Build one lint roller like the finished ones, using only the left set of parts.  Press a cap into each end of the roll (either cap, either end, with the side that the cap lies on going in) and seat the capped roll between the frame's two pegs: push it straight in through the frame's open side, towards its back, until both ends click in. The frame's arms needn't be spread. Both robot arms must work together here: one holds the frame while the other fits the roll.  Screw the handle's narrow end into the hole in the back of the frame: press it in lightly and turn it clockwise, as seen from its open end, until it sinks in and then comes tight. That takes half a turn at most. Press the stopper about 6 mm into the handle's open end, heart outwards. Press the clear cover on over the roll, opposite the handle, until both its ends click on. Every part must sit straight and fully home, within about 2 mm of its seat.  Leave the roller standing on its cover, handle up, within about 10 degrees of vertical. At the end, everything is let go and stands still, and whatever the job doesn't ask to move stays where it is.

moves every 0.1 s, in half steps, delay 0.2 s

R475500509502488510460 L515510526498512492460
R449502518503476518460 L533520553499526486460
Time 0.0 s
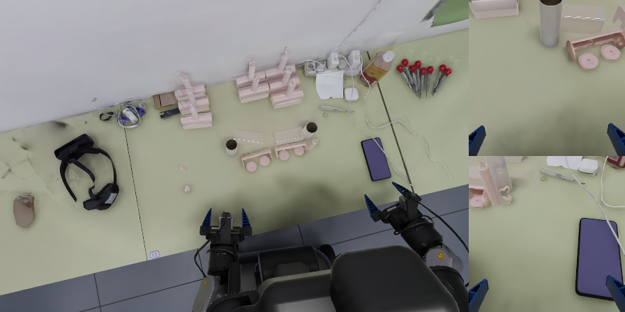C580 R622786269468558575592500539101e631727156 L494787252502559581600499498101e469721140

R426504529503460528463 L539536586495542476460
R411502534505450538482e562540596 L542552602489552465478
R407502543488452533493 L537546605473538479490
R443502530487474515500 L518528572473516497500
R437496531484470511500 L537518564469514500500
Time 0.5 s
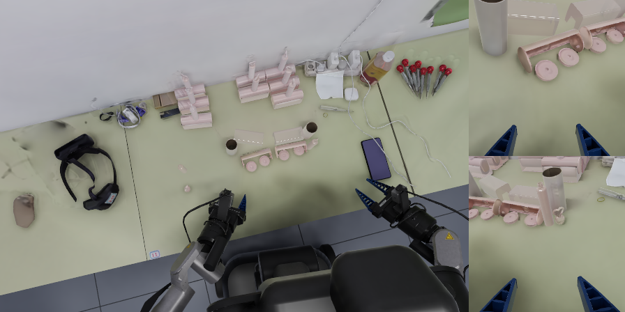C580 R605787273435546560574520564052e641732168 L503797268537562570593476472048e447721170

R456504515484480509500 L523524546469510500500
R437498533478480500500 L541506573461506518500
R412512530458476496500 L567512581441500532500
R392506540464468493500 L606494595447498543500
R394510541471472487500 L603496588454494556500
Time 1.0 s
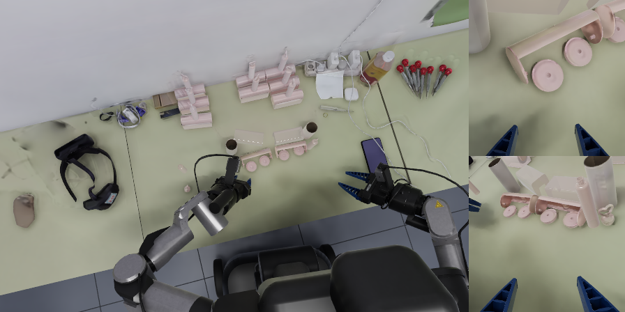C580 R590789279421551535558542570051e649735191 L511805282536585540593471477048e445716211

R418506530480478492500 L579512552474496542500
R441500524489484498500 L547526530493496526500
R474502511494492499500 L507528505497496515500
R489500504 L506506501
hold
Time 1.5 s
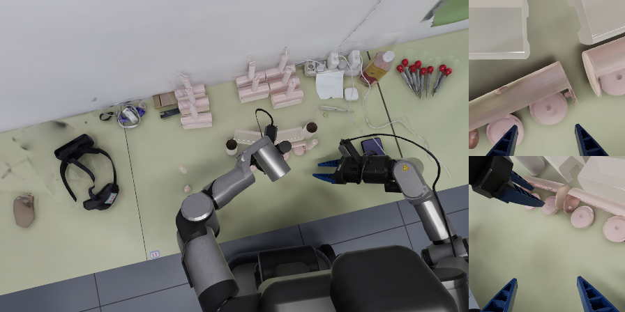C580 R570791285421560508548554570051e647737219 L528809296503599515599499487048e479718245

hold
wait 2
L498516502
L499532504
L502542502
L502542500
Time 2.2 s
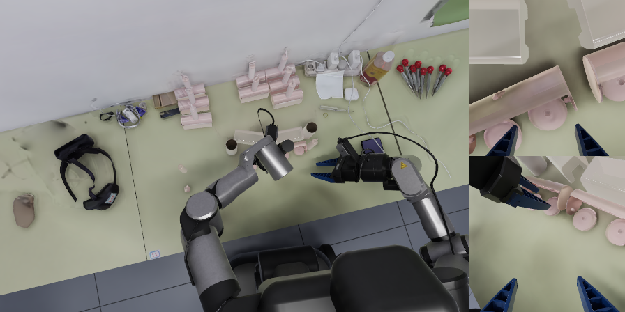C580 R569791286421560507547554570051e646737221 L528811297502599515599500487048e482719246

L502528500
L502514498
L502504500
hold
L502502500502502500460
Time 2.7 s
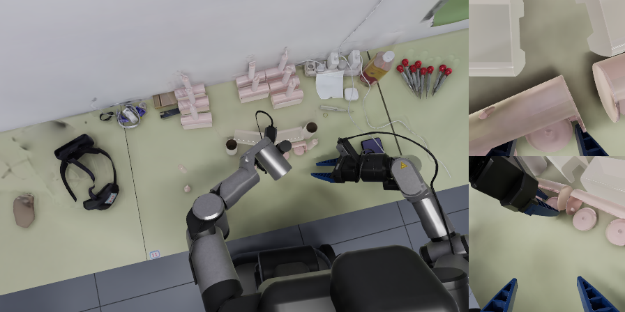C580 R569791286421560507547554570051e646737221 L528817297502599515599500488048e485722245

L502502500502502500460
L502502498500500500463
L500502498500500500463
L500502498500500500463
hold
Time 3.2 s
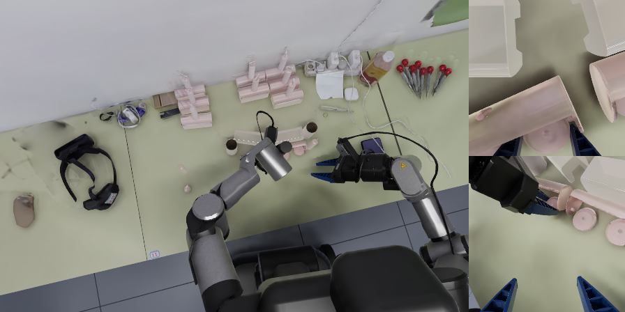C580 R569791286421560507547554570051e645737221 L529817297502599516599500487038e485722245

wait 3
R474502505498500492500 L498470498
R449506510498498482500 L498438498
R412504517495494476500 L476408515497482496490
R394508523488494472500 L454396525495464493490
R389522518496492468500 L425400535497446496490
R396536510505492464500 L418408537500434498490
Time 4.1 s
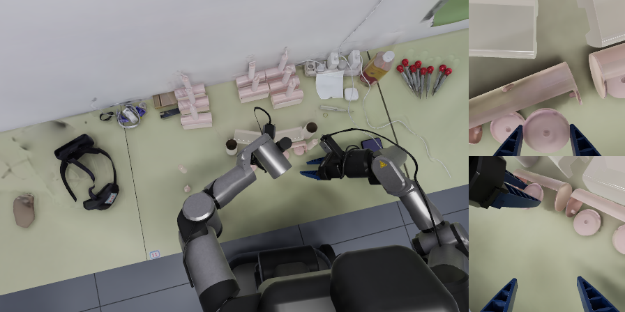C580 R559794288431572503555550567051e639738229 L525805297502599513600499496038e479718245

R398544491522484465500 L402430542505428503490
R397540486538478466500 L392448550508428509490
R395530486541472471500 L419486536504448507490
R388520491540464478500e407490526 L452510524502468502490
R423524503526476487500e437484523 L484512509502486500490
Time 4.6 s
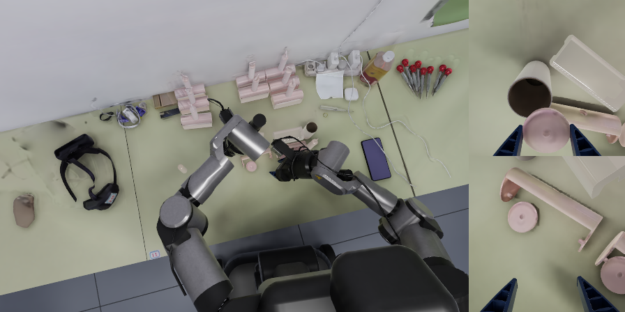C580 R534805289457589512558518579051e617738242 L501788306492599513585500553038e470711245

R456528507511486496500 L496502503
R490520510 L505498503
R496506503 L503498504
L503498504
L503498504
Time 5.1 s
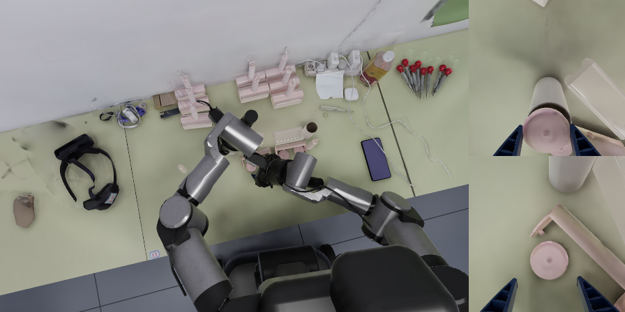C580 R521810290461590520546500589051e604737246 L497790308490599513579500561038e470711245

L502498502
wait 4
L502504500
L502508500
L504510497
L502510498
L502510498
L502512498
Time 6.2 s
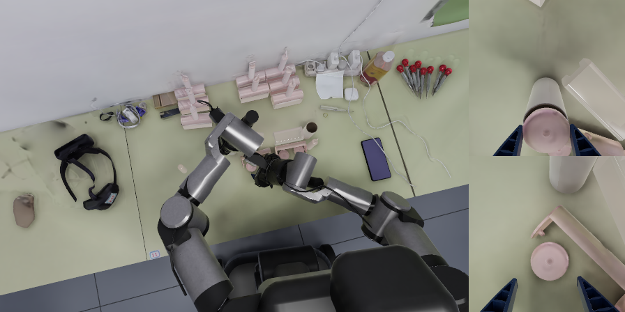C580 R520810290461590520546500589051e604737246 L498791309490599513579500561038e470712245

L499510496
L499510496
L500512498
L500510498
L499510496
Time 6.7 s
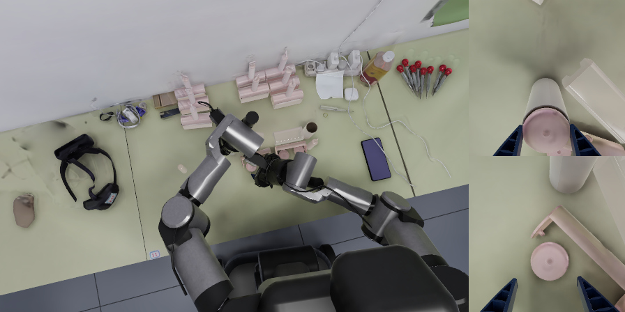C580 R520810290461590520546500589051e604737246 L498793309490599513579500561038e471712245

L499510496
L501510494
L501508494
L501506496498500498519
L500504498498500498519
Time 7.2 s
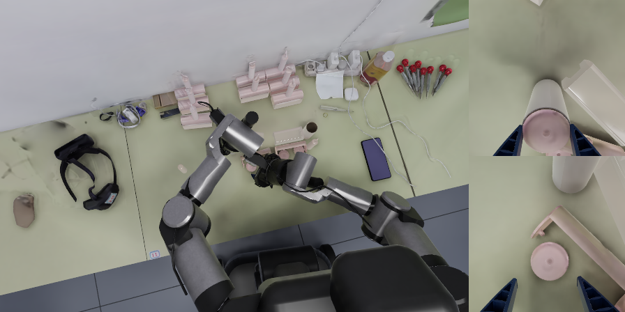C580 R520810290461590520546500589051e604737246 L498794309490599513579500561038e471713245

L501504496498500500516
hold
hold
hold
hold
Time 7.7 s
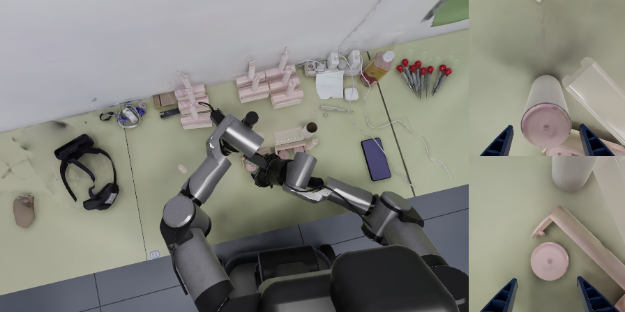C580 R520810290461590520546500589051e603737246 L498794308490599513579500561055e472713245

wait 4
R495514505 L499516504493500495500
R492528512 L499532506488500490500
R490534510 L500540508492498491500
R487534509 L499542506
R491522504 L500528502
R496510501e497488515 L500514500
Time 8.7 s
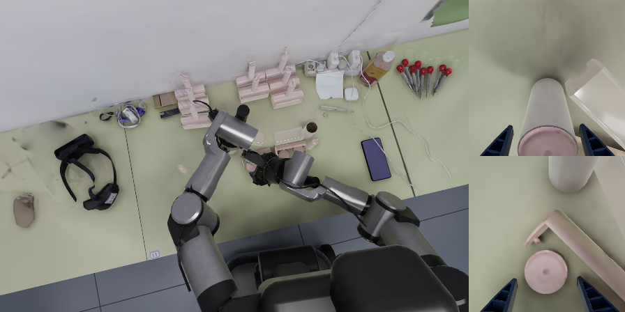C580 R519815292461590520546500589051e600736246 L497801309494600507579500561055e477714247

Re505488515 L500504502
R505502505
R505502503502500500460 L500502502500500502460
R505502503502502500460 L498502502500500502460
R504502501500500500463 L500500502500500500460
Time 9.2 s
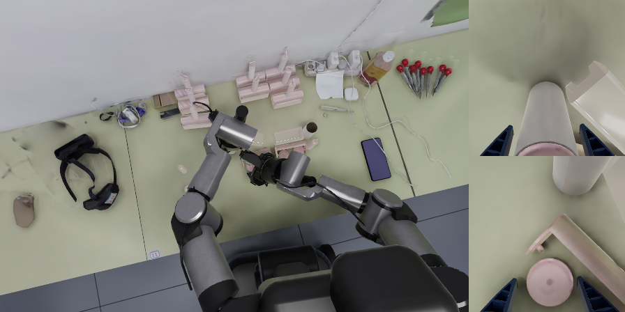C580 R517817292461590520546500589045e598735247 L497804309495600506579500561049e478715247

R502502498500500500463 L500500500500500500460
R502502500500500500463 L500500500500500500460
L500500500500500500460
hold
hold
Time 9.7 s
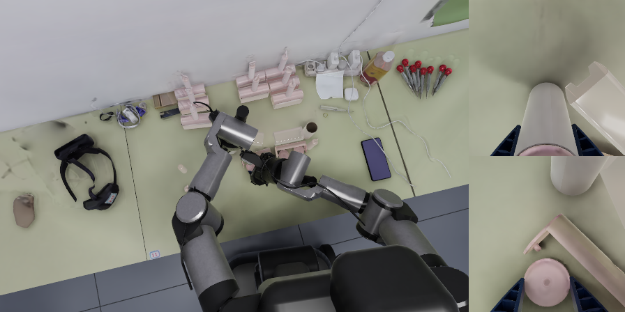C580 R517817292461590521546500589038e599735247 L498804309494600506579501561042e479715247

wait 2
R502470500 L500468500
R502440500 L500438500502502500490
R512420489499502525490 L509426492519516492490
R531414480495504546490 L515430481534528487490
R560442466488506555490 L514456467544536485490
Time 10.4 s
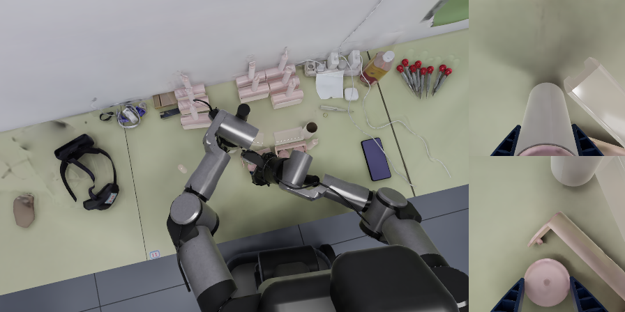C580 R518810291458589520546502589038e604735247 L498796309496599509581498559042e473714244

R558456462488506562490 L516474468548540482490
R562456461483512558490 L517486462548540484490
R558446464479518557490 L517484464550538486490
R553430467476520556490 L524482458550538486490
R557428466472524552490 L526482456550538486490
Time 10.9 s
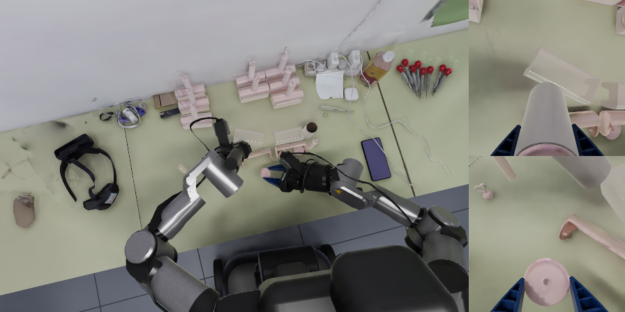C580 R529793282420558515542536584038e636737233 L504785304519586548592468522042e449715222

R557424468472522554490 L533480449551538488490
R562430465470520555490 L536478444549538488490
R567436468470518557490 L543474439547540489490
R573444467475514558490 L542474435547542491490
R568448470475512560490 L538474433543544491490
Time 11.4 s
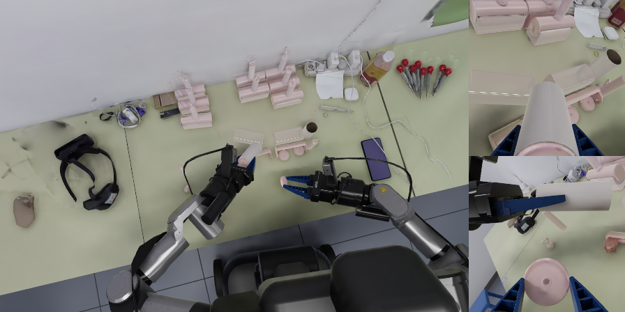C580 R543774272403517520526572565038e647739210 L513777293550552569586459469042e439716199

R560450474475510560490 L532474435541546490490
R516468491485506538490 L525472440541550490490
R477484509494502513490 L519474443538552488490
R473488509 L513472451538552486490
R489490506 L511474453538550484490
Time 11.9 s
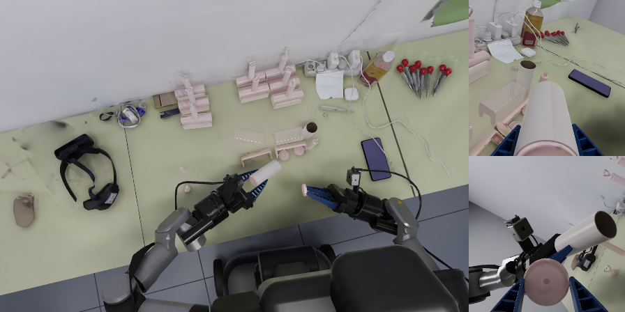C580 R554763266406479527495587549038e640743195 L523769277581518555558473423042e438713197

R496496503 L514474456540550484490
R496496503 L518474458540550484490
R496496503 L533482481524530489490
R496496503 L547490501509510496490
R498496502 L531496502
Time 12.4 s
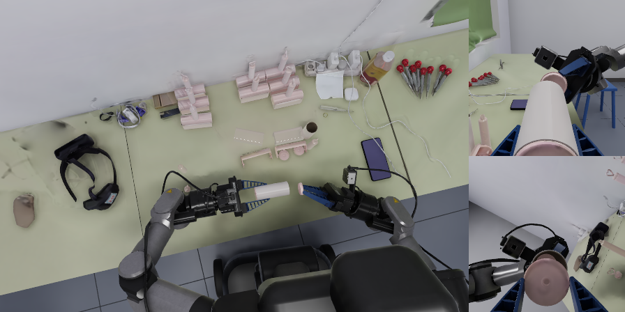C580 R552762267406478527494587549038e638744195 L527761265598493516516498401042e444719209

L510496500
L502500500
hold
R496496501
R494494499
R491494498
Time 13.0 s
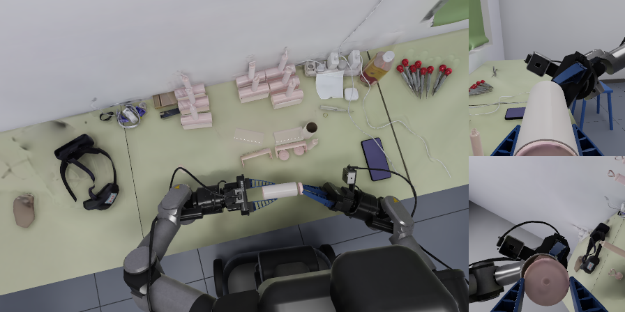C580 R551761267406478527494587549038e638744196 L532761265599492514514500401042e446721211

R491494498500502502490
R489498498
R489500496
R487502496
R487500496
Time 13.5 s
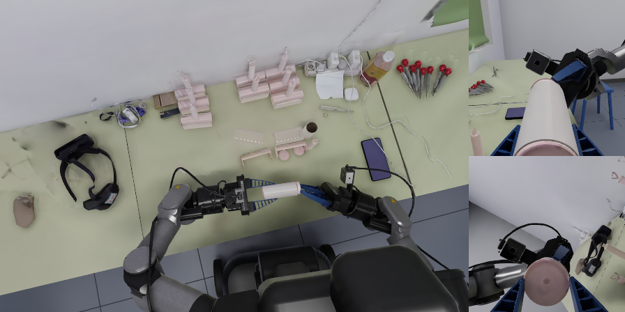C580 R549760267407477527493586550038e637745195 L532761265599492514514500401042e446721211

R485498495
R482498493
R486498493 L504498497
R491498494 L504498497
R497498495 L504498497
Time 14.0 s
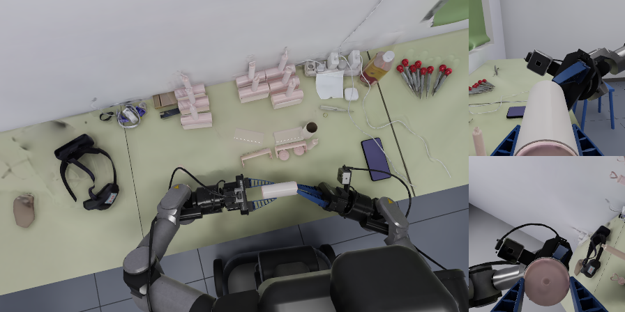C580 R547760267407478528494587550038e636745195 L531761265599492514514501401042e445720211

R501498494 L505498497
R501498494 L505498497
R501498496 L504498497
R499500496 L504500497
R499500496 L504500497
R499500496 L504500497
R499500496
R499500496
R499500496
R499500496500498500515
R499500496500498500515
R499500496500498500513
hold
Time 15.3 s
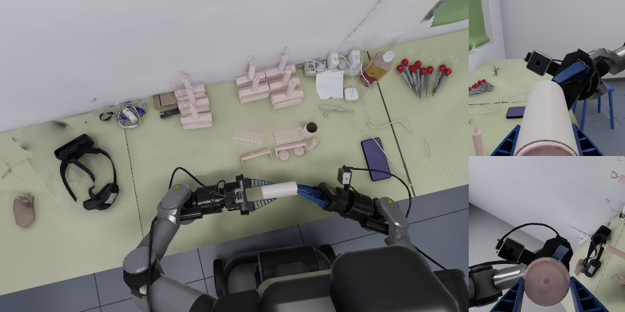C580 R547760267407477528494587550044e636745195 L532761265599492514514501401042e445720211

hold
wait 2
R515504495
R529508492
R539526502484498493500 L485498495497498515490
R539540513471496485500 L469498490496494529490
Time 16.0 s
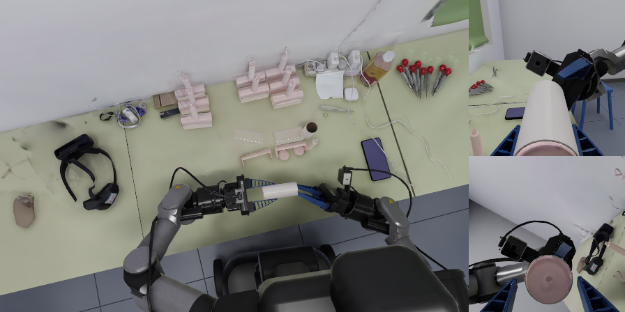C580 R548760266406477526493586550052e637744196 L532761265599492514514501401042e444718210

R532546526461490477500 L438482476495490548490
R518546531454486474500 L419468461493488556490
R519544535456480474500 L411470462492494561490
R524546530458476476500 L416482468490500561490
R520538529470482481500 L431500489490508563490
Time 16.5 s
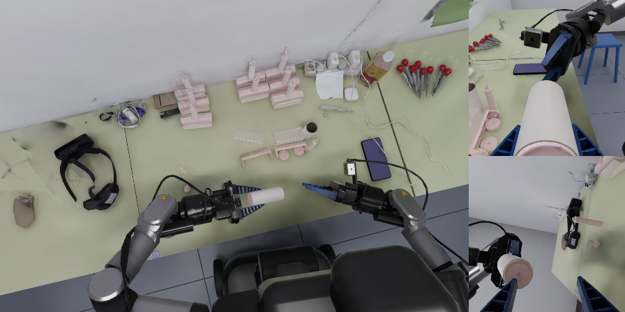C580 R556771271402501522505598518052e647739203 L519758259594528520520501402042e433695202

R510526520481486487500 L444518505490514561490
R502512508491492494500 L466536525493518558490
R501502506 L480550534493518558490
L505566544496514560490
L516578550496508562490
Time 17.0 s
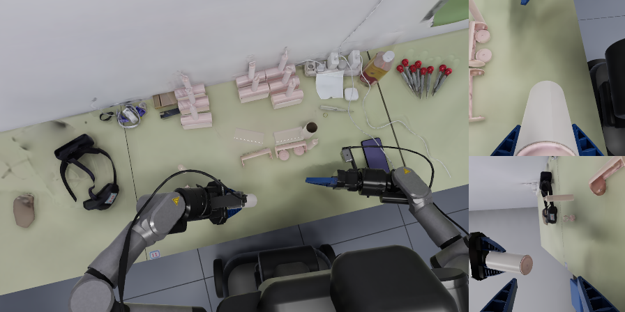C580 R559777275402515508515599499052e651734218 L504764258565576507512498401042e434677206

L532584549496500560490
L540584549497492560490
L540592537499490545490
L540600529500490529490
L521582512499490515490
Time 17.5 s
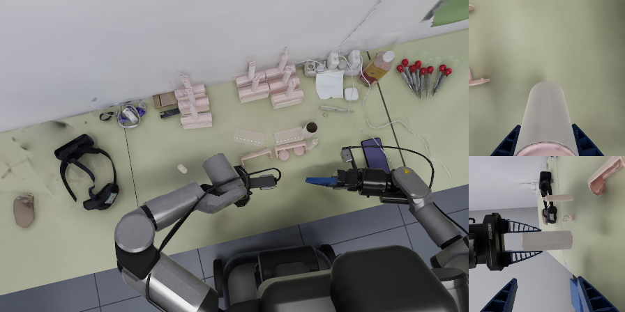C580 R559777275402516508516599499052e651734218 L509786270518598502516499401042e448687235

L515558503501494504490
L503532504
L502516500
L500508502
L500508500
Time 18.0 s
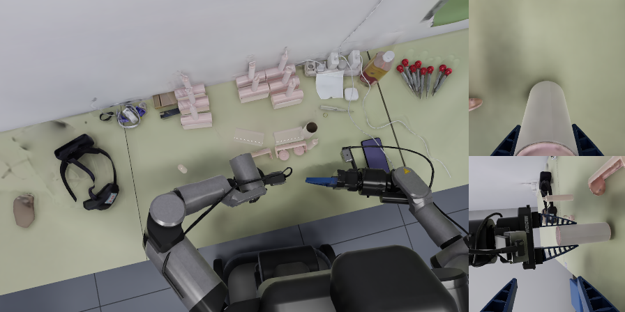C580 R559777275402516508516599499052e651734218 L513801272508600503521501402042e460698244

L498506500
hold
hold
hold
L500500502500500500519
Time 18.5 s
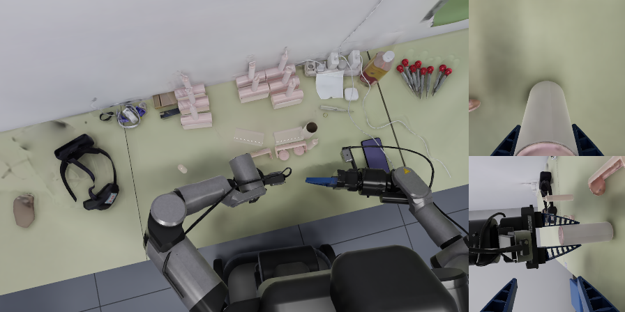C580 R559777275402516508516599499052e651734218 L513802272508600503521501402042e460698244

L500500502500500500519
L502500500500500500517
hold
hold
hold
hold
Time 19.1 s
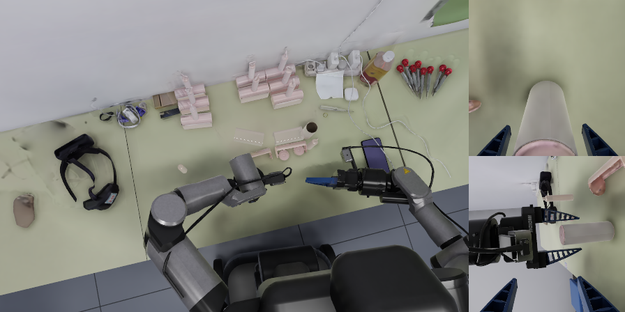C580 R559777275402516508516599499052e651734218 L513802272508600503521501402059e460698244

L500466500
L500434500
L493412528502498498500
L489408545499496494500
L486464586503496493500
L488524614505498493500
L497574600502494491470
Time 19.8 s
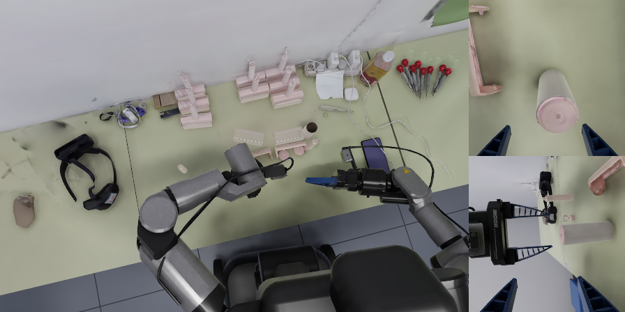C580 R559777275402516508516599499052e651734218 L512787278511599502522499402059e459692244

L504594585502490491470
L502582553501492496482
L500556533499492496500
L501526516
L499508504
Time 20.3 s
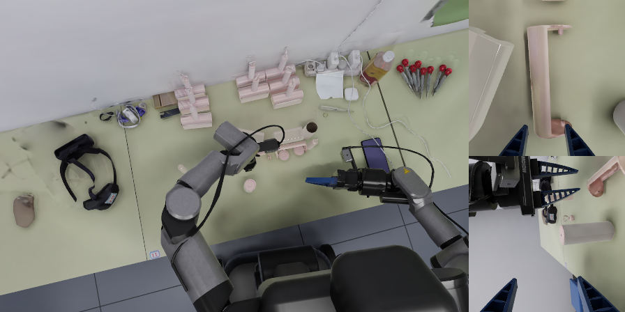C580 R559777275402516508516599499052e651734218 L512803299516599505526501403031e470703248

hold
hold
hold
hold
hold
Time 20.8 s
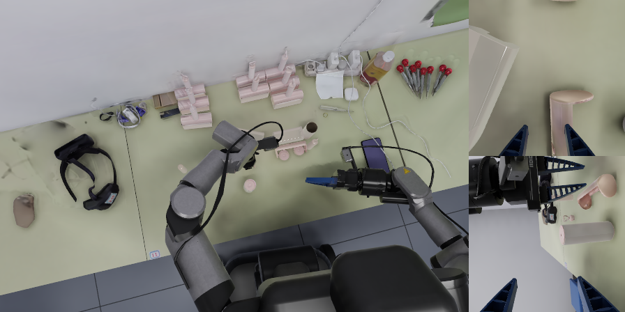C580 R559777275402516508516599499052e651734218 L512805301517598505527500404031e472705248

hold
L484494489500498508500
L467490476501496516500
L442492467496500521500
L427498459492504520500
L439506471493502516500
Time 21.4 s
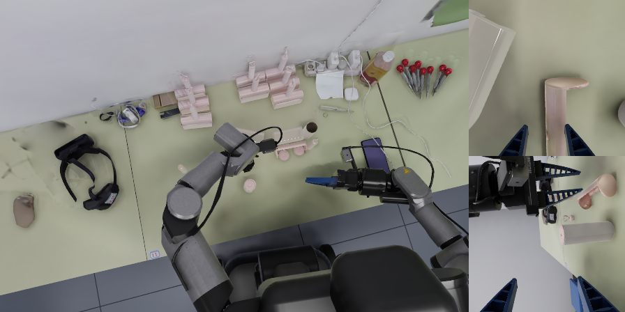C580 R559777275402516508516599499052e651734218 L507804297510599505529502404031e469703248

L457510480494500511500
L480508490497500507500
L491504496
hold
hold
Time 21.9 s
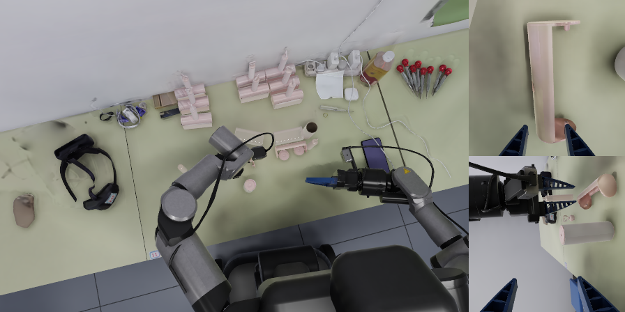C580 R559777275402516508516599499052e651734218 L497805292501600500527500404031e467702247

hold
L496516503500498500500
L495532505500496500500
L498542502
L502542500
L502542498
L502542498
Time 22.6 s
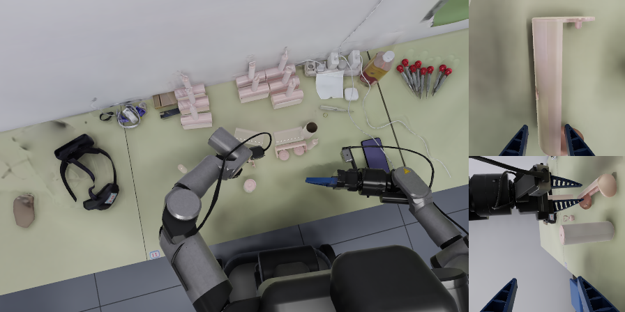C580 R559777275402516508516599499052e651734218 L496811292500600500529500404031e469705247

L502528498
L502514500
L502506502500500500470
L504504501500500500470
L504502499500500500483
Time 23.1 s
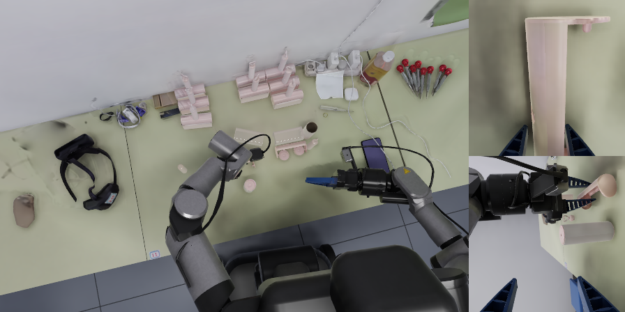C580 R559777275402516508516599499052e651734218 L496818292500600500529500404024e472710247

L502500500500500500486
L502500500500500500486
L502500500500500500486
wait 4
L500468500
L500436500
L513406506504522499490
L533394504505544497490
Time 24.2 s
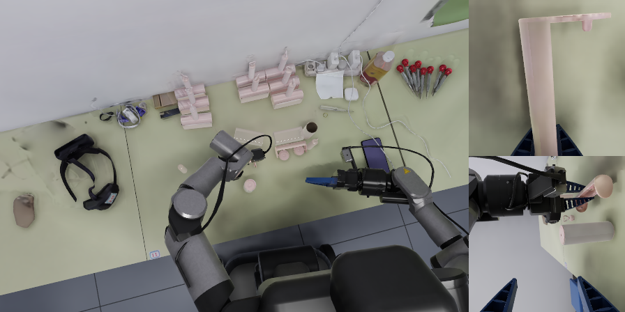C580 R559777275402516508516599499052e651734218 L496815291500600499529500404015e471708247

L565418510508570498490
L585448516512586500490
L602462502514592497490
L600460492516590497490
L592464482513590495490
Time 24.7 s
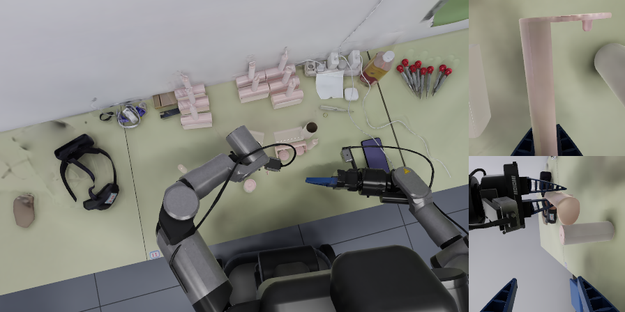C580 R559777275402516508516599499052e651734218 L511796293502600506474506404015e468697249

L586468473511592494490
R488502502 L570474472505592497490
R474504503 L560478474504592497490
R460504504 L551484482500590498490
R454504505 L548488486498590498490
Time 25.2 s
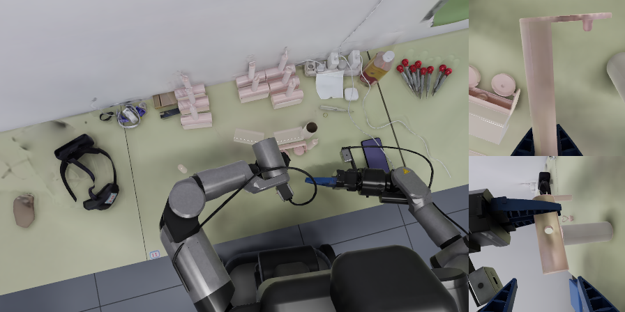C580 R558778275402516508516599498052e650735219 L532788287513599508411515457015e472693252

R462502503 L546490495498554500490
R474502503 L548490497498522500490
R488502502 L530494498498510498490
R494500501 L511496502
hold
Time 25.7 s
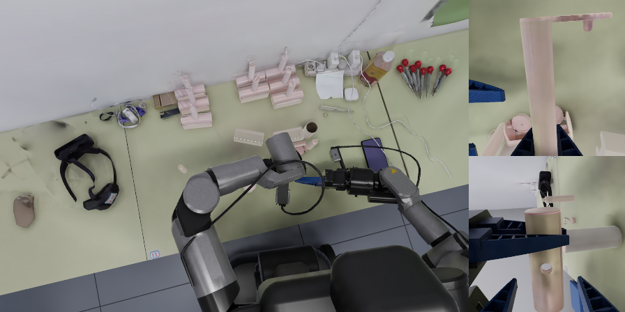C580 R550779276402516508516599499052e646737220 L544786284516599499402516508015e479693255

hold
hold
R481500498504496501500
R466502494506492501500
R459502498504494501500
R460504502
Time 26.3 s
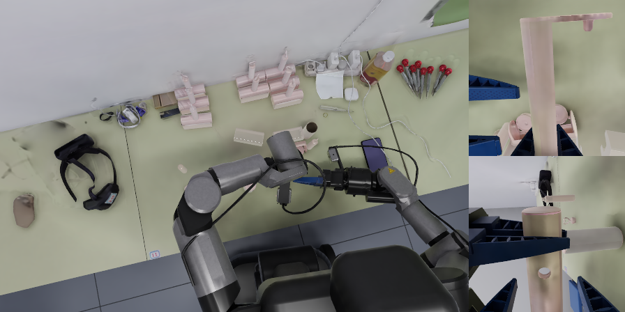C580 R548779275401516507516599500052e645738221 L544786284516599498402516508015e480693255

R472502501
R486500501
R496500503500500500460
R498500500500500500460
R500500500500500500462
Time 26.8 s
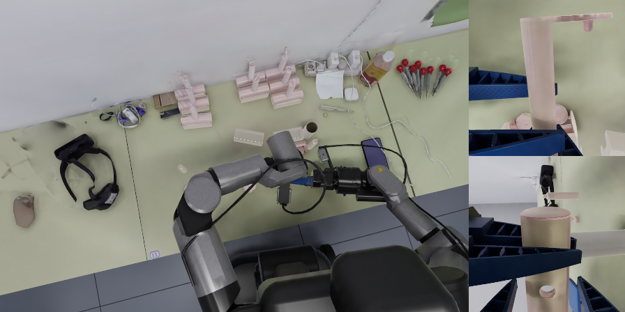C580 R541780275401515505515599502045e641740223 L544785284516599498402516508015e480693255

R500500500500500500466
R500500500500500500466
R500500500500500500466
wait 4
L498500500500500500522
L498500500500500500522
L500500500500498500517
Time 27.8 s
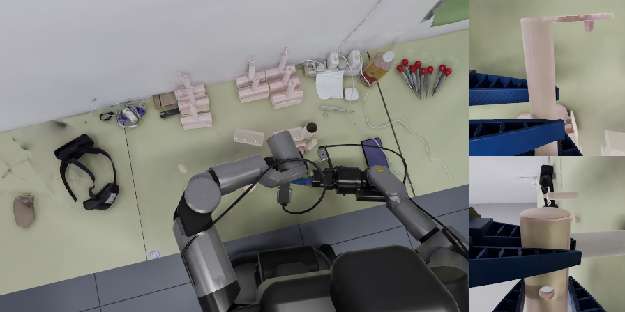C580 R541780275401515505515599502036e641740223 L545785284516599498402516508017e480693255

hold
hold
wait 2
L494470499
L490440500
L470434502492478491500
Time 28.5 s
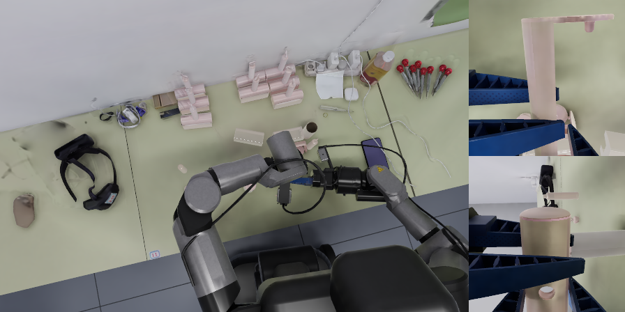C580 R541780275401515505515599502036e641740223 L544785284516599498402516508035e479692254

L452446495480456483500
R502496502518498498490 L439486500473438479500
R504492501535496499490 L444518503471432477500
R507488503553492498490 L441532499469428478527
R506488501564488495490 L442526497469428480527
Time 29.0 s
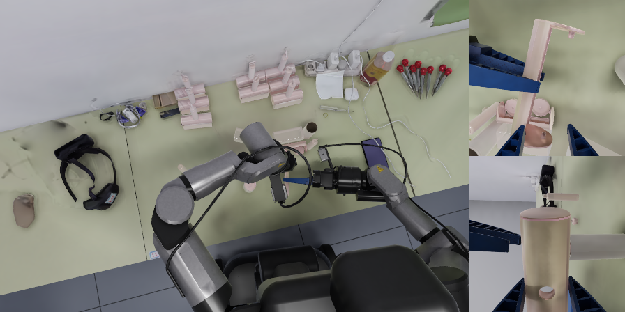C580 R541780276401515505516598511036e641740223 L535775283530595492408526472035e466689249

R506484501566486495490 L440522485465430478516
R506486499566486495490 L438520474462430475500
R508486498567488499490 L431528463464432472500
R510484498568488503490 L428534455466432470500
R512484500567490509490 L424548456467432468500
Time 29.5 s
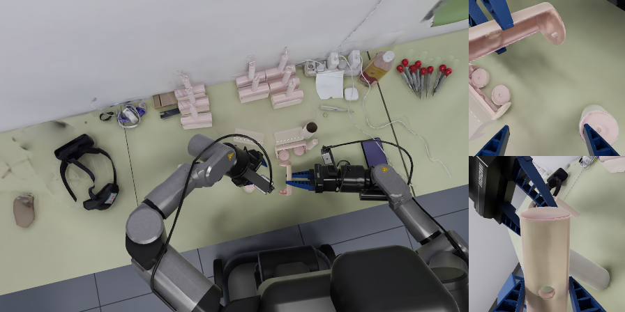C580 R543777276402517503515574566036e641740221 L520781279555583490450524417062e450697235

R513482502566492514490 L423558460471432467500
R515482503564496516490 L441574471473434467500
R515478503565496518490 L461586479475438468500
R511484504547496513490 L500570492486464480500
R509492504530498508490 L526548499496488493500
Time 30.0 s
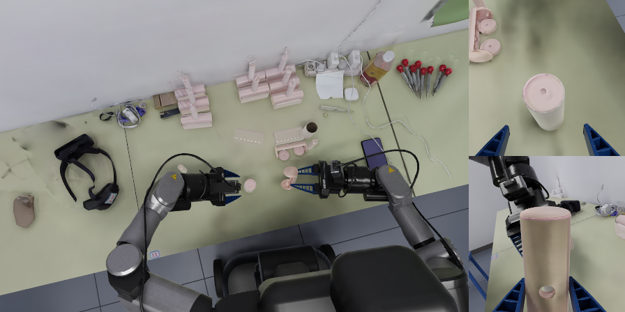C580 R546772276400505502503519598036e637743217 L504794271578562511511505401062e440707214

R505494503515500503490 L526518509
L507506503
hold
hold
hold
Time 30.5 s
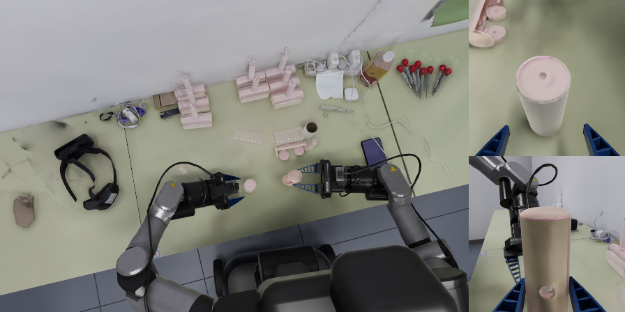C580 R547770276400500501501500600036e634745217 L506802271580558518521500402062e443716212

L517514505
L534526510
L545530511
L543530512
L528520509
L515510503
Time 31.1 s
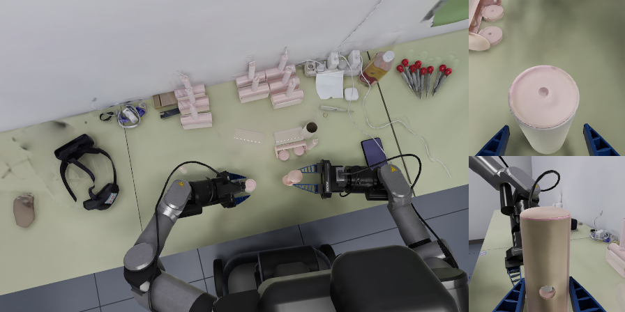C580 R547770276400500501501500600036e635745216 L513807272580558518521501402062e446720214

L503504504500498500460
L504502501500498498460
L502500500500500498460
L502500500500500500460
L502500500500500500460
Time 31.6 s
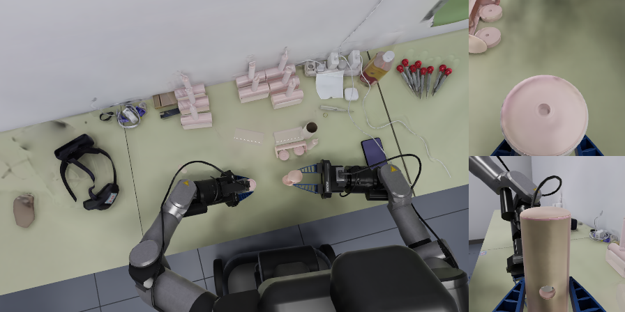C580 R547770276400500501501500600036e635745216 L515809273580557518522501402041e448722215

L502500500498500500460
hold
hold
hold
hold
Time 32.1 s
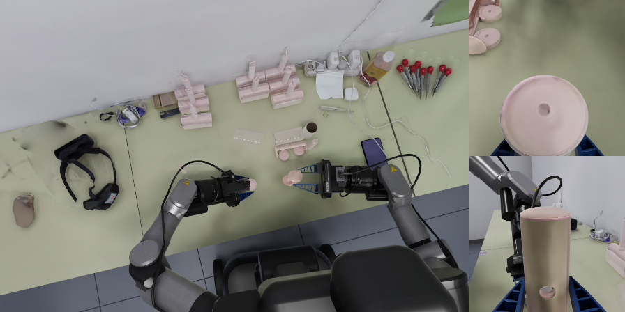C580 R547770276400500501501500600036e635745216 L516809273580557518522500402042e448722215

L500472500
L500444502
L514414507504510499490
L528400509504518497490
L540392515504522499490
L542394516503522504490
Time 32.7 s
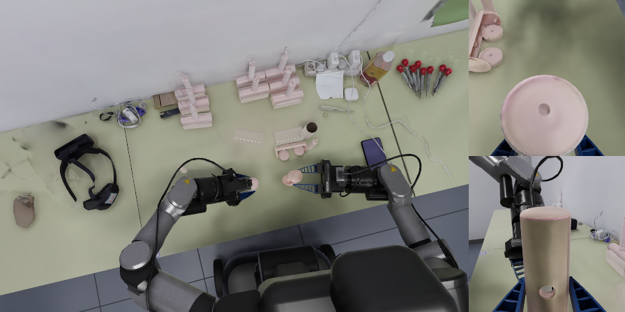C580 R547770276400500501501500600036e635745216 L518796273581557514518500402042e444714216

L556402513502522502490
L566414514500522500490
L562452506500514500490
L554482504
L528500497
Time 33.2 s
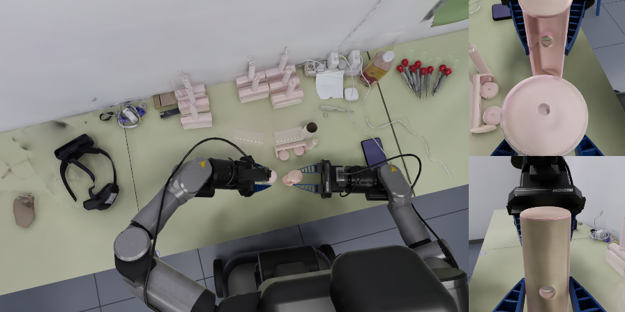C580 R547770276400500501501500600036e635745216 L531773276582557500500500400042e444703225

L512498500
L502500502
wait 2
L506500499
L508502498
L514500497
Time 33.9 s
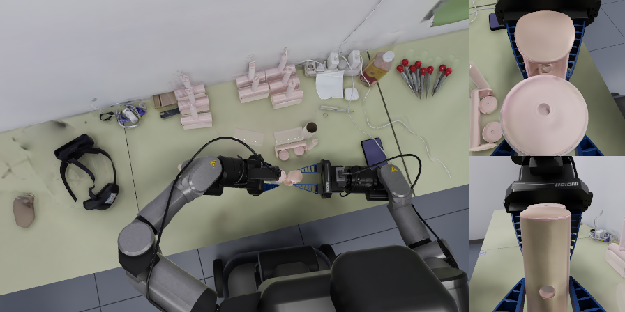C580 R547770276400500501501500600036e635745216 L536772276582557499499500400042e446703228

L518500498
L520498498
L518500498
L518500500
L518500500
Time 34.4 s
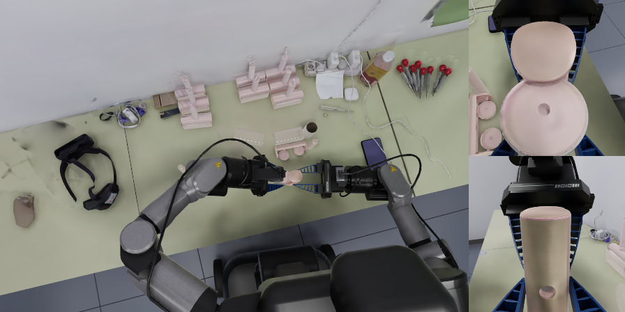C580 R547770276400500501501500600036e635745216 L539773276582557499499500400042e447703229

L520498500
L520498498
L520498498
L520498498
R496498499 L524498497
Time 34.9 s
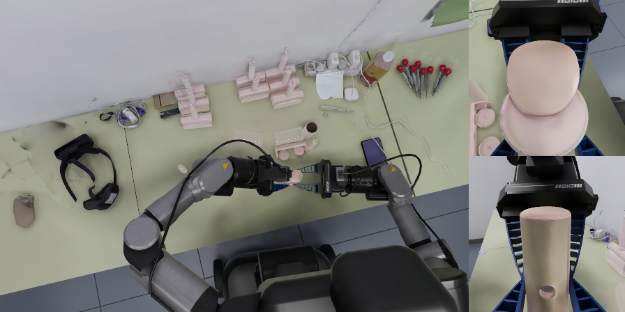C580 R548770276400500502502500600036e635745216 L543773276582558499499500400042e449704231

R494496499 L526496497
R496496499 L516496499
R493496497 L516494497
R493494497 L513494495
R491494496 L513494495
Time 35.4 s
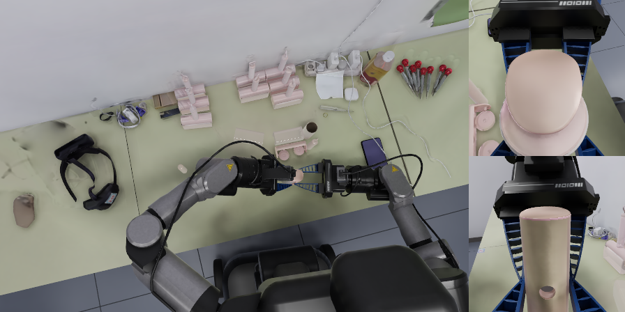C580 R548771277400501502502500600036e635745216 L545773277581558500500500400042e450704232

R491494496 L513494495
R491494496 L513494495
R491494496 L513494495
R491494496 L513494495
R491494496 L503494495
R491494498 L493494495
R491494498 L493494497498502498521
R494496499 L498496498498500500521
L502496500500500500519
hold
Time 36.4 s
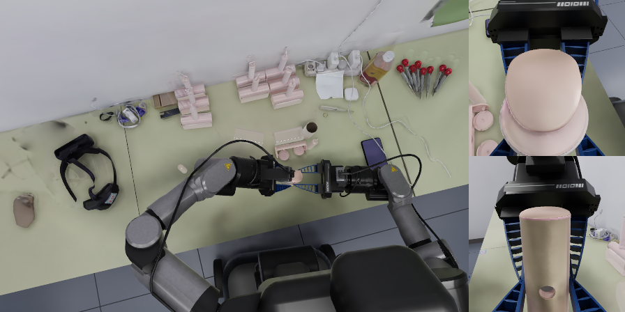C580 R547771276400500501501500600036e635745216 L545773276582558499499500400051e449704232

hold
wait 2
L474484503
L452468503
L427476521507502513500
L413492533513506526500
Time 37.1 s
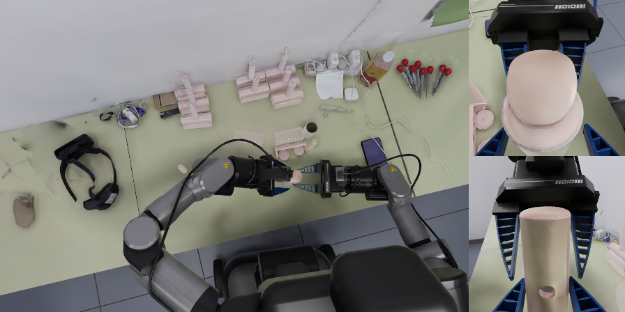C580 R547770276400500501501500600036e635745216 L542770276582558498498500400062e449702232

R504494497501502506490e510496500 L422528558522510540500
R507488496500504510490e511496494 L438562567528512549500
R511496494497504507490 L455574574527506554506
R511496492499504506490 L459572580525500556506
R507498495 L464560589519496557500
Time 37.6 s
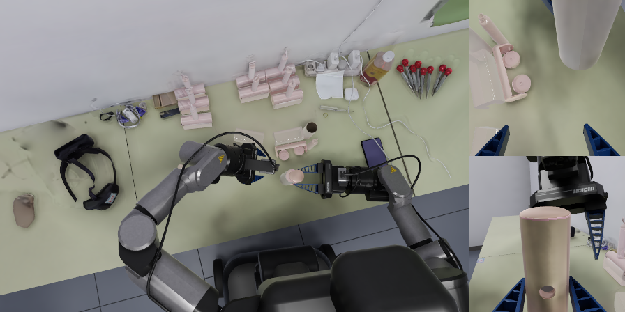C580 R548768276400495503503500600036e635744216 L523777288559581506490515402063e450693235

R504500497 L468552594514492560500
L475558593511492555500
L484568587507494547500
L490562555501496528500
Re513494504 L501548528500498510500
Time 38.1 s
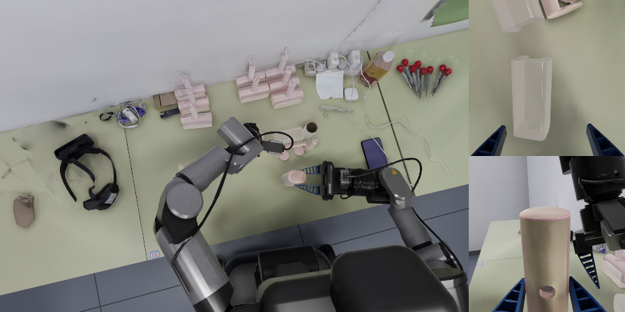C580 R548767275400493504504499600036e636745215 L513794312512597521486522403067e471692251

Re513494504 L499530506
L504514497
L504502497
hold
hold
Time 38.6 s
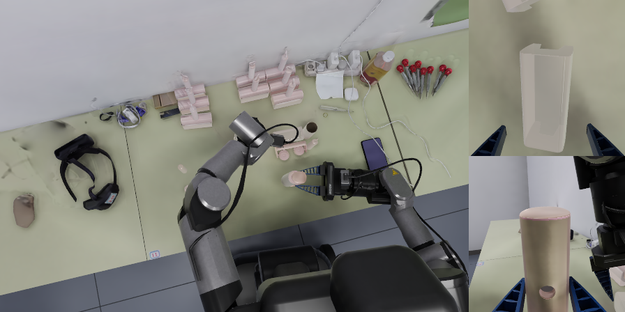C580 R549768275400493504504500600036e637744215 L512801317503598521485521403067e483699254

hold
hold
hold
hold
L499522506500504500500
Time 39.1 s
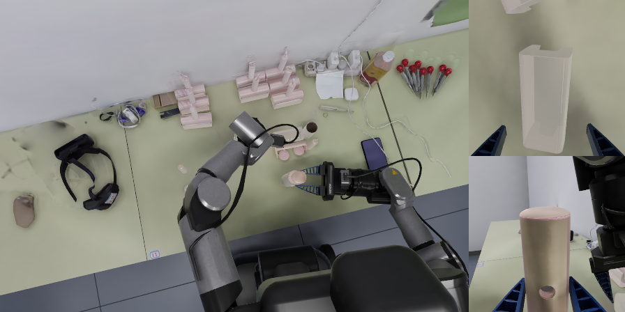C580 R549768275400493504504500600036e637744215 L513802317503598521486521403067e484700254

L496542513500510500500
L500552510498506500500
L504552509
L507534507
L504518501
L500504502500500498460
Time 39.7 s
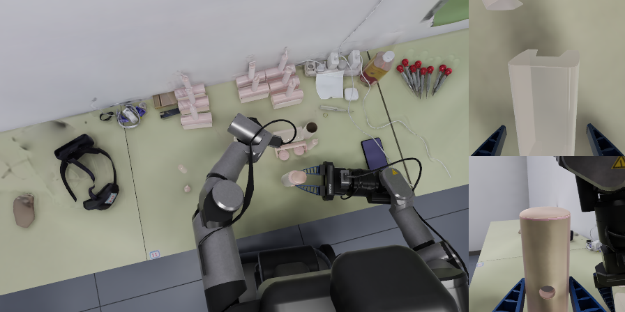C580 R549768275400493504504500600036e637744215 L512812320503598520481521404067e492708253

L502502500500500498460
L502500500500500500460
L502500500500500500460
L500498502500500500460
L500498502500500500460
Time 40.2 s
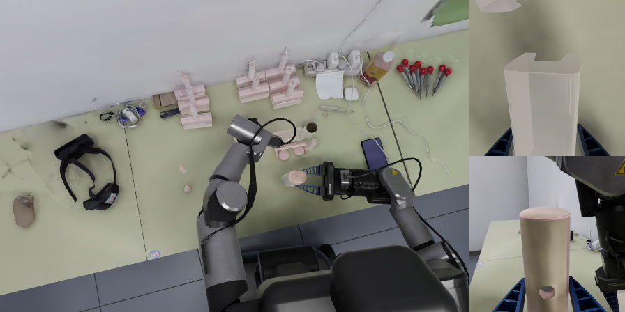C580 R549768275400493504504500600036e637744215 L512813320504598520482521404049e494710253

hold
hold
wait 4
L500470500
L500442498
L497416484499502484490
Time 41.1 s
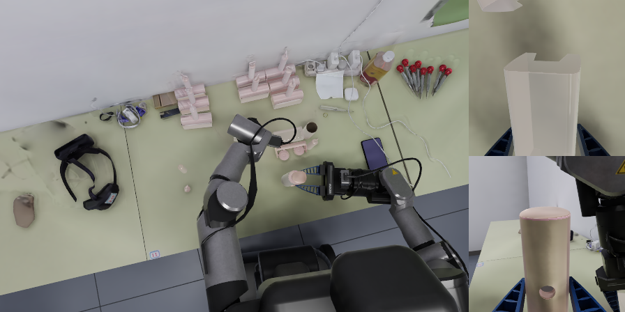C580 R549768275400493504504500600036e637744215 L513812320504598520482520404049e492709252

L500408461497502466490
L498418439496500450490
L503434424494500440490
L497440411490498437490
L499434413488496437490
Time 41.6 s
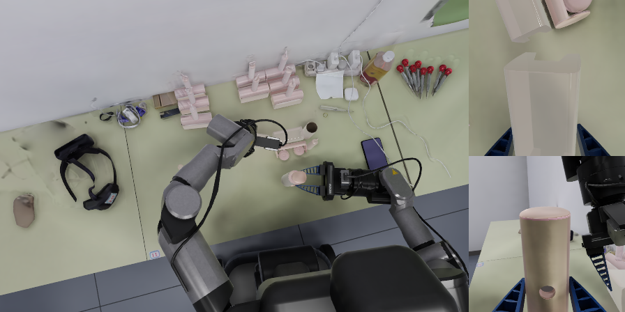C580 R549768275400493504504500600036e637744215 L515792310532593517486522404049e467697248

L503434420486494438490
L506440425486494438490
L508452437486492438490
L508464447486490440490
L510472455488488439490
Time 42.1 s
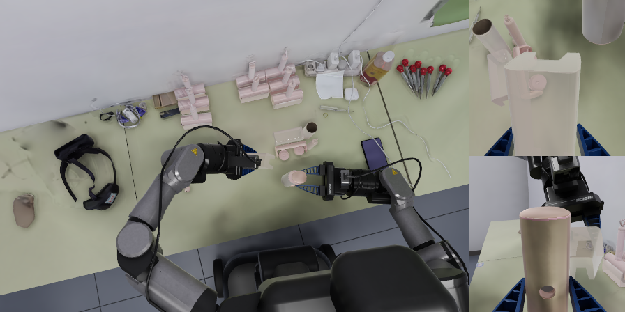C580 R549768275400493504504500600036e637744215 L518775290578562509499516401049e446704227

L514476456488490437490
L532480457489492445490
L553482459490492451490
L558490472495496473490
L549504488496500493490
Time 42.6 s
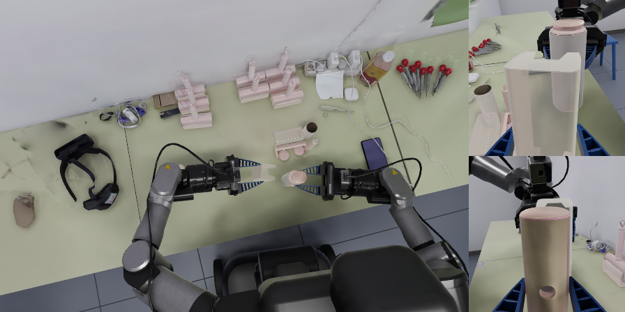C580 R549768275400493504504500600036e637744215 L524767279598515512511504401049e447719216

L526502499
L510502498
hold
hold
hold
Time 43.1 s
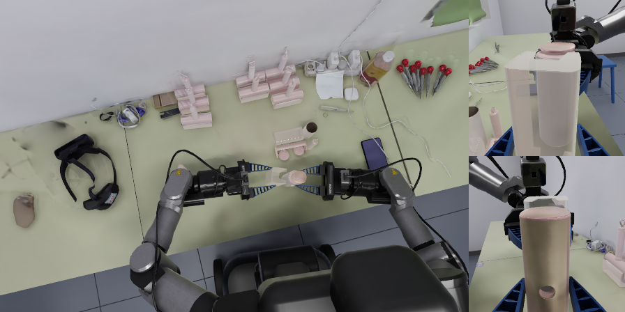C580 R549768275400493504504500600036e637744215 L532766276599507512512502401049e450724214

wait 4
L504506497500494500490
L507510496500490502490
L511508496500494500490
L514502499
L518500500
L520500498
L520502496
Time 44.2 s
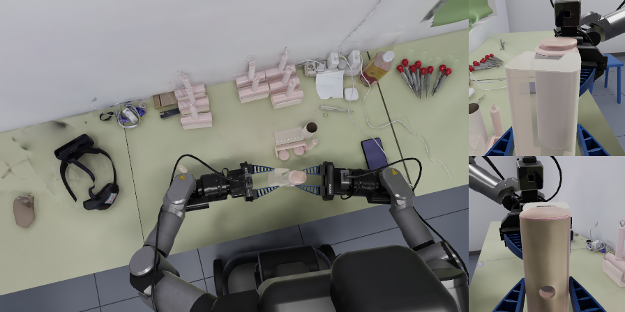C580 R549768275400493504504500600036e637744215 L534768276598508517516502401049e450725212

L520502496
L520502498
L520502498
L520502498
L520500498
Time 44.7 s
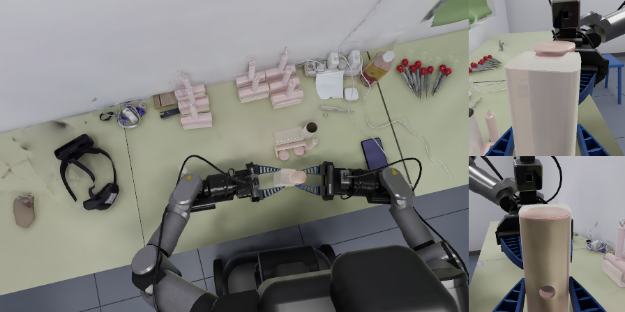C580 R549768275400493504505500600036e637744215 L539768276598508517516502401049e451726212

L520500498
L522500498
L516500497
R498498498 L509500496
R495498497 L507500496
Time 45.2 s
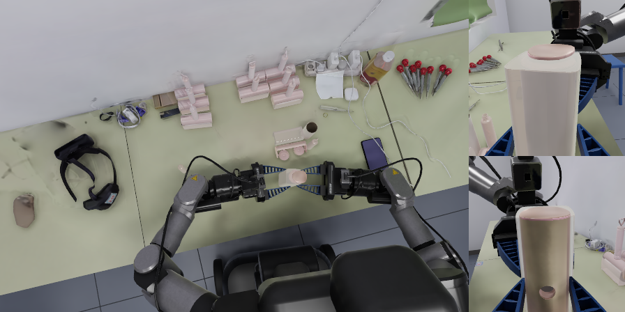C580 R549768276400493505505500600036e637744215 L543768276598508517517502401049e452727213

R495498497 L507498496
R495498497 L507498496
R495496497 L507498496
R495496497 L507498496
R495496497 L507498496
R495496497 L501498496
R495496497 L497498496
R495498497 L497498496500500500518
R498498498 L500498498500500500518
L500498498500500500515
hold
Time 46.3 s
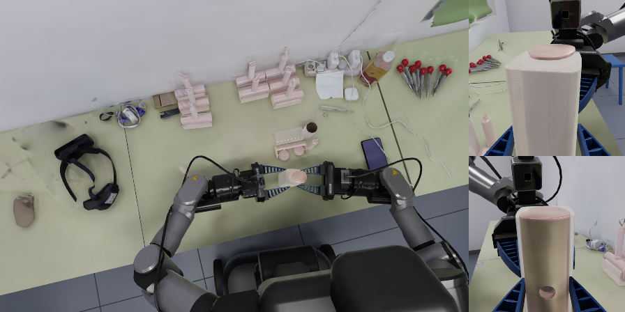C580 R549768275400493505505500600036e637744215 L543768276598508517517502401057e452727212

hold
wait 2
L471498496
L443496491
L406494500498500519500
L389490506493500536500
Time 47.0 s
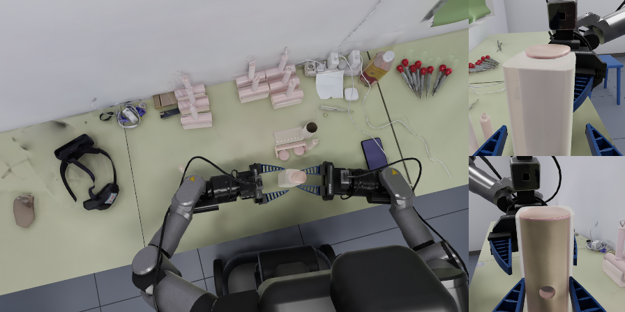C580 R549768275400493504504500600036e637744215 L539768274598508516516501401065e449725212

R495508503495498483490 L383486517492500551500
R489516506491496463490 L387490518491500559500
R478520514480488449490 L389504524496502564500
R468526523468482441490 L389520526498502564500
R454540534468476439490 L393538527500500561477
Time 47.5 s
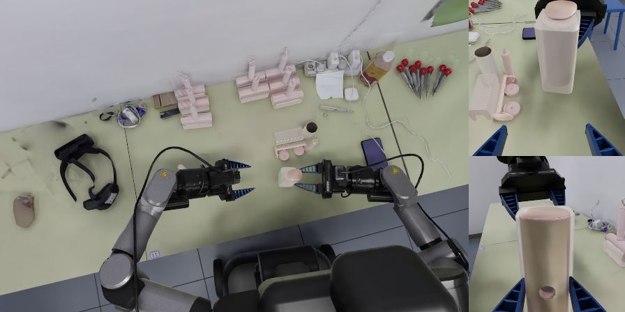C580 R547771277401511502503508600036e640740220 L511767277587547514517499401065e438703211

R446554535468472441490 L398548528501498559477
R456566525484470438490 L399550526499500557486
R466566515501468435490 L397546526497500558500
R489554496517468433490 L391532528493500558500
R504536487528468435490 L391520526489502557500
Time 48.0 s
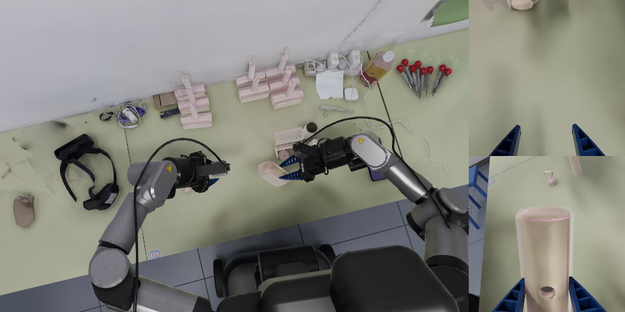C580 R538785282424559475495534594036e631726250 L482779283549586514516506402043e437689217

R516522478535470438490 L389516528485502558500
R520516476537470438490 L392518523483502556500
R527532472539472439490 L438528516488502531500
R529548472541474441490 L481540508496502509500
R523554473529482462490e440488508 L500528500
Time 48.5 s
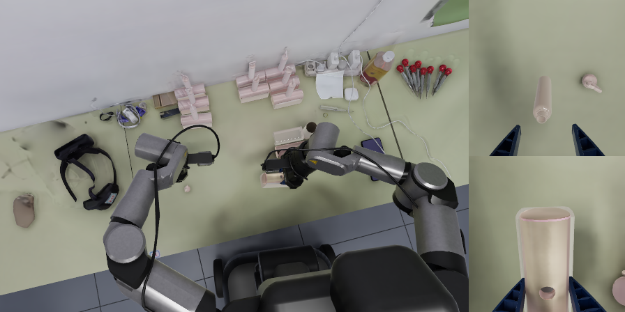C580 R542795279477596483487514598036e615715264 L454786288502600502514501401043e443688229

R511550482517490484490e468492502 L502512498
R512530498509496494490
R505510495
R500500500
R500502502
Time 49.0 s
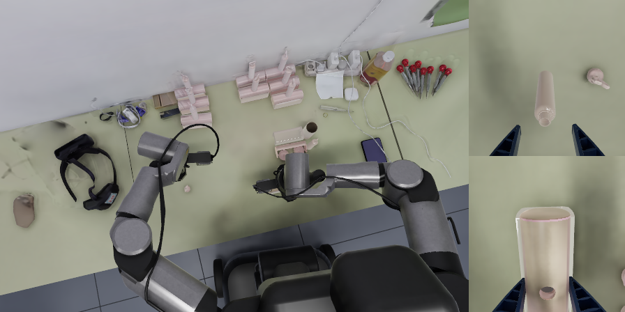C580 R546805275501600501479500598036e604713265 L453790288500600500514500401043e446691231

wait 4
R500504500 L498516500
R500508500 L496534501
R498510498 L498544498
R497512495e491490504 L499546496
R499508494e491486506 L499544496
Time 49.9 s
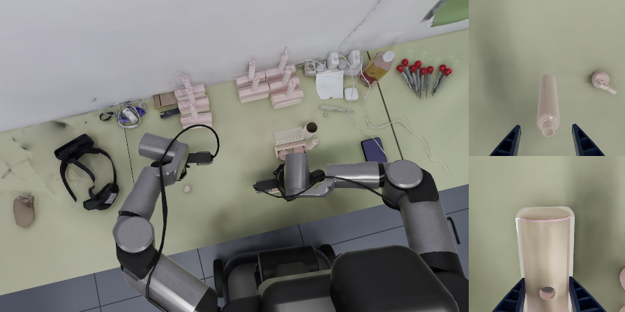C580 R546806275501600501479499598036e604713265 L453794289500600501513501401043e447693232

L499544496
L500530498
L500514498
R502502498500500500518 L498504500500500500460
R502502498500500500518e496492503 L500502498500500500460
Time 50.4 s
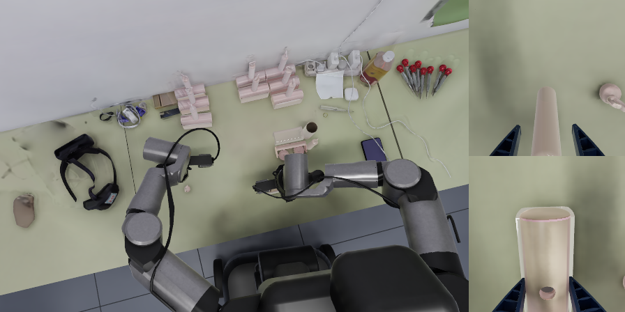C580 R545807275501600501479499598036e603711266 L453803289500600501513501401043e449699234

R502502498500500500515e496492503 L502500498498500500472
L500500498498500500480
L500500498500500500480
L500500498500500500480
hold
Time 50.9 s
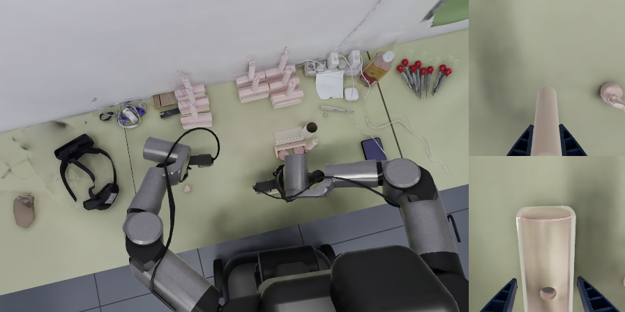C580 R546807275501600501479499598052e603710266 L453804289500600500513500401021e450700234

hold
hold
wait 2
R500468500 L502470500
R500434500499500504500 L502440500
R503426504496496529500 L531420492508502480490
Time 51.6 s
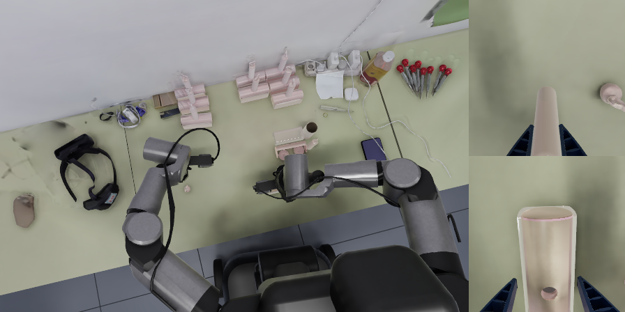C580 R546806274501600501479499598052e605709266 L453803288500600500513500401020e448698233

R512436500492494553500 L563416477513504461490
R527456495488496562500 L582430461514504448490
R526466489485496566500 L597444456517506440490
R527456491483502567491 L601450454514504436490
R527440493480508565491 L601450456512500436490
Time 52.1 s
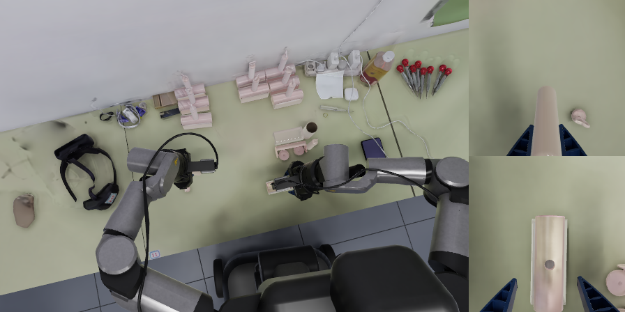C580 R547791273463593493473497596052e631704264 L467785282530595507510504401020e439690221

R523428493480512563494 L604452461510498437490
R525424493478518563500 L605454463506496438490
R529436494480518565500e554566393 L608456470504496436490
R533450491482514565500e526584395 L613458474504498436490
R531460492483512567500 L613462476501500435490
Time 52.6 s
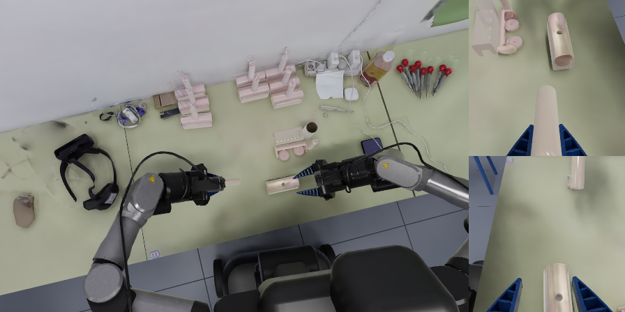C580 R550771270416553484479497598043e656709244 L495772272577562515513507401020e434694207

R529462494485510568500 L611464476501500435490
R503480495489508547500 L614466480502502438490
R475494495493506526500 L614468480501504441490
R475494495496502511500 L588480493501502463490
R491500498 L560494504500500488490
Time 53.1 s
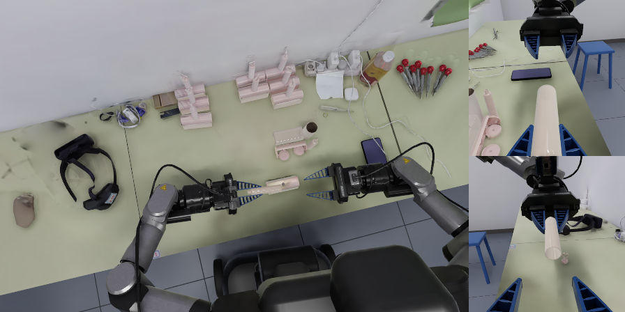C580 R554761268401503487487499599043e655727227 L524763265598511514514502401020e440715204

L528498507
L511496502
hold
hold
hold
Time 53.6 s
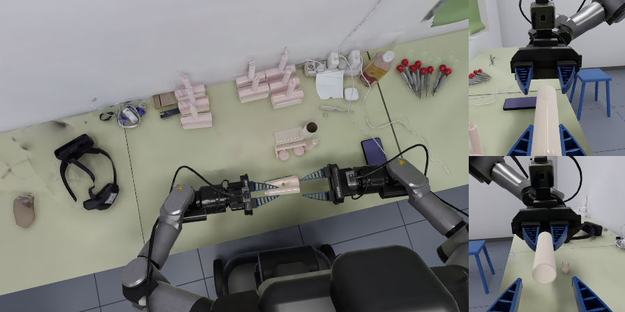C580 R552761268401500487487500599043e652730227 L534761265599500513513500401020e446723205

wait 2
R483498497
R464494493
R451494489
R452494493
R467496496
R483496497
R494500499502500500460
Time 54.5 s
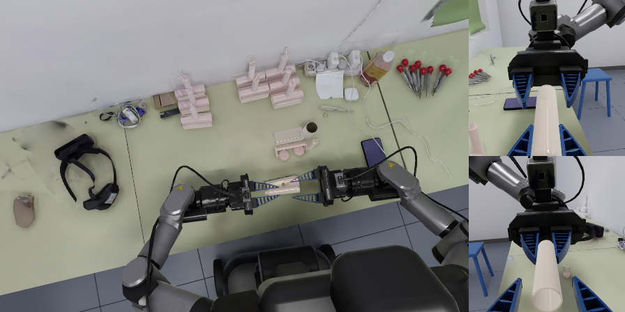C580 R543761266401500488488501599043e650731227 L534761265599500513513500401020e446723205

R498500500500500500460
R498498500500500500472
R498498500500500500479
R498498500500500500479
R500500498500500500479
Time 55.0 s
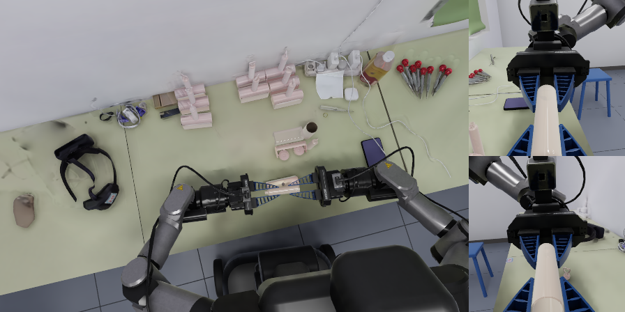C580 R542760266401500488488501599022e649732228 L534761265599500513513500401020e446723205

R500500498
hold
hold
hold
L500500500500500500526
L500500500500500500526
L500500500500500500521
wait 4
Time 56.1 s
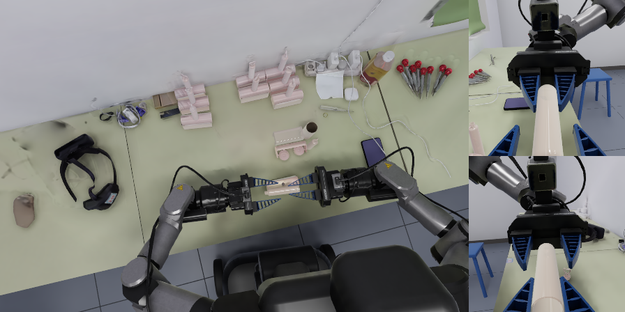C580 R542760266401500488488501599022e650732228 L534761265599500513513500401045e445723205

L471502496500500500523
L442502493500500500523
R507504505515494485490 L420528495498496509514
R512506508529490470490 L416552498497496515500
R513502516546484456490 L458588506497492525500
R509506515555480446490 L503612518496488533500
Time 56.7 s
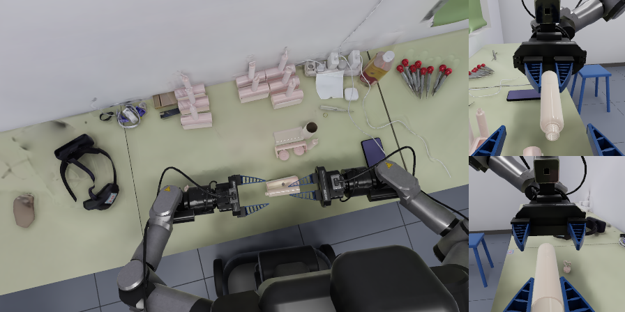C580 R543762266401509486486496599022e651728230 L523764264599503514514500401067e444722204

R495506517560480441490 L530616517494492530500
R482508514560480441490 L531614514491494524500
R474508511563474447490e462420587 L530616517492496524500
R472508514563468449490e438450579 L528616517494498524500
R469510510562462455490 L525586515496500513500
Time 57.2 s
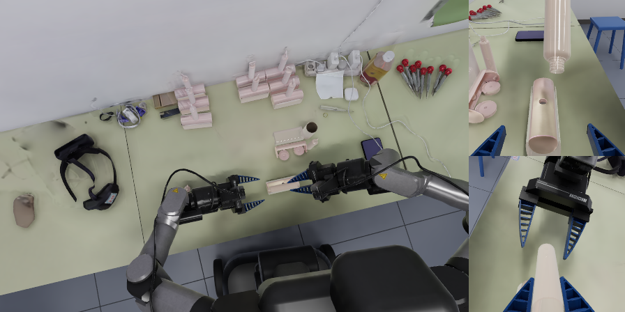C580 R543767270422562489461465585022e654707248 L524792268593529520521500402068e449726207

R467508509562454463490 L524556508499502504500
R482514503556444475490 L515526501
R492514502552436484490 L506508499
R515514503545432489490
R526510497539428492490
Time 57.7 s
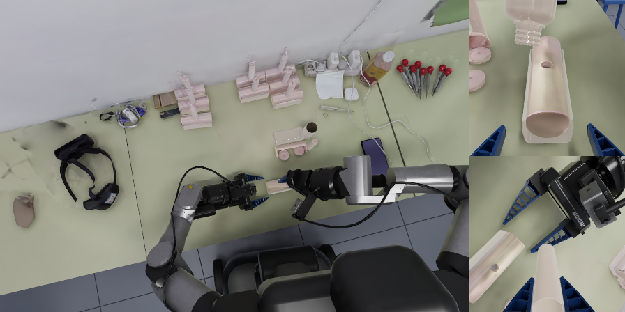C580 R538771273447585506421449535022e640700262 L529808271591537520522500402068e458733213

R536504505531430484490e507470503
R534500506524428475490e483468516
R517492513516430468490
R509490515511432461490
R495488515510430459490
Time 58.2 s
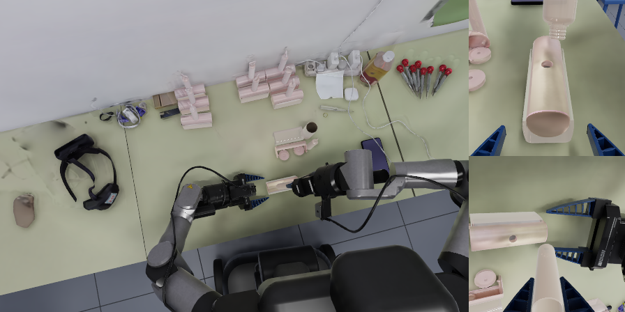C580 R546774272460591498416462463022e637694264 L529808271591537520521500402068e458733213

R491490516511428461490
R484504513518428468490
R484518513526428475490
R491536504516458487490
R496544501505488495490
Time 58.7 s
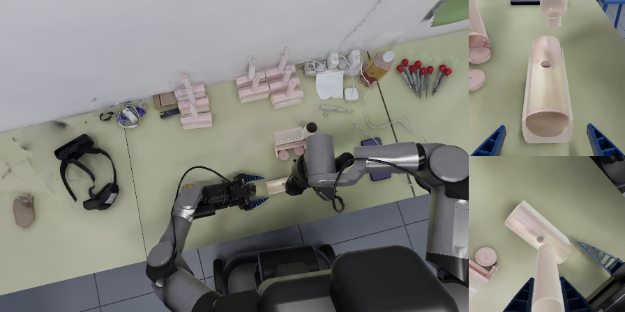C580 R545775274496600495451494413022e614687272 L529808271591537520521500402068e458733213

R502530502e490502500
R502510500e494492501
R499498506
R499498504
hold
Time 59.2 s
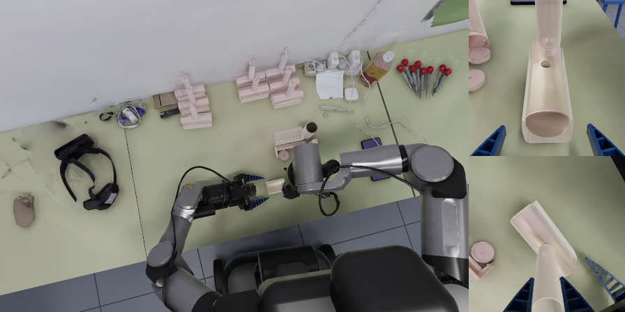C580 R545781274500600499462499408022e607688272 L529808271591537520521500402068e458734213

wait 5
L517510503
L534522506
L544524508
L543520510
L528512509
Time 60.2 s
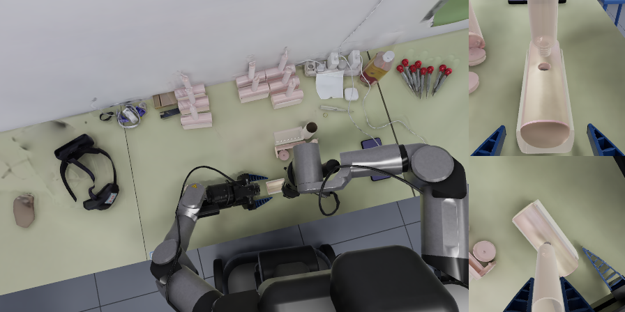C580 R545781275500600500462500408022e607688272 L533811271591537519521500402068e461735214

L513506506
L501502504500498502460
L500500502500500502460
L498500498500500500460
L496504499500500500460
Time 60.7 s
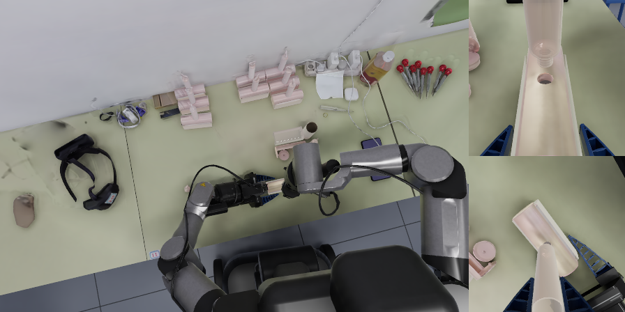C580 R545781275500600500462500408022e607688272 L539813273591537520521500402051e466737216

L496504501500498500460
L498502500500498502460
hold
L496502499
hold
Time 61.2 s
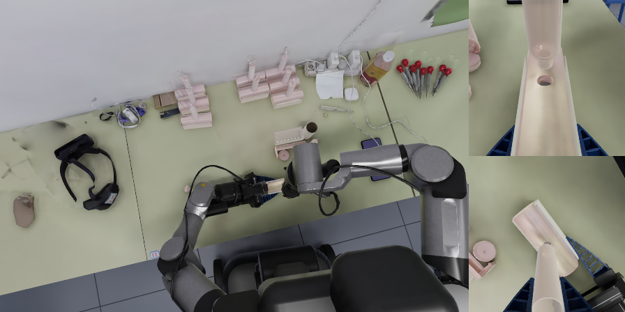C580 R545781275500600500462500408022e607688272 L539813273591537520521501402047e465737216

hold
R498502500
R496506501
R496506499
R498508498
R498510498e490490500
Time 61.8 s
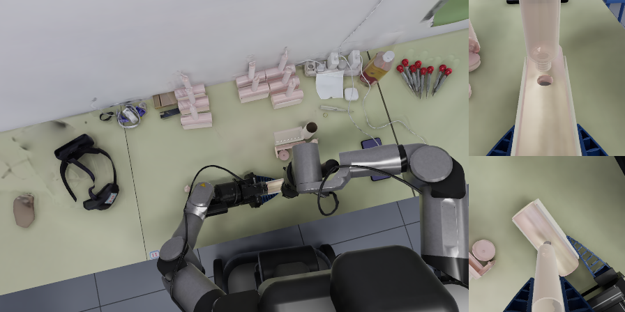C580 R544781275500600500461500408022e607688272 L538813273591537520521500402047e465737216

R500510500e490488500
R501506504
R500508502
R500508500
R502510500
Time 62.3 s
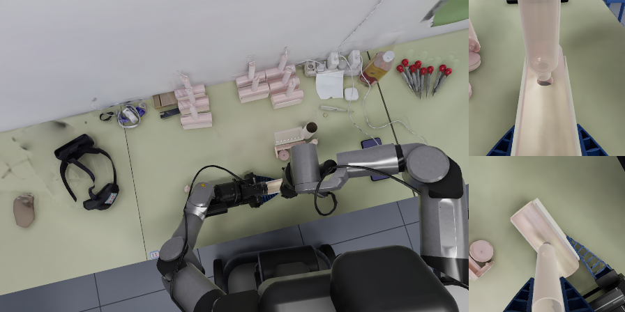C580 R543783275500600500461500408022e605687272 L538813273591537520521501402047e465737216

R502512498
R502510498
R500508500
R500508500
R502506500
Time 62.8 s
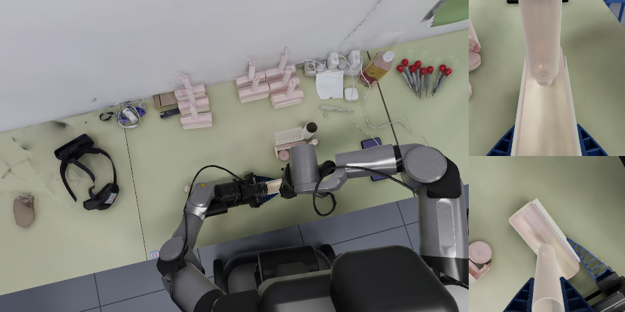C580 R543785274500600500462500408022e605688272 L538813273591537520521501402047e465737216

R502504500
R502504500
R502504500
R502504500
R500500500
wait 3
R500500500500536500490
R500502500500572500490
R500502498500582500490
R500502498500580500490
R500502498500580500490
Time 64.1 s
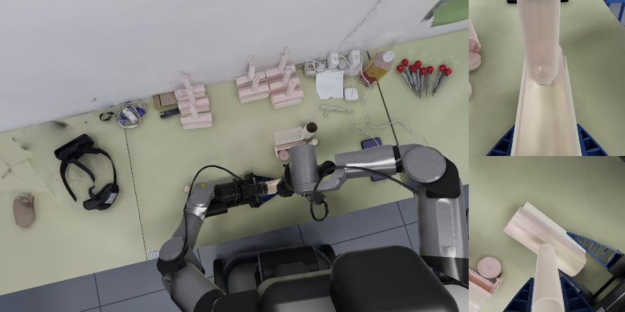C580 R543785275500600500432500427022e604689272 L538813273591537520522500402047e465737216

R499502496500580500490
R497500496500580500490
R497502496500580500490
R497506496500582502490
R497508496500582502490
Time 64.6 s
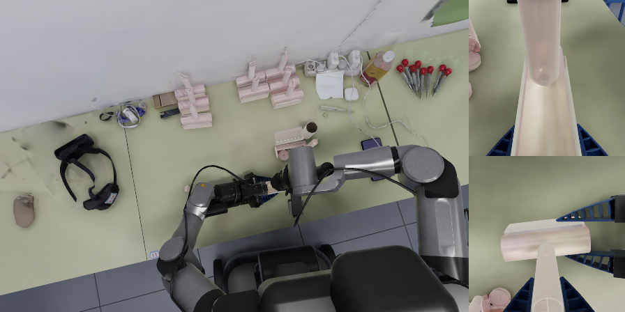C580 R543785275501600500400501495022e604690272 L538813273591537520522500402047e465737216

R495504497498580500490
R495502497498580500490
R495502497500582502490
R495502497500582502490
R495500497500580502490
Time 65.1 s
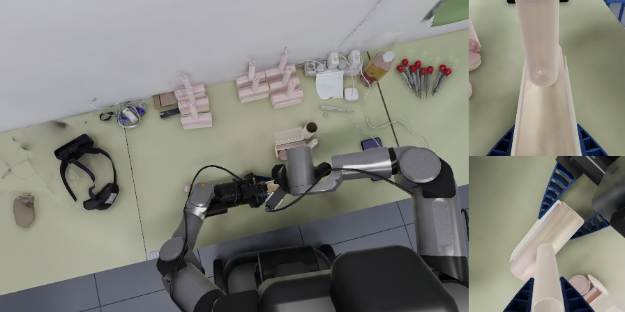C580 R544786275501600500426501567022e603692271 L538813273591537520522500402047e465737216

R495500497500582502490
R496500499500582502490
R494500499498582502490
R500500500500500500490
R500500500500500500490
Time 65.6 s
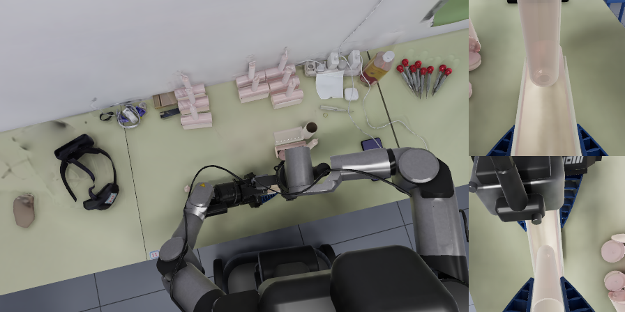C580 R543786275500600500494500600022e603694271 L538813273591537520522500402047e465737216

R500500500500522500490
R500500500500510500490
hold
hold
R500500500500528500490
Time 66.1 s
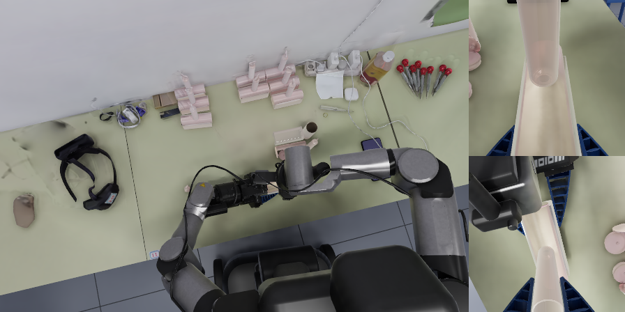C580 R543786275500600500502500600022e603695271 L538813273591537520522500402047e465737216

R500500500500558500490
R500500500500500500490
R500500500500500500490
R500500500500518500490
R500500500500508500490
hold
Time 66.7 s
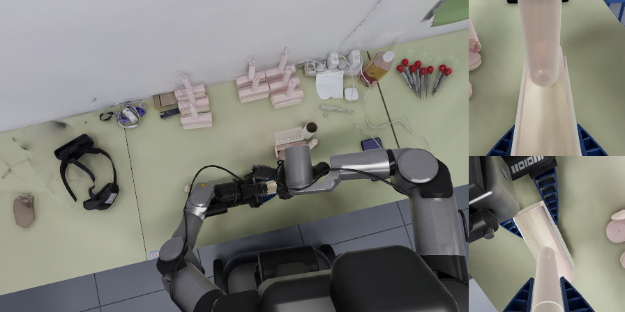C580 R543786275500600500521500598022e603695271 L538813273591537520522500402047e465737216

hold
R500500500500500500527 L502502500500500500522
R500500500500500500527 L502502500500500500522
R500500500500500500522 L502500500500500500519
R500500500500500500505 L506492501
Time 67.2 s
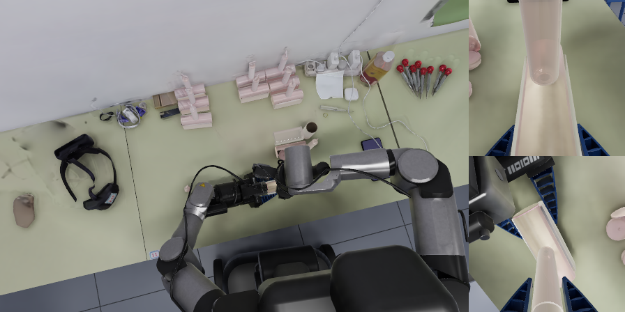C580 R543786275500600500523500597034e603696271 L538814273590538520522500402057e465737216

L504494501
hold
hold
R500468500 L475486495
R500436500 L447476490
R518416507502492518500 L413466483493498505500
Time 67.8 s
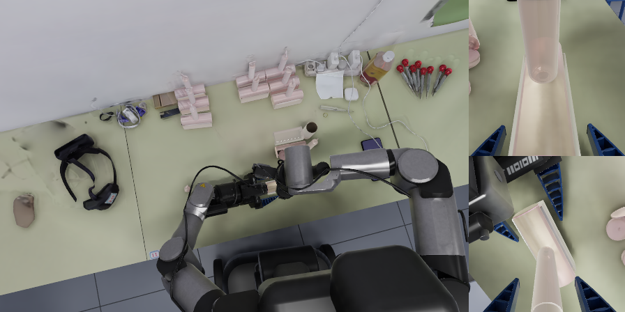C580 R543785274500600500523500597048e606695271 L537813272590538520521501402068e463736215

R539414511501486535500e630438497 L398456477488496511500
R582468514496478554500e706476459 L387452477482492520500
R593514516496472562500 L391454475475490527500
R587534505493488538500 L436472484485496519500
R568518495498496543500 L434472486486496521500
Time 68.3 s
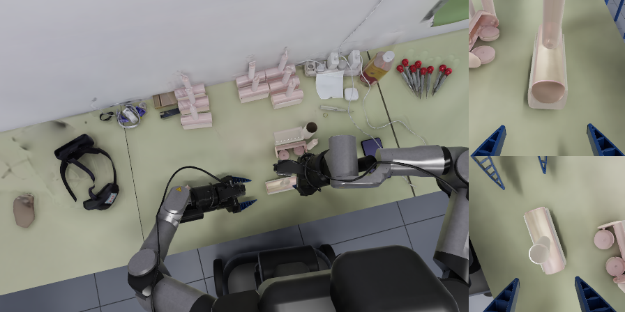C580 R552771277470595497506505600048e630687267 L514803268585549519527491404068e447723209

R542504494503496538500 L457482488487496515500
R559514490498504531500 L429472492486496523500
R541502492501498536500 L456482486487498517500
R552512496499504537500 L426480498486494531466
R542510498501508538500 L454492493486494521467
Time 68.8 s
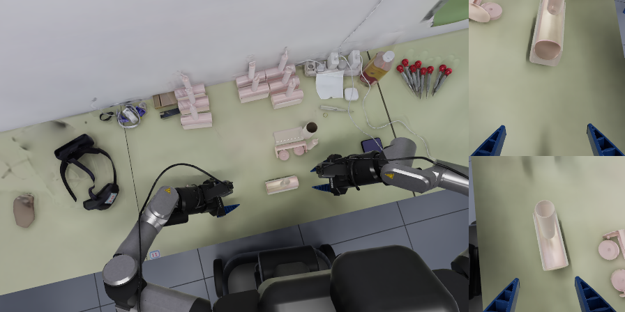C580 R565774276439579493495505600048e658691249 L499796264575565514533483407068e437706208

R540514494500508543500e534562422 L425482503486492531479
R540514496501510538500e524566426 L452490493486494523500
R534514497499508535500 L431488512489486537500
R532512496500504533500 L412500509478474551500
R518508500500504518500 L434494515489484537500
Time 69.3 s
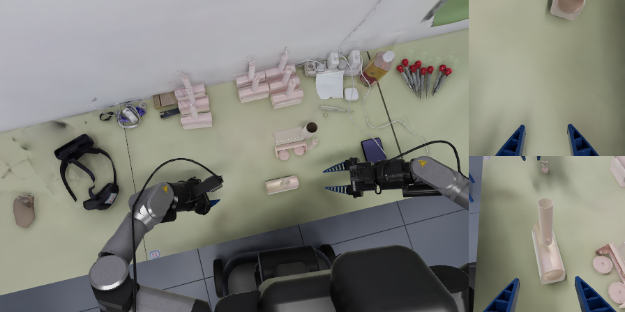C580 R574775275415552497497500600048e667702232 L483794263556583509545479413035e435692210

R508506500497504505500 L443496521490480534500
L419506522481462551500
L419524534484460552500
L434546536486462544500
L465554519491476524500
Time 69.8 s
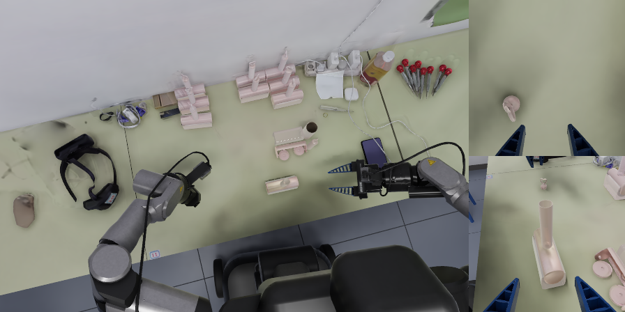C580 R577776275409542498498500600048e667708228 L463795267516599504574491434035e437685217

L494548511500492508500
L500530502
L500512498
hold
hold
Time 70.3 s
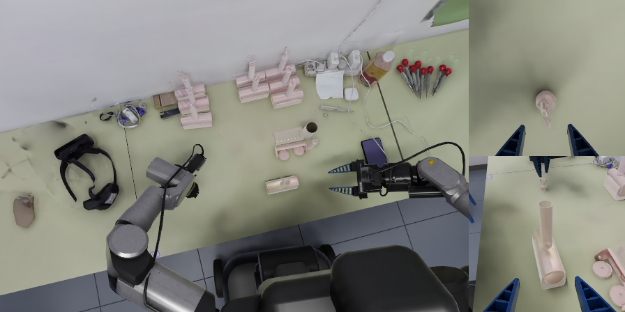C580 R577776275409542499498500600048e667708228 L456805271500600500584500446035e442691226

hold
L502520500
L502538498
L499546494
L497546495
L499532496
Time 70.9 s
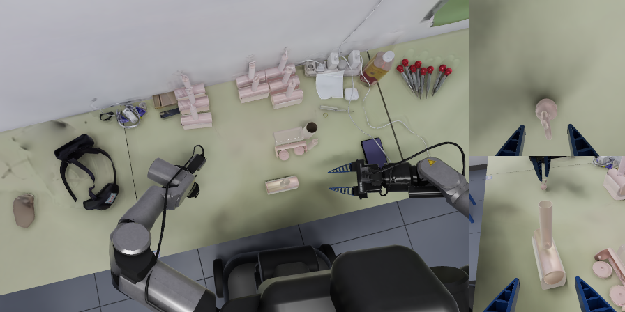C580 R577776275409542499498500600048e667708228 L456810271500600501584500446035e443694227

L502516498
L500504500
hold
L500502500500500500465
L500502500500500500465
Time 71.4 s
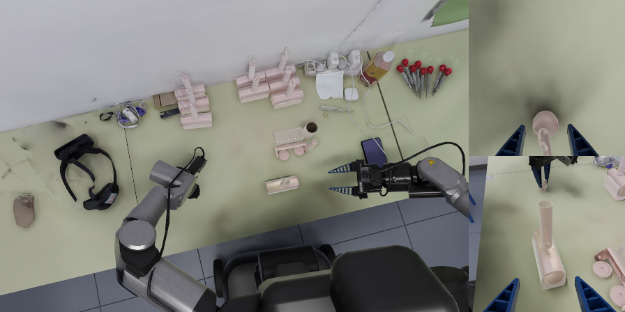C580 R577776275409542499498500600048e667708228 L456815271500600500584500446035e444698228

L500500500500500500479
hold
hold
hold
hold
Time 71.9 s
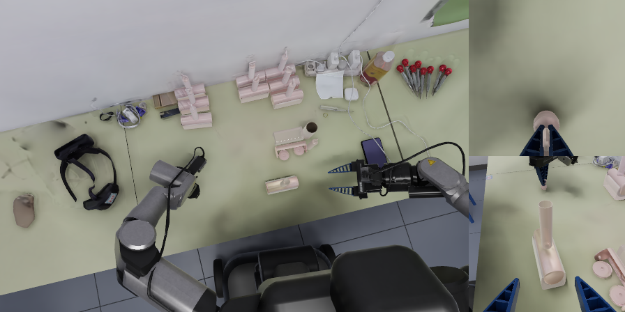C580 R577776275409542499498500600048e667708228 L456815271500600501584500446003e444697228

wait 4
L502468500
L502436500
L533410512501508494497
L568402515498516488497
L602414521494524481497
L614428522491526477497
L625440522490520480497
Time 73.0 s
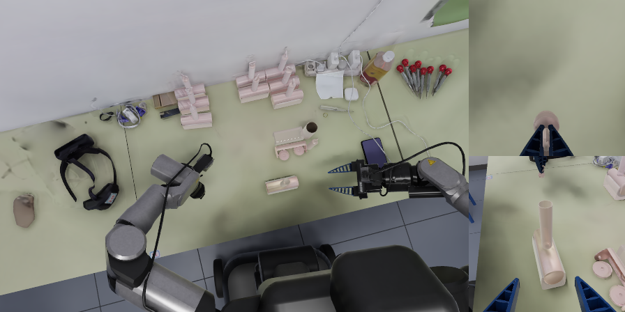C580 R577776275409542499498500600048e667708228 L466798270505600497579494439004e442689227

L625444522491514484497
L624442520495510493497
L622438517498508500498
L622434511507512507497
L620434507515512513497
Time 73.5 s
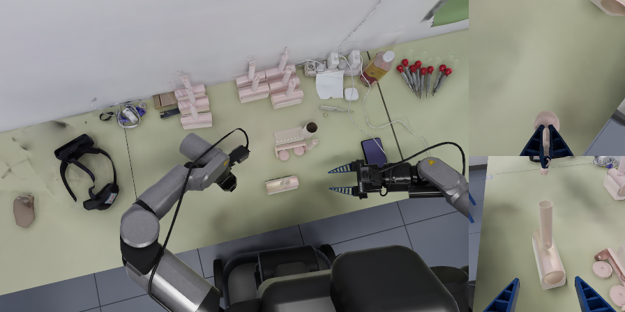C580 R577776275409542499498500600048e667708228 L496783273516598486569479431004e451687237

L624442500520518518498
L626452498522522520498
L632472498515524513498e618468558
L633490504507522505498e628478548
L591512507504514501498
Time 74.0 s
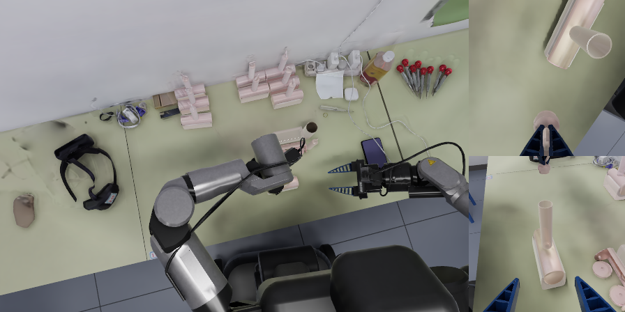C580 R577776275409542499498500600048e667708228 L527770273502600498561497421003e469681251

L554526504502506500498
L521518504
L509506502
L503498504
hold
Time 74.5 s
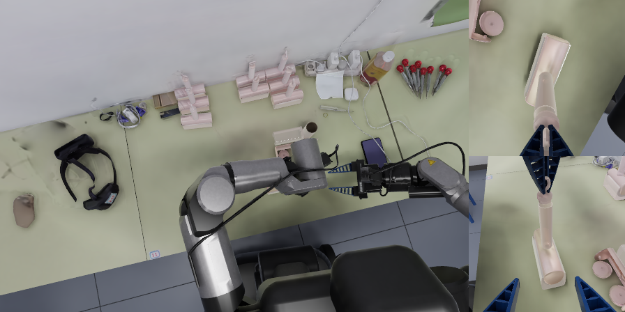C580 R577776275409542499498500600048e667708228 L543773274500600500554500416004e486681257

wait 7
L498504498
L497508496
L497510496
L496512499
L498512498e508492500
L498512498e509490502
L496512499
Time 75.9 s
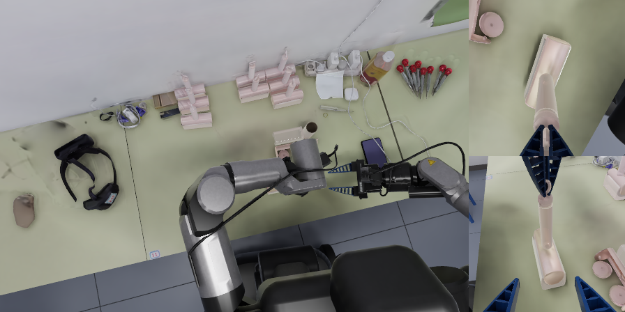C580 R577776275409542499498500600048e667708228 L543775274501600500554500416004e486681257

L495516497
L495516497
L495516495
L500500500500500500498
L500500500
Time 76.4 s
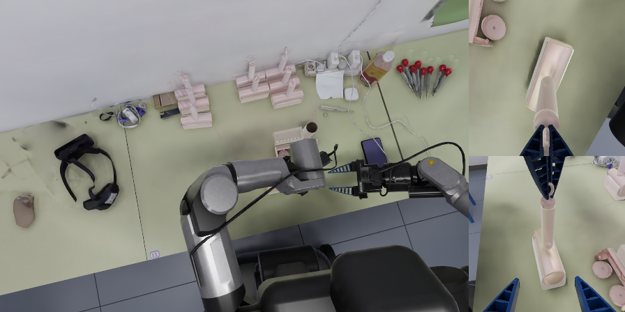C580 R577776275409542499498500600048e667708228 L544775275501600501554501416004e487680257

hold
L498504498
L499504496
L497508495
L497514495
L495518493
L494520489496500503497
L491524485
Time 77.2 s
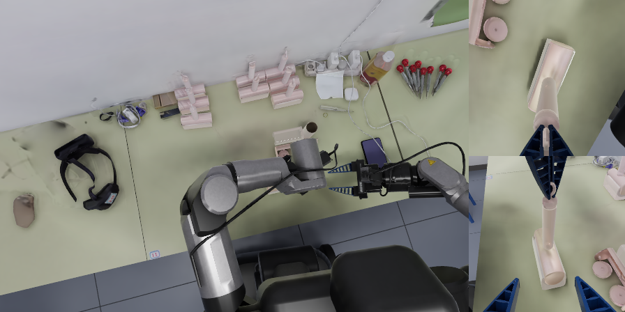C580 R577776275409542499498500600048e667708228 L544775276501600502554501416004e488680257

L491528484
L490528482
L490530480495502503497
L500500500500500500497
hold
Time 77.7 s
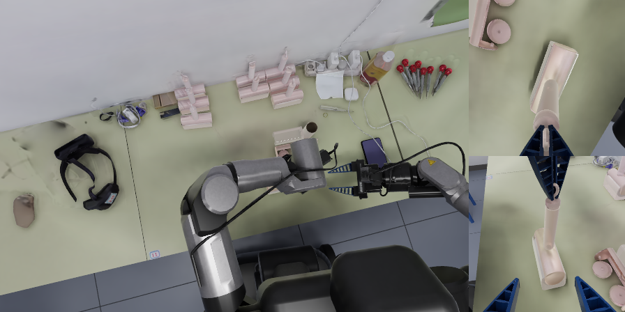C580 R577776275409542499498500600048e667708228 L544775277501600503554502416004e488680257

L497494496
L495494495
L495498497
L496500501
hold
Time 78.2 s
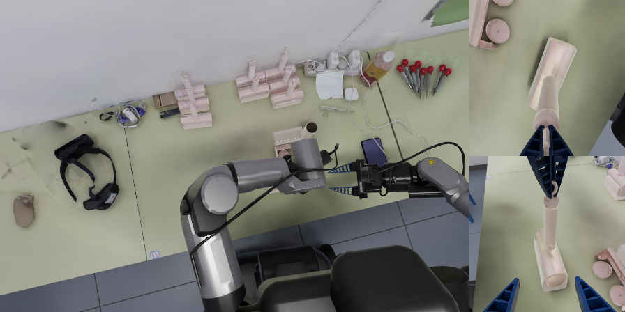C580 R577776275409542499498500600048e667708228 L544775276501600503554502416004e488679257

hold
L497500496
L496500493496500503497
L496498493
L501494494
L501494496
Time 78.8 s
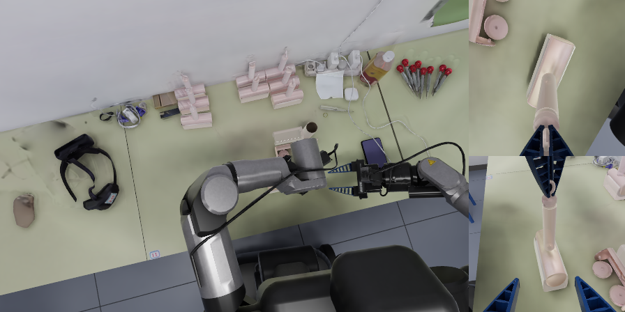C580 R577776275409542499498500600048e667708228 L544775275500600502555501416004e488679257

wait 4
L500502500
hold
L500506502
L500508502
L502510500
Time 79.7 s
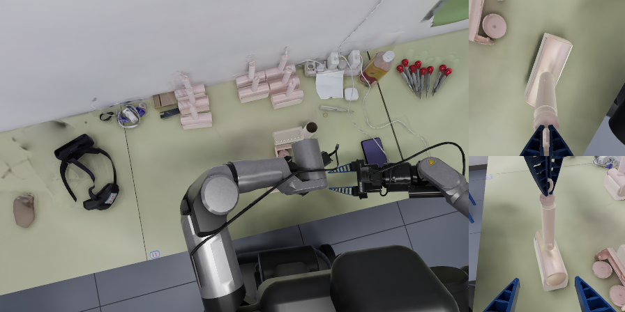C580 R577776275409542499498500600048e667708228 L544774275500600501554501416004e488679257

L502510498
L500510500
L500510500
L500512498
L500500500
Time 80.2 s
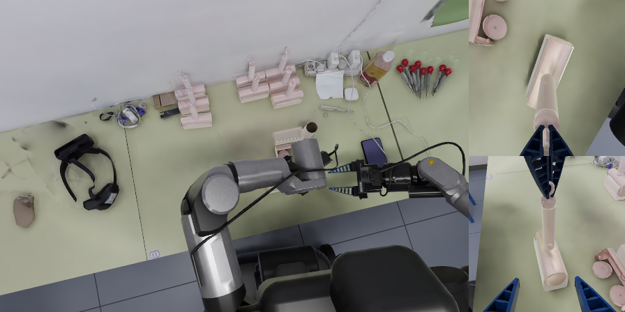C580 R577776275409542499498500600048e667708228 L544775275500600502554501416003e488679257

L500500500
hold
hold
hold
hold
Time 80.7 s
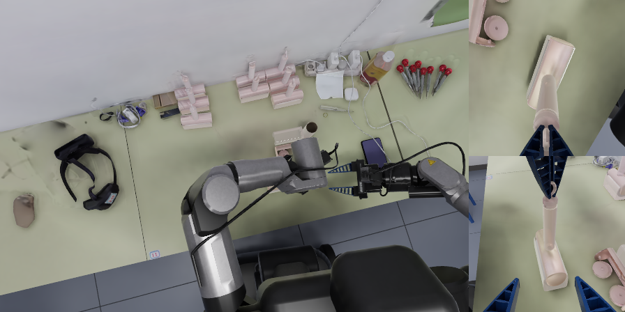C580 R577776275409542499498500600048e667708228 L544775276500600502555501416003e488679257

L499504494
L498506488498500500498
L496508489
L495510493496500501498
L495512493
L494514491
L494512489
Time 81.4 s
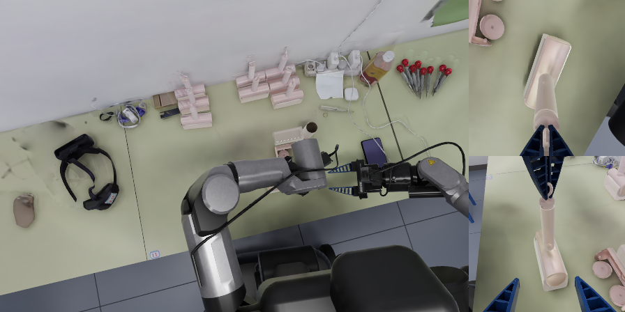C580 R577776275409542499498500600048e667708228 L544775275500600501554500416003e488680257

L494510491
L495510493
hold
hold
hold
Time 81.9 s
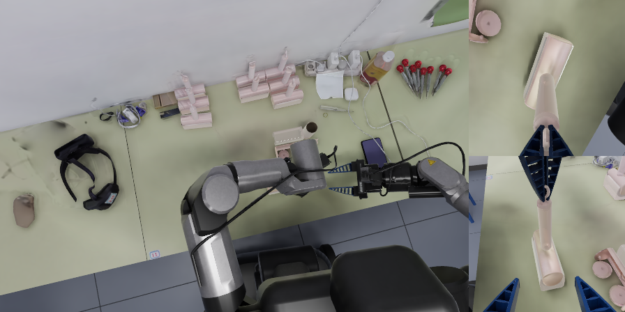C580 R577776275409542499498500600048e667708228 L543776274500600500554500416003e488680257

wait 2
L500502498
hold
L498502498498500500538
L498502498498500500538
L498502498500500502528
L500502498500500500508
hold
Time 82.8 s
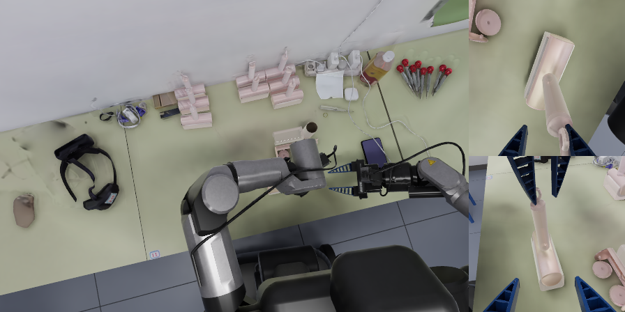C580 R577776275409542499498500600048e667708228 L543777273500600499554500416035e488680257

hold
hold
L500478502
L500456502
L498436500
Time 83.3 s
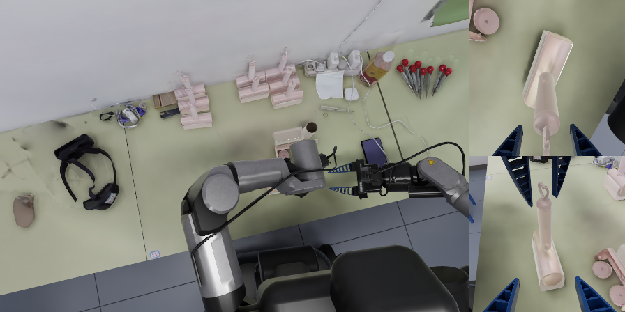C580 R577776275409542499498500600048e667708228 L543776273500600499554499416039e487680257

L493430495
L472444483e473444485
L451462471e455448478
L452480475
L468490482
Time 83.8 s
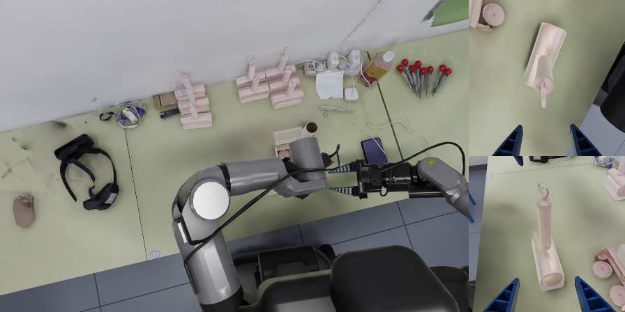C580 R577776275409542499498500600048e667708228 L539763270500600499554499416039e483671255

L484498491
L493500497
hold
hold
hold
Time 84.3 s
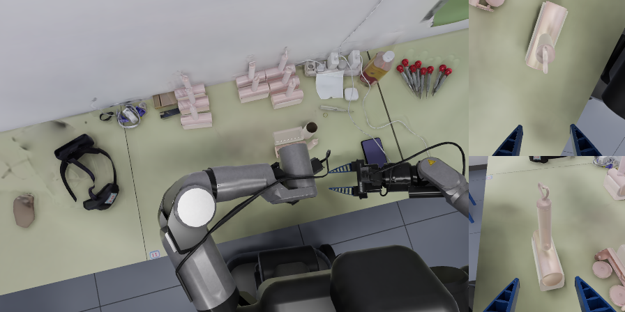C580 R577776275409542499498500600048e667708228 L534761267500600499554499416039e477667252

hold
hold
hold
hold
hold
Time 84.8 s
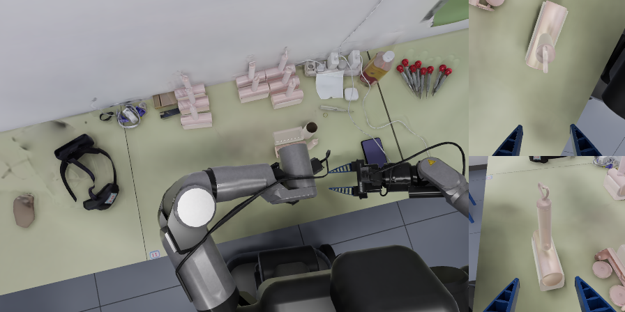C580 R577776275409542499498500600048e667708228 L534761267500600499554499416039e477667252

hold
hold
hold
hold
hold
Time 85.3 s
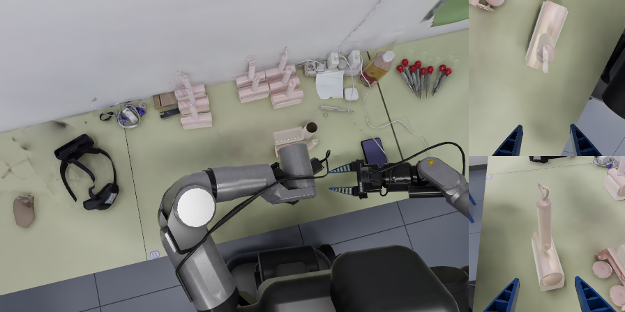C580 R577776275409542499498500600048e667708228 L534761267500600499554499416039e477667252

done
